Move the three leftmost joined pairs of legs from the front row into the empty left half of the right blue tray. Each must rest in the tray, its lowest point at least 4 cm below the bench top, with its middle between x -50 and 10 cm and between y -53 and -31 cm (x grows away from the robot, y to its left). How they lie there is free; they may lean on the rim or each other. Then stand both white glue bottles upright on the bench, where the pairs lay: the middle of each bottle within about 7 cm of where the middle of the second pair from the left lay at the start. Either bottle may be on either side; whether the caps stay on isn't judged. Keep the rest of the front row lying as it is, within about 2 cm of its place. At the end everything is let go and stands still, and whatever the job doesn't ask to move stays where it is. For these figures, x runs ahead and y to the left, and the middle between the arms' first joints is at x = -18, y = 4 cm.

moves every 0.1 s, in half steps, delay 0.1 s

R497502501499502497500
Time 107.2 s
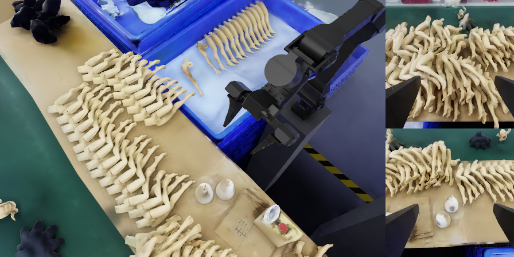C563 R526656323444566451435502576086 L604651238442563448434501575086

R487506505499510493500
R473512509495518487500
R462518515493528479500
R449526522491536473500
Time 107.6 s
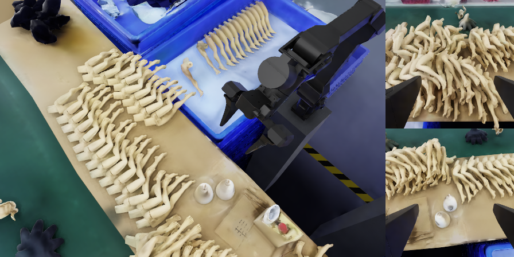C563 R522658325444569455443506582086 L604651238442563448434501575086

R440532529489546468500
R433540537488552465500
R431544542486558464500
R429550550484564464500
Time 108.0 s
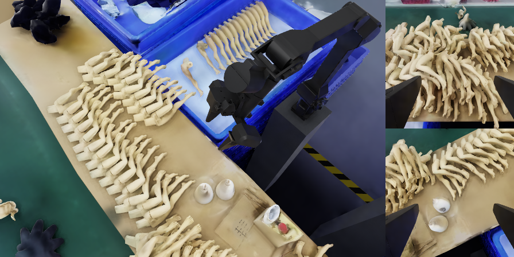C563 R510665331447578468475522594086 L604651238442563448434501575086

R427554558484568464500
R428560567484572464500
R432562572484574464500
R439564575485574466500
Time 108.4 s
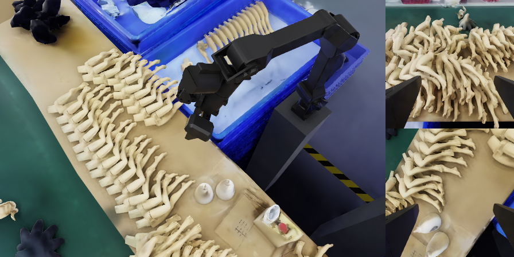C563 R497676344456588484529531591086 L604651238442563448434501575086

R446564576486572469500
R452562577489568472500
R460558574490564475500
R470554568491558478500
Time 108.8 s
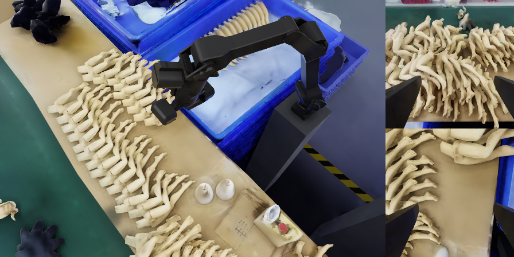C563 R487689359470595496574526562086 L604651238442563448434501575086

R478548560493552481500
R483540549495542487500
R487528536496530489500
R493518523498518495500
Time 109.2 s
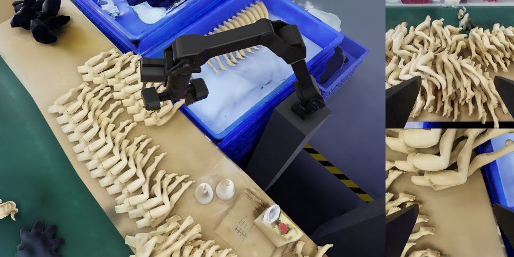C563 R483699371481598501593517533086 L604651238442563448434501575086

R498504508499508497500
hold
hold
hold
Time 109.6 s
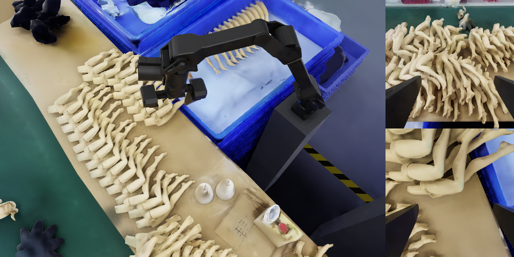C563 R483700373483599502595515528086 L604651238442563448434501575086

hold
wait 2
R497508510500500500460
R495514520500500500460
R495518524500500500460
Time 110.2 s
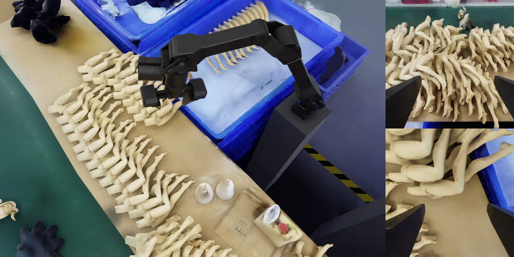C563 R483700373483599502595516528072 L604651238442562448434501575086

R496516522500500500479
R497512516
R497512516
R495514520
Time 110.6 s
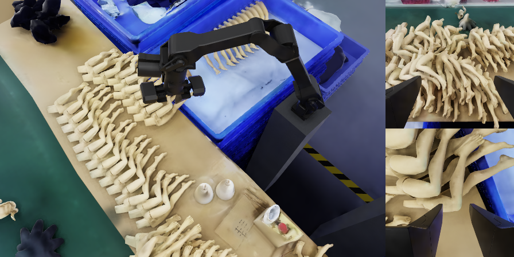C563 R482704378483599502595515527030 L604651238442562448434501575086

R495518524
R497518525500502500500
R498512514
R499512506
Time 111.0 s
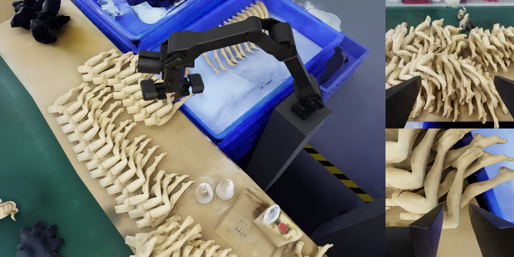C563 R481707382483599502595515526029 L604651238442562448434501575086

R500514500
R500516500
R500516500
R501518503
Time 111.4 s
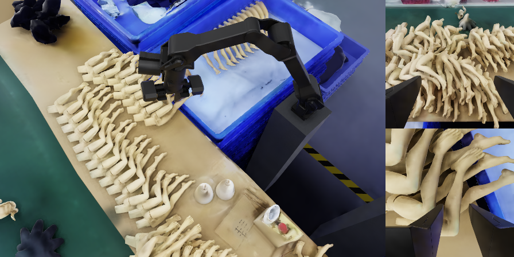C563 R481709383483599502595516526029 L604651238442562448434501575086

R505520503
R504514502500500500471
R502508501500500500471
R500502500499500502483
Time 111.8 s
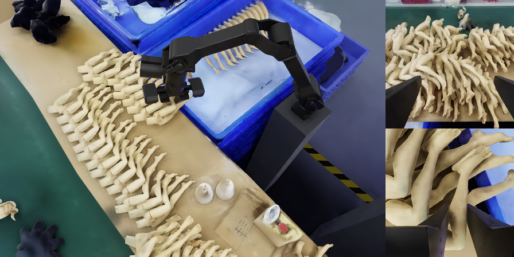C563 R482713383483599502595515526017 L604651238442562448434501575086

R500500500499500502485
R504492497500500500485
R504482491498500499485
R508472493
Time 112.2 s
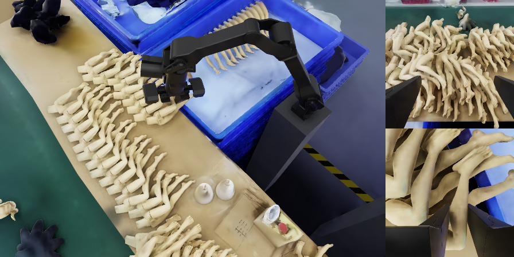C563 R482712383483599502595516526016 L604651238442563448434501575086

R509470495
R512472497
R512472497
R512476497
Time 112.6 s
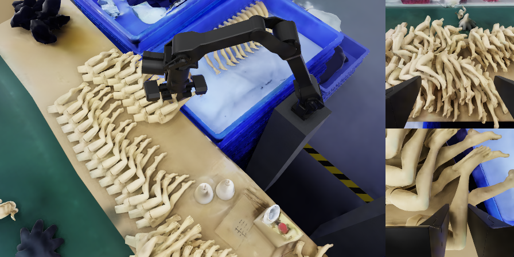C563 R484707381483599502595516527016 L604651238442563448434501575086

R512474497
R513472500
R517472502
R517474502
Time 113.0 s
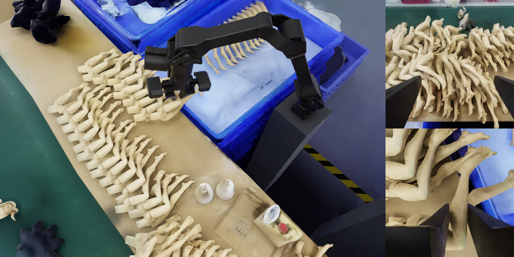C563 R486701381483599501595516527016 L604651238442563448434501575086

R516476499
R518476500
R517474502
R511480501
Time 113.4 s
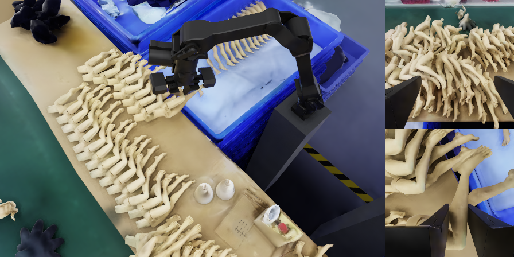C563 R489696381483599501595516527016 L604651238442563448434501575086

R504492502
hold
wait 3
R501500507
R504504524500504500490
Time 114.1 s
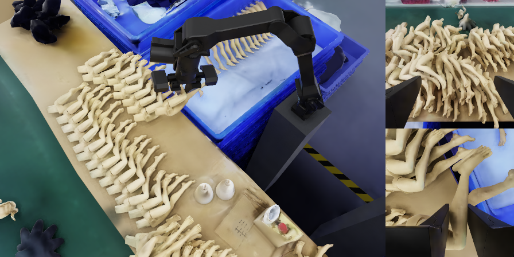C563 R490695381483599501595516526016 L604651238442563448434501575086

R509510551501510498490
R515516574501514498490
R525522596501518498490
R535524612500520500490
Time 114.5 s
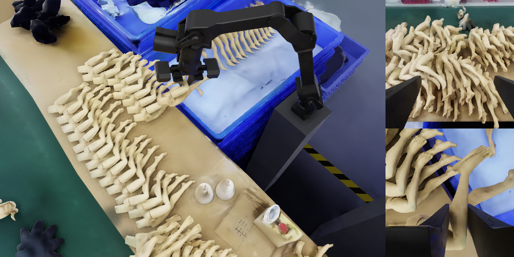C563 R493697393484599503597515519016 L604651238442563448434501575086

R549530624500524500490
R564534629500526500490
R581536632500528500490
R598538629500530500490
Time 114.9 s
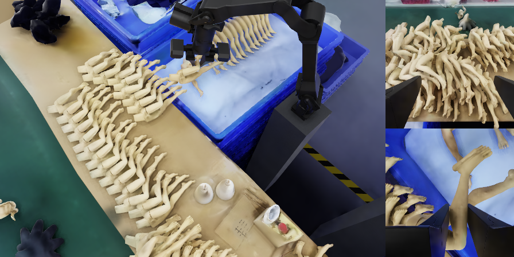C563 R504703418484599505599515502016 L604651238442563448434501575086

R612540623500532500490
R625540609500532500490
R634540596500532500490
R640542578500532500490
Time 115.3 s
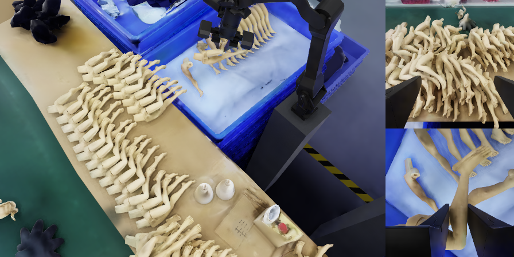C563 R528710441486599508597516479016 L604651238442563448434501575086

R642542560500532500490
R637540542500532500490
R630538525500530500490
R621536512500528500490
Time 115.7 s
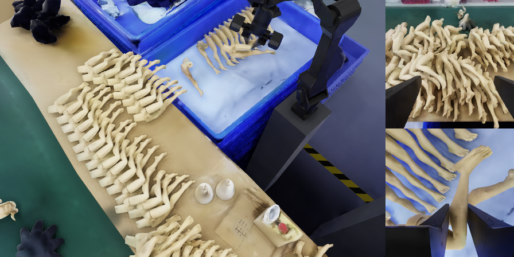C563 R556718451487599511589516458016 L604651238442563448434501575086

R611532500500524500490
R595528492500522500490
R577524488501518503490
R560520487502516501490
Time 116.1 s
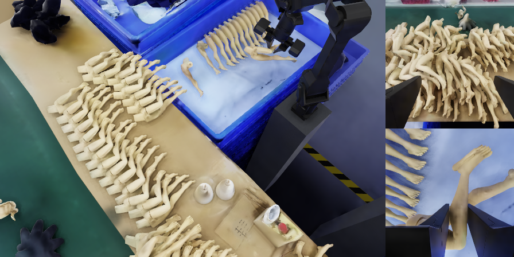C563 R577724451489599513581517444016 L604651238442563448434501575086

R544514488500512500490
R524508492500506500490
R510502498
hold
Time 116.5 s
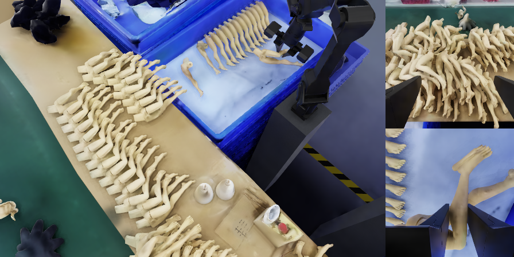C563 R584726449489598514577517438016 L604651238442563448434501575086

hold
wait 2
R500512500
R500524500
R500528500
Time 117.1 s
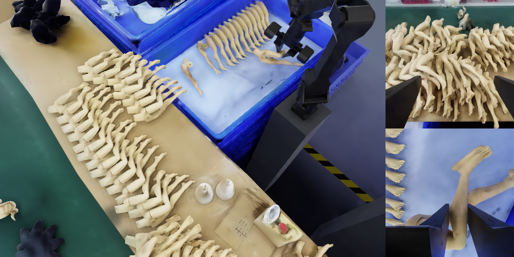C563 R584728449489598514577518438016 L604651238442563448434501575086

R498524499
R498522499
R499518497
R501512498498500499527
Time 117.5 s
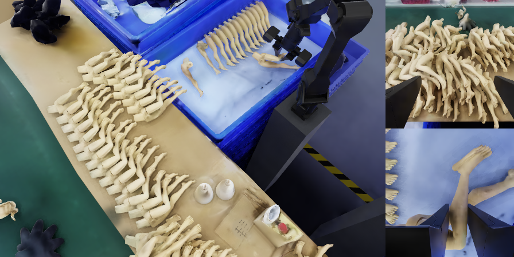C563 R584732449489598514577518438016 L604651238442563448434501575086

R501510498498500499527
R501508498500500500524
R500502500
R502488496
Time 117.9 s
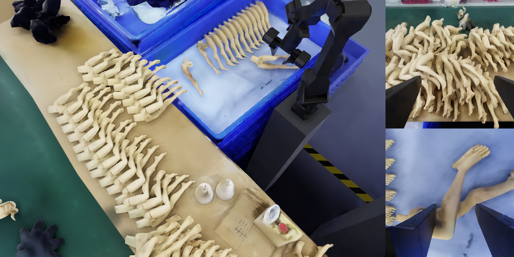C563 R584733449489598514577518438043 L604651238442563448434501575086

R504478495
R505472494
R505472494
R504472495
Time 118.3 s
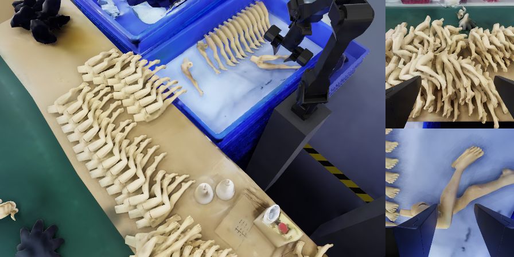C563 R585729448489598514577518438042 L604651238442563448434501575086

R502484496
R500494500
hold
hold
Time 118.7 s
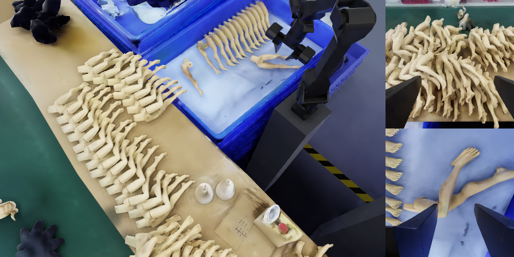C563 R585726447489598514577518438042 L604651238442563448434501575086

R495498502500496500500
R480496508501486498500
R458488518505472498500
R436484522505458498500
R414478523508446497500
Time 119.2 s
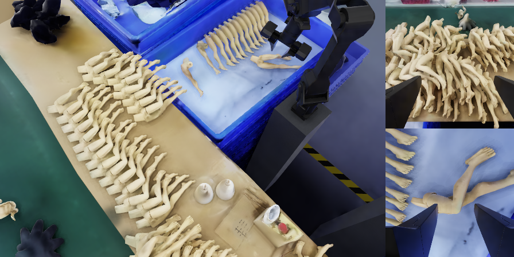C563 R579725450487598515584518449042 L604651238442563448434501575086

R391474519511434496500
R369470510512426497500
R351466497514418498500
R337464479514412498500
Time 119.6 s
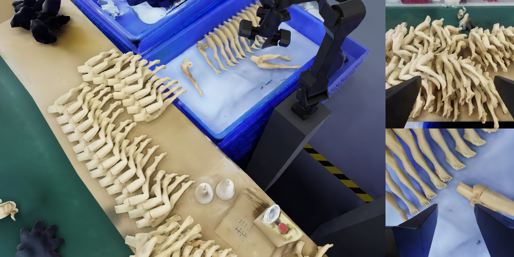C563 R556720453482597514598519495042 L604651238442563448434501575086

R327464454516406499500
R321462429517404502500
R322464403517404502500
R331464381518404504500
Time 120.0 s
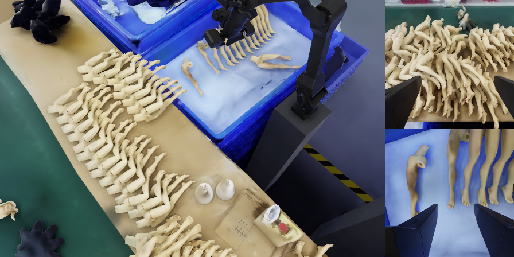C563 R526714446474596510584518551042 L604651238442563448434501575086

R345466361517406506500
R365468348517410506500
R382468339517416506500
R406472339514422507500
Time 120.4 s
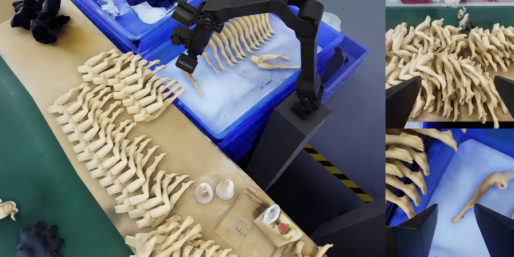C563 R491706415466594499527511596042 L604651238442563448434501575086

R428476345512430508500
R449480362510440507500
R463484382508452506500
R477490414506466505500
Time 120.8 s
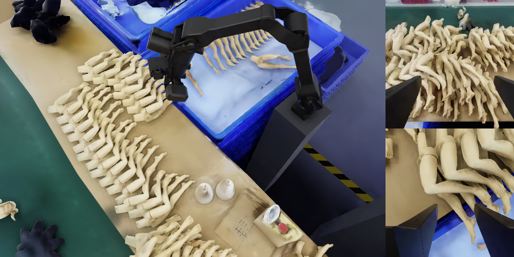C563 R478702386464593489480504598042 L604651238442563448434501575086

R489496450505480503500
R496500480502492501500
hold
hold
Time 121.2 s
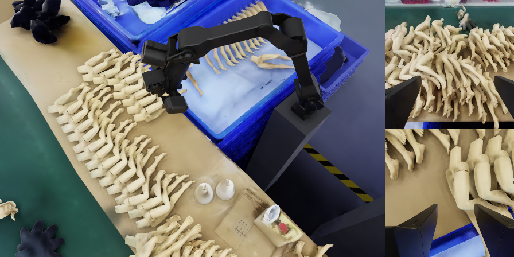C563 R475701376464592486468502595042 L604651238442563448434501575086

hold
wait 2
R493510501502498496491
R485518499503496495491
R482524500503496495500
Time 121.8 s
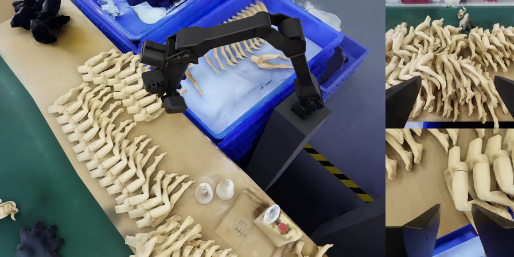C563 R474702377465593486467502594032 L604651238442563448434501575086

R480524499503496495500
R482520500501496494500
R487516498
R493518497
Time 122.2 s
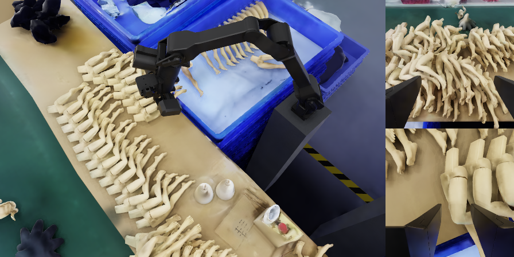C563 R471706377469594487465501594033 L604651238442563448434501575086

R495520496
R495516497
R494518495
R495520493
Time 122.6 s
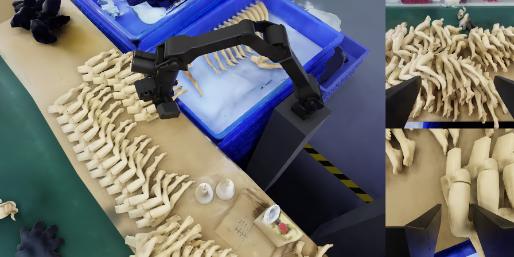C563 R470710376469594486464502593033 L604651238442563448434501575086

R496514494500500500467
R497510496500500500467
R498504499500500500478
R500504500500500500479
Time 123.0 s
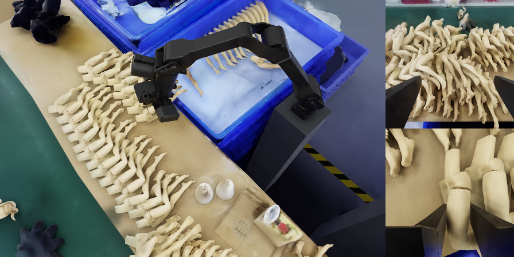C563 R469712376469594486464502593021 L604651238442563448434501575086

R502492496500500500480
R505484489500500500480
R509476491
R509472495
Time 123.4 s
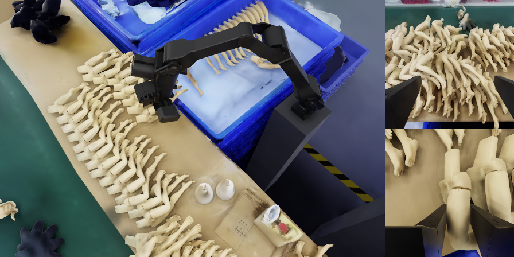C563 R470711374470594486464502593021 L604651238442563448434501575086

R511472496
R512470497
R511472496
R512474497
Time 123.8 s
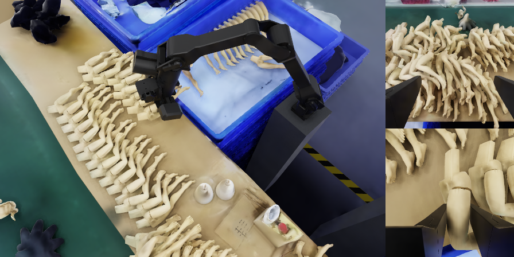C563 R472705374469594486464502593021 L604651238442563448434501575086

R514474498
R516474499
R515474501
R516474499
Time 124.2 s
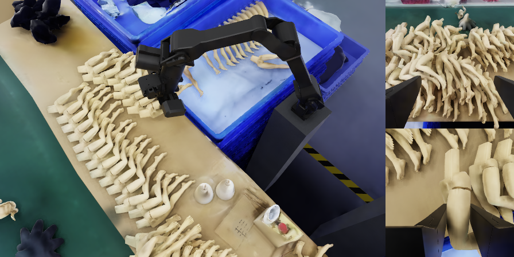C563 R475700373469594486464502593021 L604651238442563448434501575086

R518474500
R518474500
R511480501
R504492500
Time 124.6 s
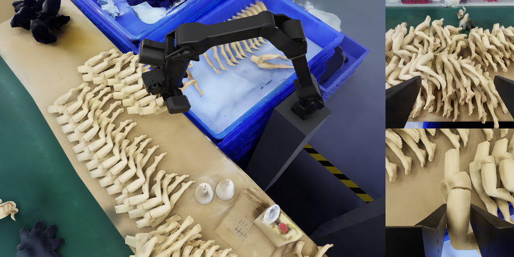C563 R478695373469594486464502593021 L604651238442563448434501575086

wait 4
R500498504
R506502520500504500490
R517506544500510500490
R526512566500514500490
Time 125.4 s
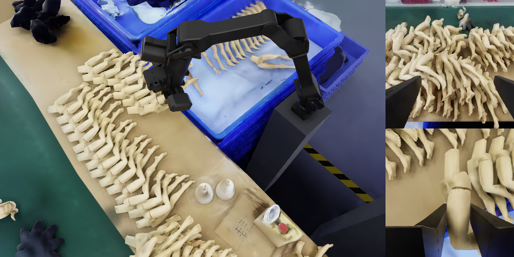C563 R479694374469594487465502594021 L604651238442563448434501575086

R536516582500518500490
R549520592500522500490
R563526599500526500490
R576530601500528500490
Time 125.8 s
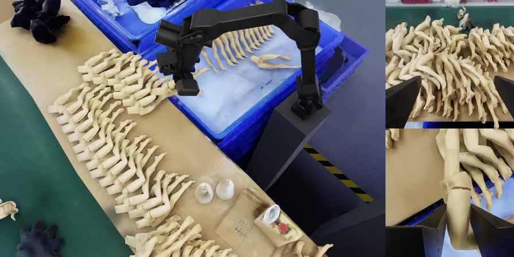C563 R487698393467594492480501598021 L604651238442563448434501575086

R587534600500530500490
R596536595500530500490
R606542584500532500490
R612546572498532499490
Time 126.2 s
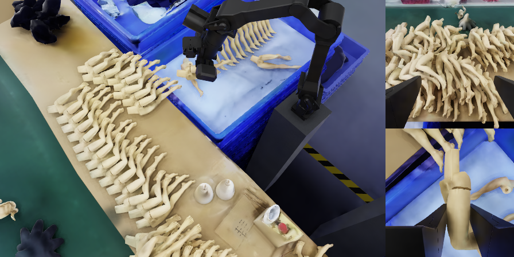C563 R506704412466594499501501600021 L604651238442563448434501575086

R616548558500530500490
R613546546500530500490
R607546532500528500490
R599546521500526500490
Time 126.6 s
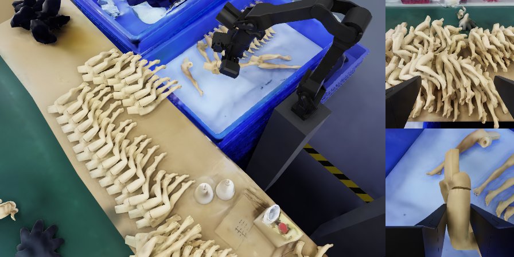C563 R529713423467594506522501597021 L604651238442563448434501575086

R590544512500524500490
R576538503500520500490
R561532498500516500490
R543522498500512500490
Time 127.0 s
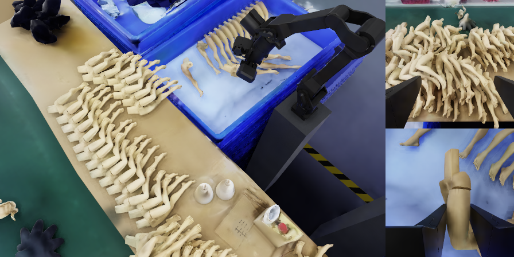C563 R544720424468594511536502593021 L604651238442563448434501575086

R525512499500508500490
R510506498
hold
hold
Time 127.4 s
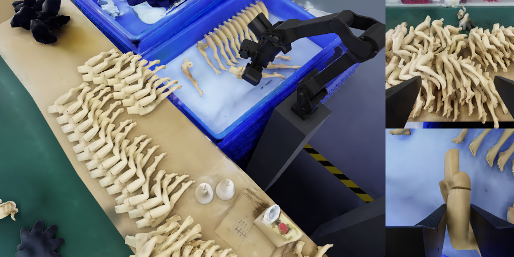C563 R550723424468594513541501591021 L604651238442563448434501575086

hold
hold
R500512500
R500524500
R502530501
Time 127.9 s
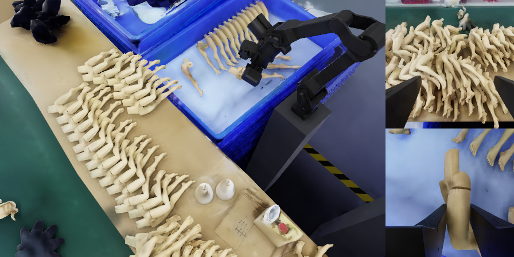C563 R550724424468594513541501591021 L604651238442563448434501575086

R500530500
R500526500
R500524500
R500522500
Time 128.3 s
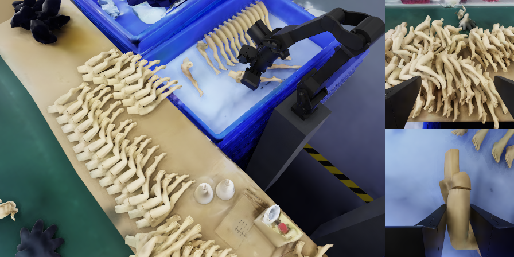C563 R550730424468594513542501591021 L604651238442563448434501575086

R500516500
R500512500500500500522
R500508500500500500522
R500504500500500500521
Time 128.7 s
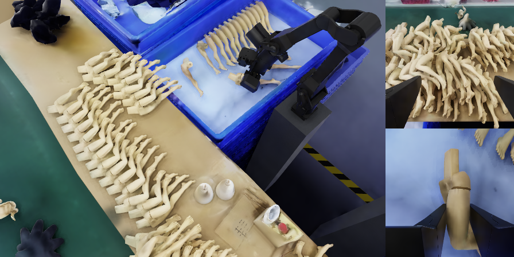C563 R550733424468594513542501591031 L604651238442563448434501575086

hold
R505490498
R509478495
R509472495
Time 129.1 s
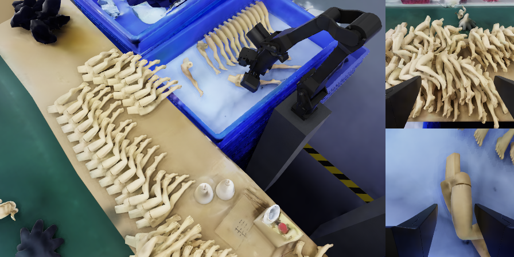C563 R551732423468594513542501591042 L604651238442563448434501575086

R509472495
R509474495
R505484498
R503494499
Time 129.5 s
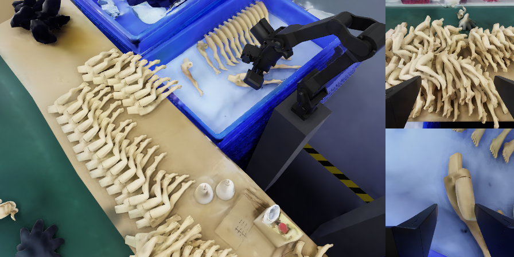C563 R553727422469594513542502591042 L604651238442563448434501575086

hold
hold
R495498502
R482490505501496503500
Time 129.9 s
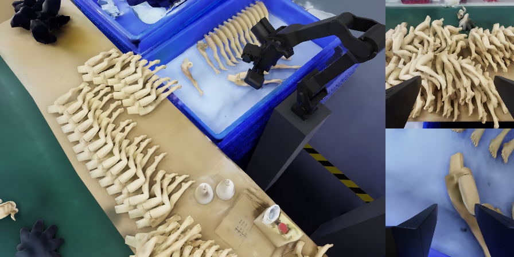C563 R553726422468594513542502591042 L604651238442563448434501575086

R465482508501490503500
R446472510501486503500
R429464510500484500500
R412460507500480500500
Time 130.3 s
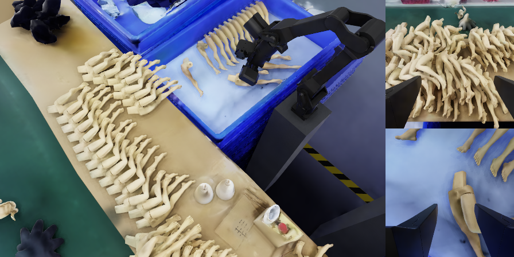C563 R544722424466593511535501594042 L604651238442563448434501575086

R398456500501476503500
R389456491501474503500
R379454479501472503500
R372456465500472504500
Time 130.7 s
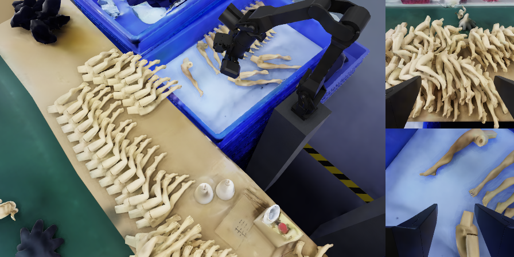C563 R524714424464593506518501598042 L604651238442563448434501575086

R370458451500472504500
R372462438501472503500
R378466426501470503500
R386470418498472504500
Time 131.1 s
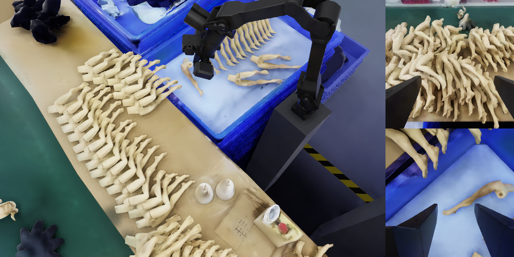C563 R498707414461592498498501600042 L604651238442563448434501575086

R399476411498474504500
R413480409499476502500
R427484412499478502500
R442490419499482502500
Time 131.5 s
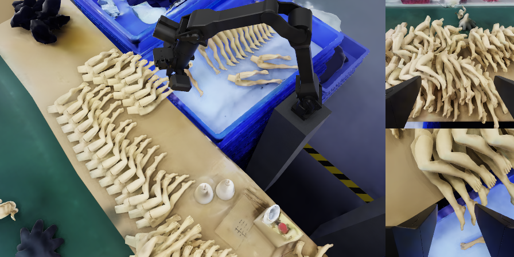C563 R478702396460591491480501598042 L604651238442563448434501575086

R454494434499486502500
R468496451500490500500
R483498472500494500500
R493500488
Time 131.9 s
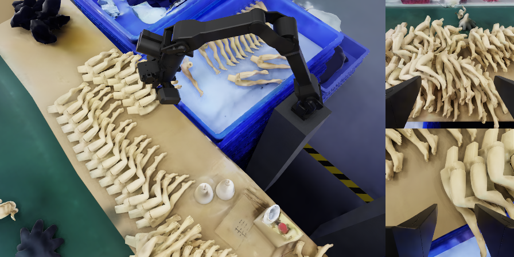C563 R469701384461591486471502596042 L604651238442563448434501575086

R499502497
hold
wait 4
R493508501501498498491
R485518499503498495491
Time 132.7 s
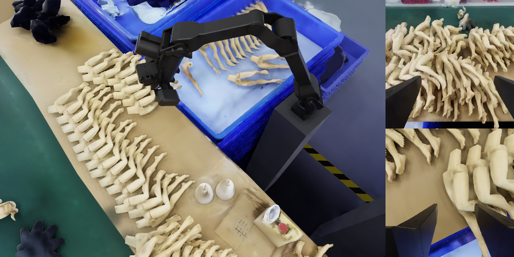C563 R469702383461591486470501595039 L604651238442563448434501575086

R482526500502498492500
R482524500501498494500
R487520500500498496500
R492516498
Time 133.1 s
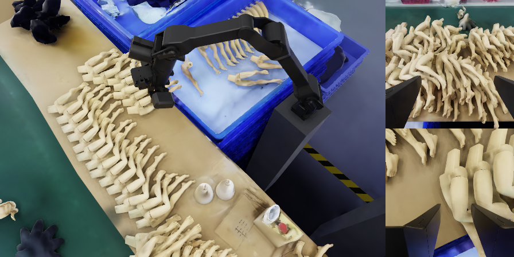C563 R465706384464592487469502595034 L604651238442563448434501575086

R495518497
R495518496
R493516497
R494520495
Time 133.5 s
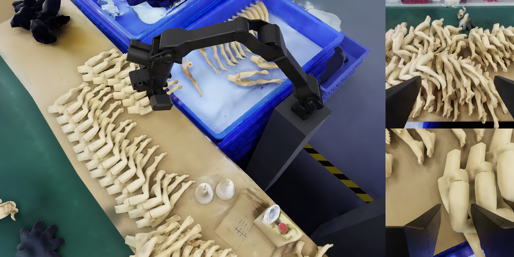C563 R464709383465593487469502595034 L604651238442563448434501575086

R493522492
R496516494501500498466
R498512499501500498466
R500506500500500500478
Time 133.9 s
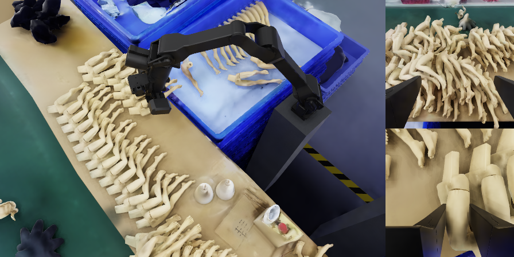C563 R463712382465593486468502595023 L604651238442563448434501575086

R502504501500500500480
R504494497501500498480
R503484493501500498480
R513482491
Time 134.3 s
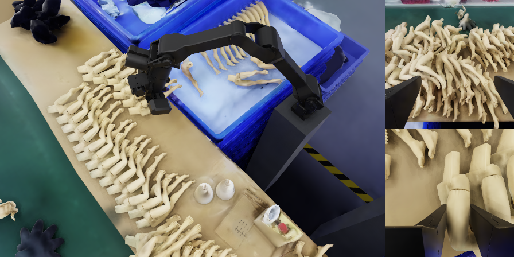C563 R463712382466593487468502595021 L604651238442563448434501575086

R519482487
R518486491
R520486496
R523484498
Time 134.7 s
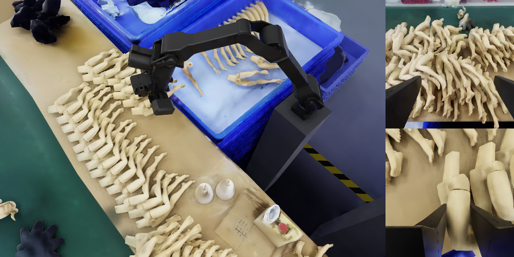C563 R466708380466593487468501595021 L604651238442563448434501575086

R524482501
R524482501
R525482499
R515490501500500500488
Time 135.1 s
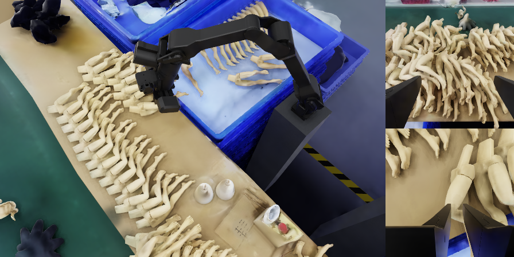C563 R471704379466593487468501595006 L604651238442563448434501575086

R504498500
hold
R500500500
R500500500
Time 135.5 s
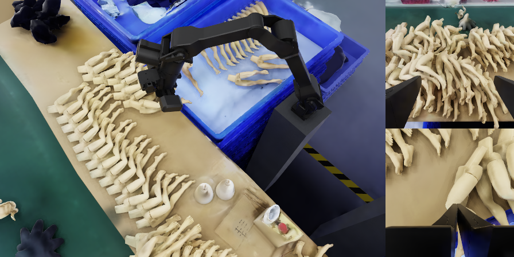C563 R472703379466593487468501595000 L604651238442563448434501575086

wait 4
R498500499502512501538
R496500498504526500538
R496500498504532500530
R496500498504532500509
R496500498504532500500
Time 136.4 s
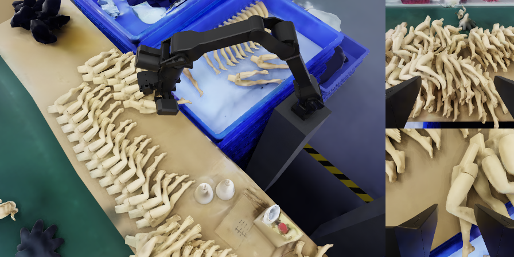C563 R471704379464593496484498599040 L604651238442563448434501575086

R497500496504532500500
R495500497506532501500
R496500498506532501500
R496500498504532500500
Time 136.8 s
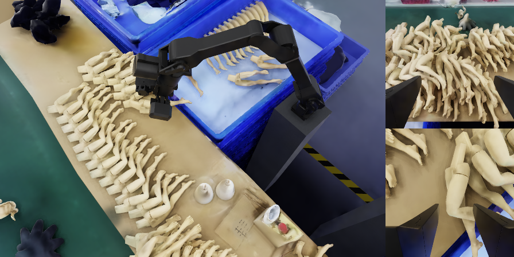C563 R470704379464593509506493600039 L604651238442563448434501575086

R496500498504532500500
R498500499502518501500
R500500500502506501500
hold
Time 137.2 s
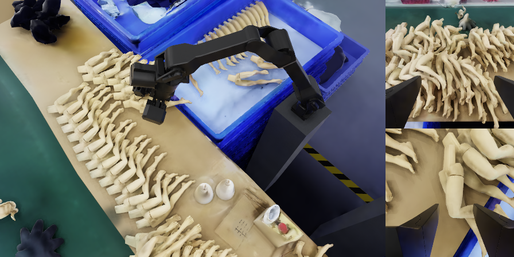C563 R470703379466592518523489597039 L604651238442563448434501575086

hold
hold
hold
R496510503
R491522505
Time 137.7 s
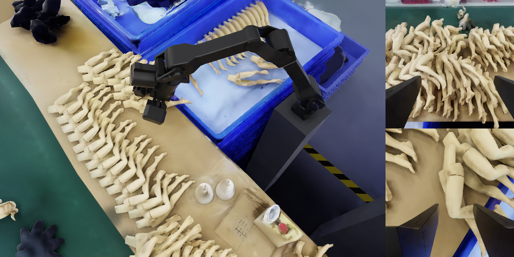C563 R470704379466592518522489597039 L604651238442563448434501575086

R489530504
R494518504
R494516504
R491522505
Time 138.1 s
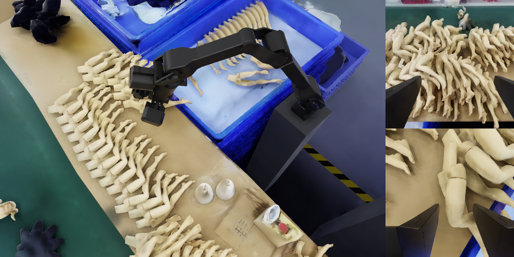C563 R468708380466592518523489597039 L604651238442563448434501575086

R489526504
R491522505
R496516503500500500461
R499512502499500497461
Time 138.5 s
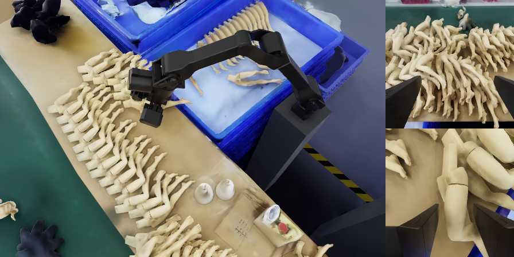C563 R466711380465592518523489597039 L604651238442563448434501575086

R500506500501500498477
R501502503501500498480
R502496501501500498480
R500486500500500500480
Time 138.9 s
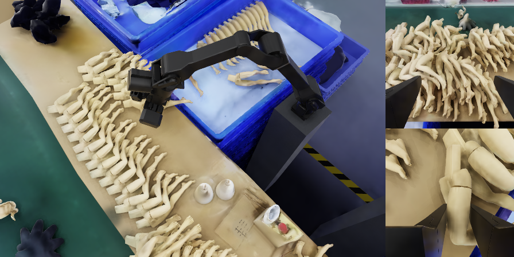C563 R466712380466592518522489597021 L604651238442563448434501575086

R509480495
R518480491
R522482491
R517488493
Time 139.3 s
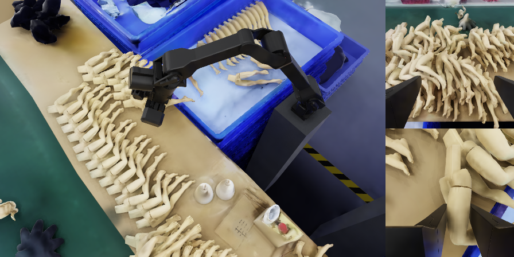C563 R468709379466592518522489597021 L604651238442563448434501575086

R515486492
R518482491
R520480490
R518482491
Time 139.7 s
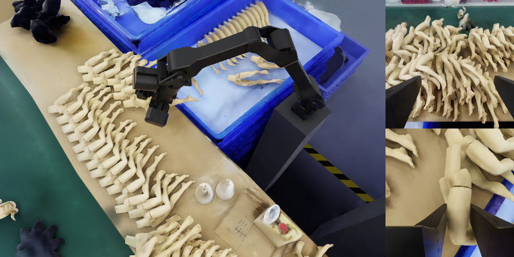C563 R471705378466592518522489597021 L604651238442563448434501575086

R511490496
R503498499
hold
hold
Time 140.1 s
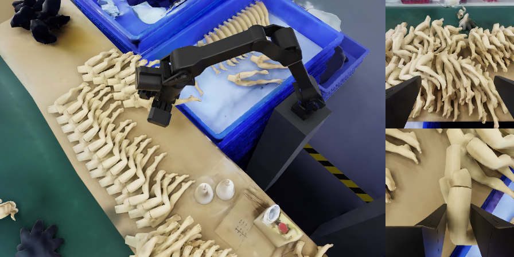C563 R473704377466592518522489597021 L604651238442563448434501575086

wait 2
R505498507
R521500526497502496490
R546502551495502493490
R569504569491504491490
R591512577490506489490
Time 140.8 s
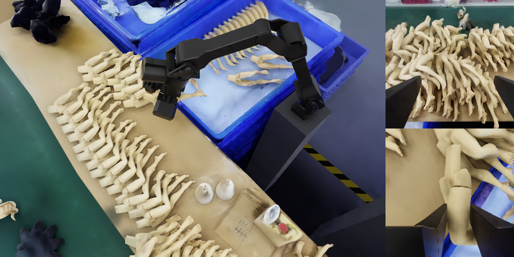C563 R480704384469594516524491597021 L604651238442563448434501575086

R607514578488506488490
R621520572487506489490
R627524559486506491490
R625528545486506493490
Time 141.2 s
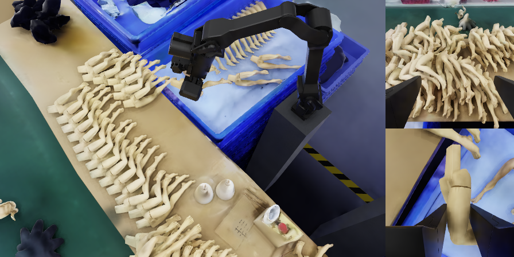C563 R502706398477597509528498596021 L604651238442563448434501575086

R614528531485506495490
R599528516487506496490
R574522507490504497490
R543514503494502499490
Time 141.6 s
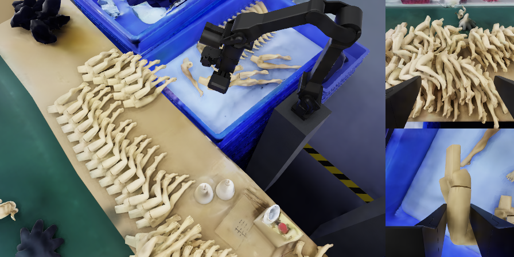C563 R524711403480598501533506594021 L604651238442563448434501575086

R517504502
R505500498
R501498498
R501502498
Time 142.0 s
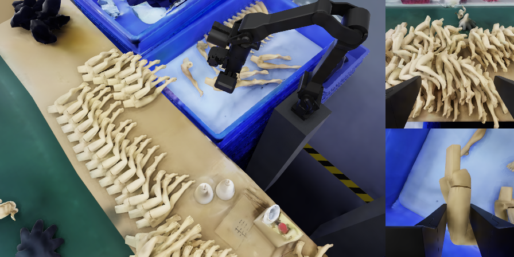C563 R527711404480598499534508594021 L604651238442563448434501575086

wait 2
R500512500
R500524500
R500530500
R500530500
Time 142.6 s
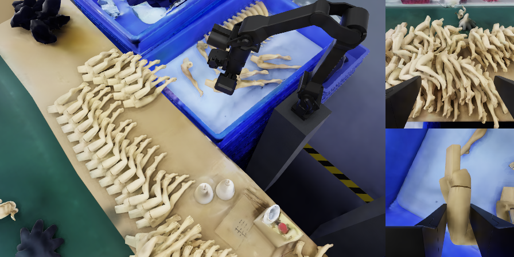C563 R528714404480598499534508594021 L604651238442563448434501575086

R500532500
R500532500
R500530500
R501526498
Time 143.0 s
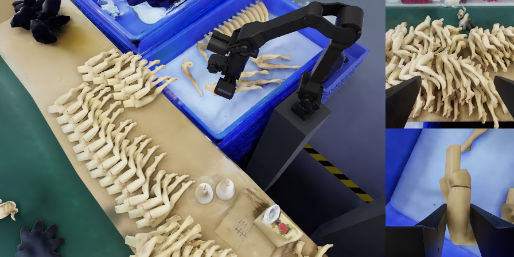C563 R528720403480598499534508594021 L604651238442563448434501575086

R500526500
R500530500
R500530500
R500530500
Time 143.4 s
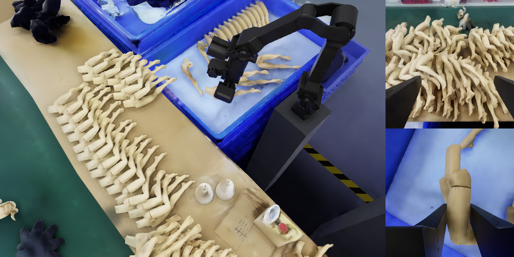C563 R528725403480598499534508594021 L604651238442563448434501575086

R500530500
R500528500
R500524500
R500522500
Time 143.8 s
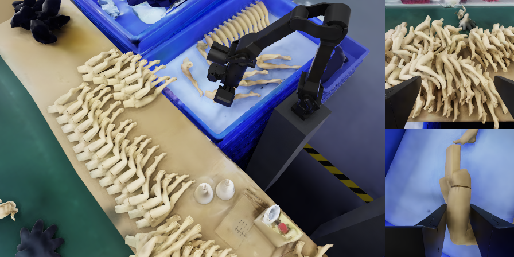C563 R528732403480598499534508594021 L604651238442563448434501575086

R500520500
R500514500500500500540
R500510500500500500540
R501506498500500500540
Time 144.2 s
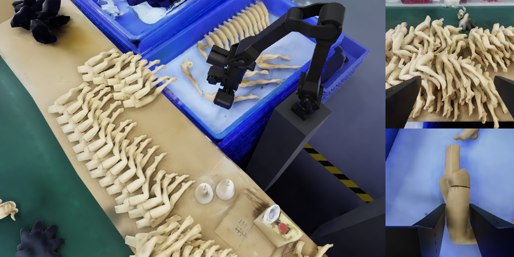C563 R528735403480598499533508594035 L604651238442563448434501575086

R501502498500500500522
R504488500
R505476503
R504470500
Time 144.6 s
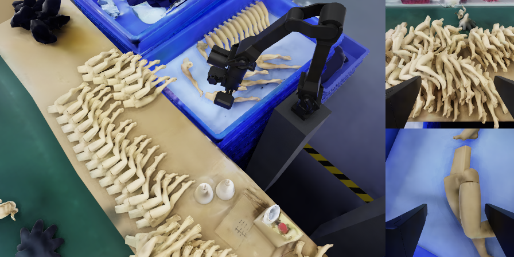C563 R528735403480598499533508594067 L604651238442563448434501575086

R504472500
R507472499
R504484500
R503494499
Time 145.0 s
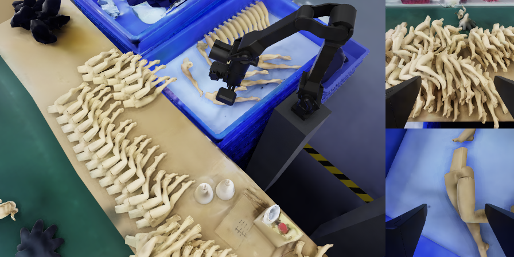C563 R530728403480598499534508594067 L604651238442563448434501575086

R500500500
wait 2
R497498496500498500500
R486492482502490501500
R472482462501480503500
R459474442503470504500
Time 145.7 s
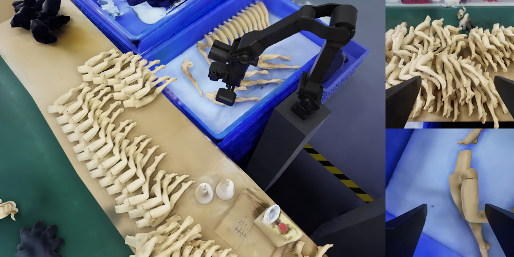C563 R528727401480598498529508595067 L604651238442563448434501575086

R453466422504462506500
R454460402504456506500
R457454382504450506500
R465448365503446508500
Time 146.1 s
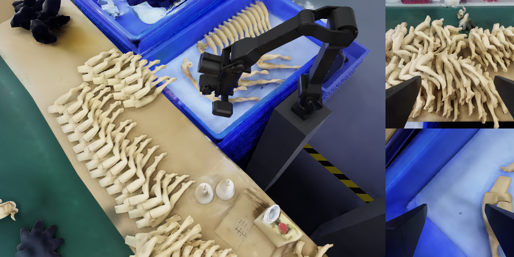C563 R519720384477597494501507600067 L604651238442563448434501575086

R479444354503444508500
R496442347502444510500
R513442344500444509500
R528444349500444509500
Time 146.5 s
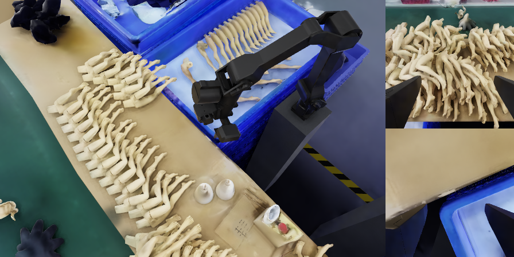C563 R515711359476596487467505594067 L604651238442563448434501575086

R541446360501448507500
R551450376501452507500
R553456395499458506500
R550464415498466504500
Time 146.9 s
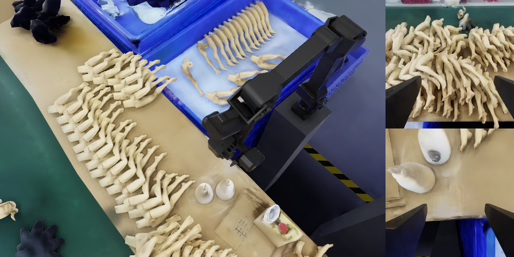C563 R523699328478595477432502574067 L604651238442563448434501575086

R540472439498476504500
R524484465499486502500
R509496486
hold
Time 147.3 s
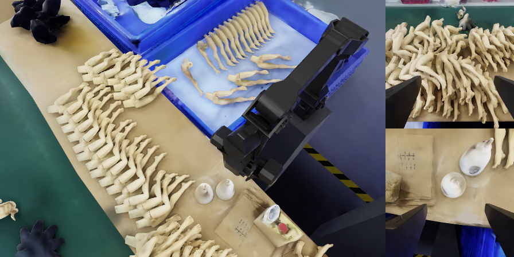C563 R530694317480594473422501562067 L604651238442563448434501575086

hold
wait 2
R497510496
R495522493
R494528490
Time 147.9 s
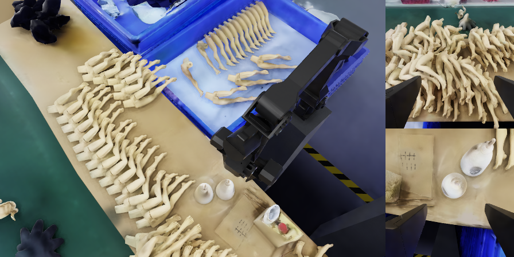C563 R530695317480594473422501562067 L604651238442563448434501575086

R492528489
R491528491
R494528490
R494528490
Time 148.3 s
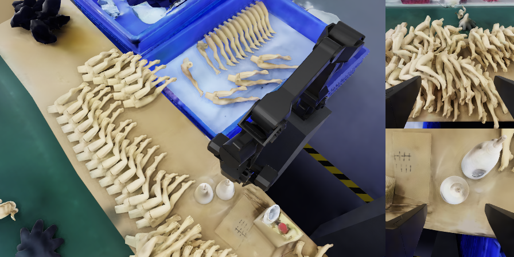C563 R528701315480594473422501562067 L604651238442563448434501575086

R494528490
R492528489
R492526489
R494526490
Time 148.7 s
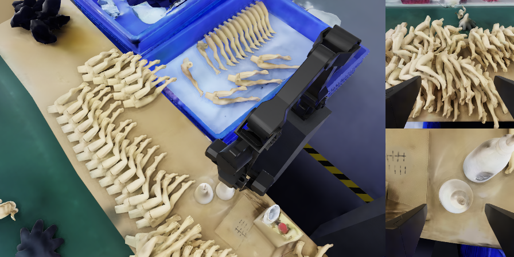C563 R527707313480594473422501562067 L604651238442563448434501575086

R491526491
R493528492
R494524490
R496516494
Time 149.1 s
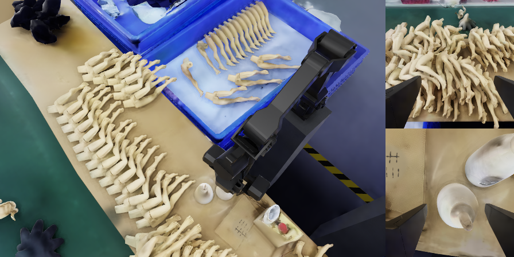C563 R526712312480594473422501562067 L604651238442563448434501575086

R497510496500500500470
R499506497500500500470
R498504499499500502482
R500502500500500500493
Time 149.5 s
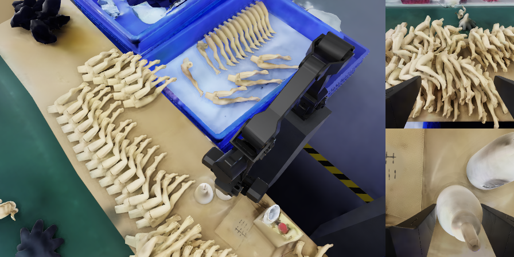C563 R525714311480594473422501562044 L604651238442563448434501575086

R500500500500500500493
R500500500500500500493
R501492503
R502482505
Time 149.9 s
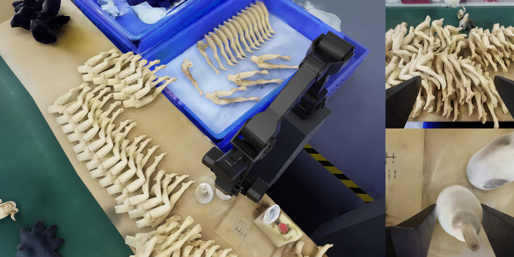C563 R525714311479594473422501562044 L604651238442563448434501575086

R505484509
R503488512
R503494512
R502494510
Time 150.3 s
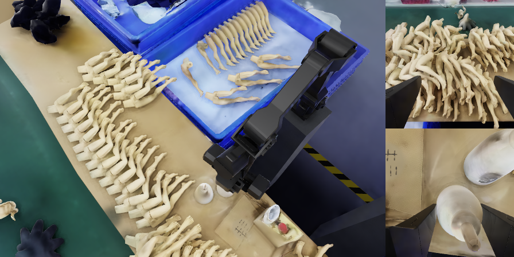C563 R526712313479594473422501562044 L604651238442563448434501575086

R503494508
R505496509
R503494508
R503494508
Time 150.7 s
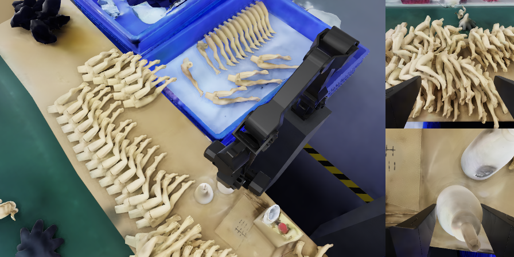C563 R526711315479594474422500562044 L604651238442563448434501575086

R502494505
R504496506
R503496508
R503494508
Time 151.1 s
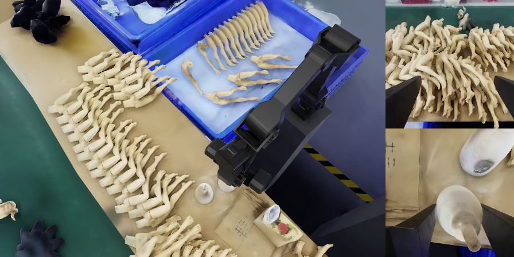C563 R527711316479594474422500562044 L604651238442563448434501575086

R501494507
R503494508
R502494505
R501496503
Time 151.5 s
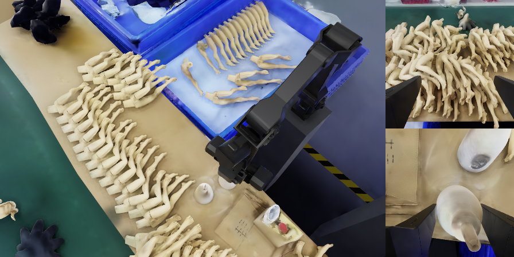C563 R527710318479594473422500562044 L604651238442563448434501575086

hold
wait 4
R488496503500504500490
R455496514500514500490
R411492533500526500490
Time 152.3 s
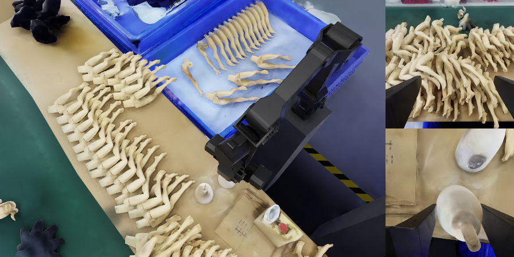C563 R525710319479594474423501564044 L604651238442563448434501575086

R371490556500538500490
R346490581500546500490
R333494611500552500490
R336500638500556500490
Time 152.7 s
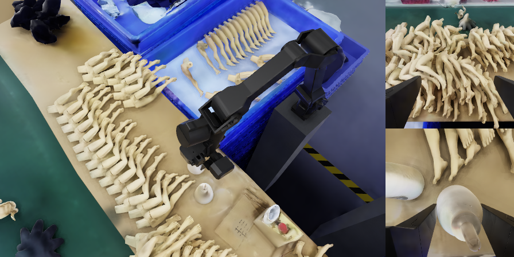C563 R499708332473594480443501582044 L604651238442563448434501575086

R351506657500554500490
R375510662500550500490
R407510653500544500490
R435510626500534500490
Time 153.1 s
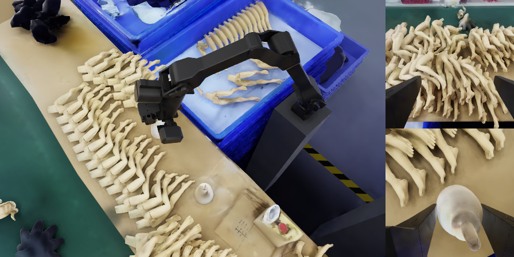C563 R471710362467594491476501597044 L604651238442563448434501575086

R463506577500520500490
R486502529500508500490
R498500504
hold
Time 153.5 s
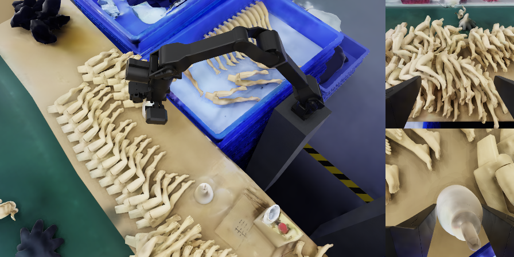C563 R465712376467594496489500599044 L604651238442563448434501575086

hold
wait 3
R498510499
R498520499
R500518500500500500525
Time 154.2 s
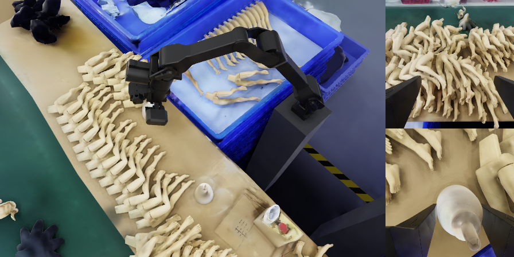C563 R465713376467594496489500599044 L604651238442563448434501575086

R502512501501500498525
R500502500500500500518
hold
R511496501
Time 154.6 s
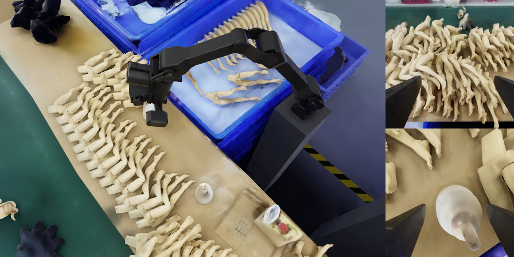C563 R465714376467594496489500599069 L604651238442563448434501575086

R521488503
R525486503
R523486502
R526484501
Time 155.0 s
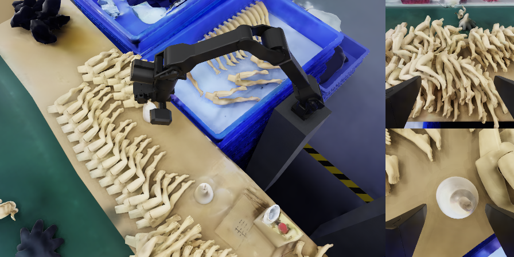C563 R468712376467594496489500599068 L604651238442563448434501575086

R525484503
R525486503
R525486503
R515492501
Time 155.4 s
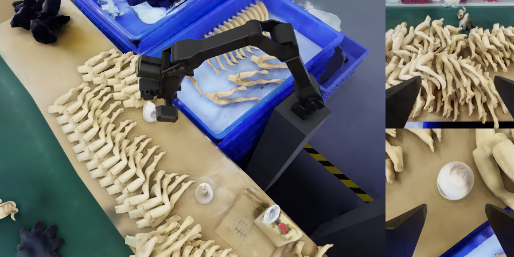C563 R473708377466594496489500599068 L604651238442563448434501575086

R504498500
hold
hold
R505502480501490498500
R522502426501466498500
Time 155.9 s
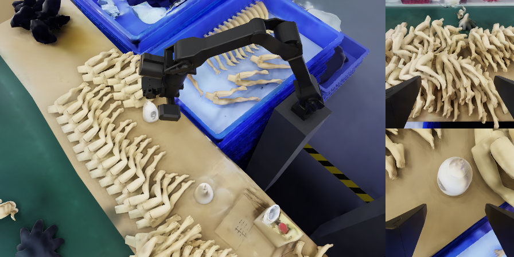C563 R475707377466594496489500599068 L604651238442563448434501575086

R547502361501436498500
R579504314501412498500
R606504298501398498500
R628504309500396500500
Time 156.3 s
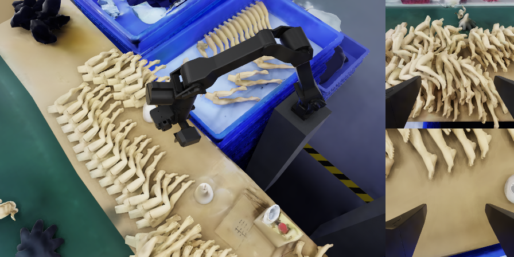C563 R486708348474595481445501583068 L604651238442563448434501575086

R632502337497404501500
R618502379497422501500
R576500430499452502500
R533502474500480500500
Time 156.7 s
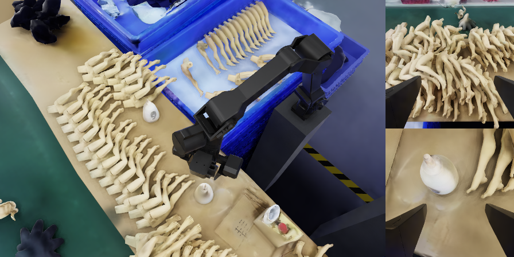C563 R510708319490594467407503536068 L604651238442563448434501575086

R506500496
hold
hold
hold
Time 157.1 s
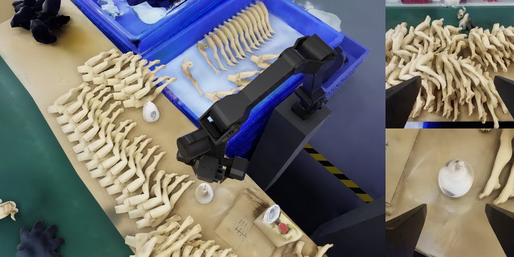C563 R512708317492594467405503532068 L604651238442563448434501575086

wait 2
R496506489
R493516481
R492518476
R492518476
R493518477
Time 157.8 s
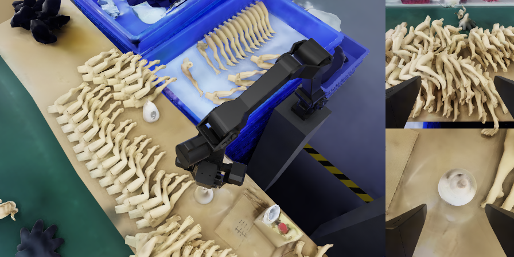C563 R511710313492594467405503531068 L604651238442563448434501575086

R493518477
R491516478
R494510486
R496506494500500500469
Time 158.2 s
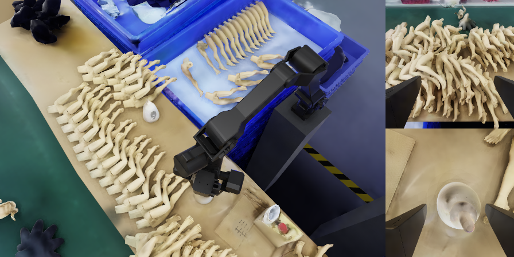C563 R510714309492594467405503531068 L604651238442563448434501575086

R498504495500500500469
R497502496500502500482
R500502500500502500493
R499502502500500500493
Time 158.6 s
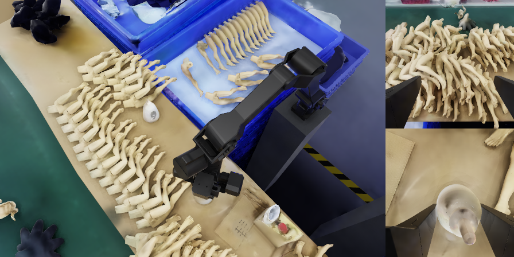C563 R510714308492594467405503531044 L604651238442563448434501575086

R499502502500500500493
R501490503
R504484506
R505478513
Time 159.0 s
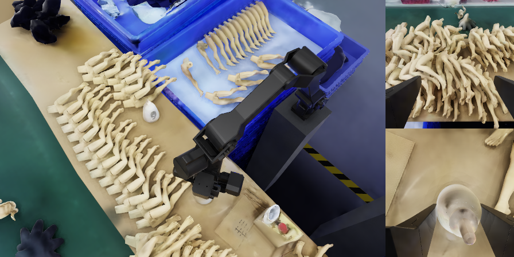C563 R510713309492594467405503532044 L604651238442563448434501575086

R504476520
R506478520
R507480521
R507480521
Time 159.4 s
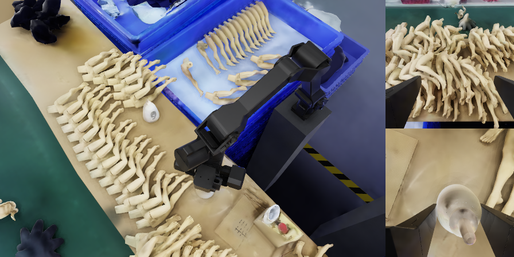C563 R511709312492594467405503532044 L604651238442563448434501575086

R507478523
R505482518
R503490508
hold
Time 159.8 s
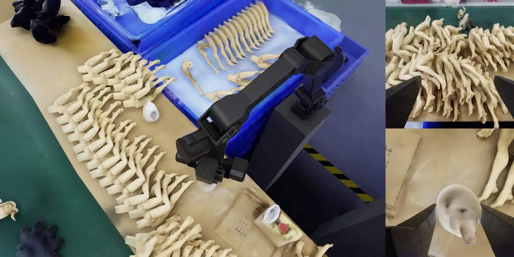C563 R512706316492594467405503532044 L604651238442563448434501575086

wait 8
R486502511500508500490
R452506548502528501490
R412510600502554501504
R389516648503574499500
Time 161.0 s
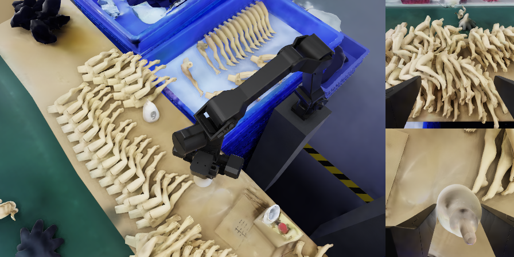C563 R506706322488594468410503543043 L604651238442563448434501575086

R386518681501586498500
R399518696500588500500
R423516692499582502500
R451514661499566502490
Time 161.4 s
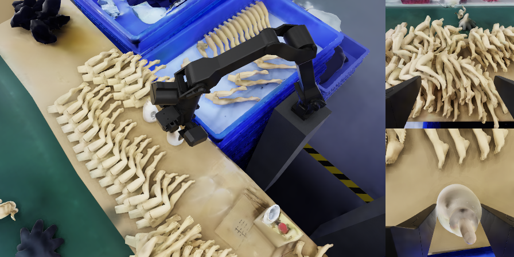C563 R485710358473594482449502586044 L604651238442563448434501575086

R476510601499542502490
R491504542500516500504
R498500508
hold
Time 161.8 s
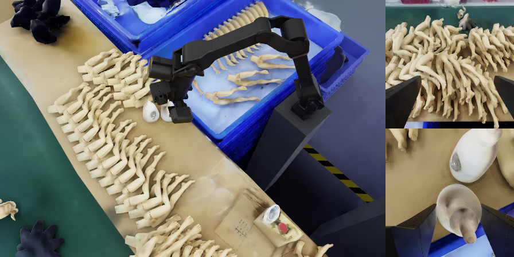C563 R481711375468594490472501596043 L604651238442563448434501575086

hold
hold
R498510499
R500520500
R500518500500502500525
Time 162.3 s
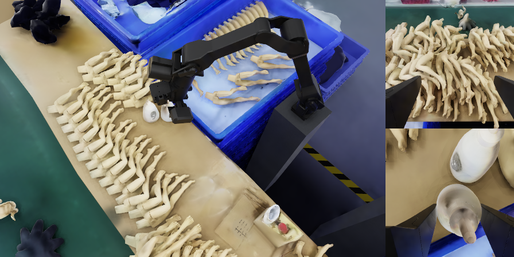C563 R481712375468594490472501596043 L604651238442563448434501575086

R500510500500502500525
R499502502500500500516
hold
R510494503
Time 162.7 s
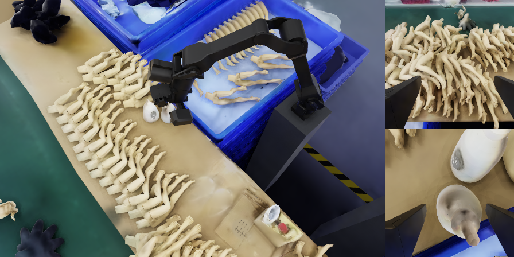C563 R481714375468594490472501596068 L604651238442563448434501575086

R518486504
R522482506
R521480508
R523480507
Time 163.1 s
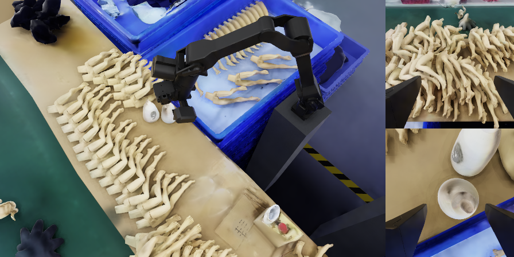C563 R483712376468594490472501596067 L604651238442563448434501575086

R523482507
R522482506
R521482508
R521480508
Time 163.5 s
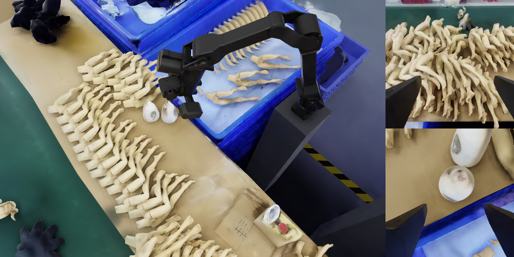C563 R488707377468594490472501596067 L604651238442563448434501575086

R523480507
R522480506
R522482506
R513490504
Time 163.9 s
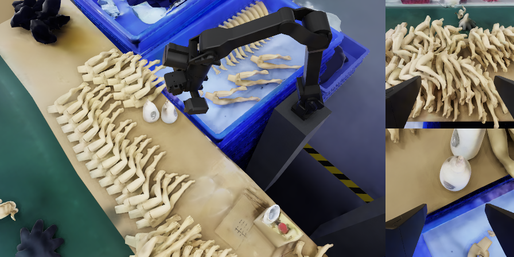C563 R492703378468594489472501596067 L604651238442563448434501575086

R505498503
hold
hold
hold
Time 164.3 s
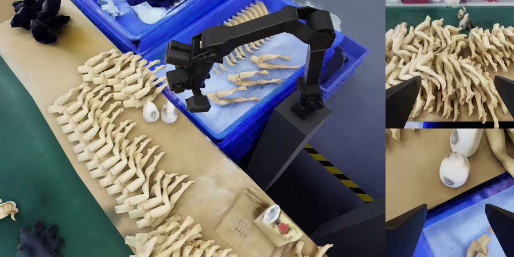C563 R493702379468594489472501596067 L604651238442563448434501575086

hold
hold
hold
hold
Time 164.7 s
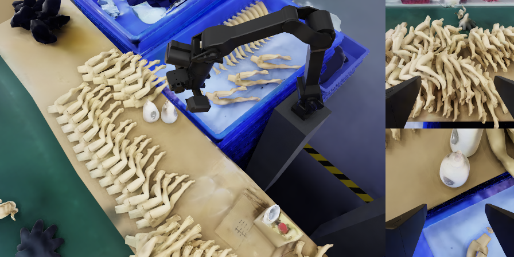C563 R493702379468594489472501596067 L604651238442563448434501575086

hold
hold
hold
hold
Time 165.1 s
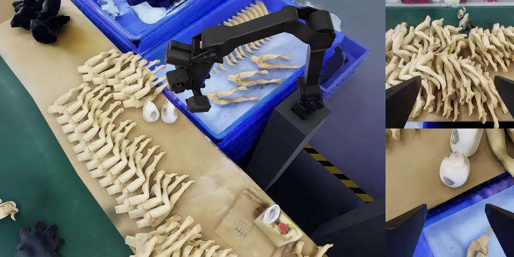C563 R493702379468594489472501596067 L604651238442563448434501575086

hold
hold
hold
hold
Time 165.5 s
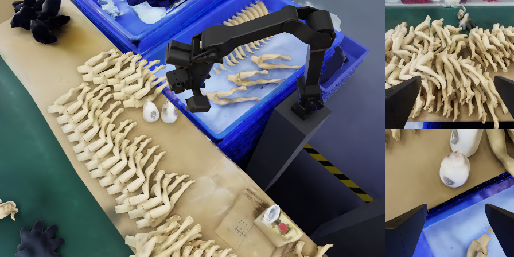C563 R493702379468594489472501596067 L604651238442563448434501575086

done
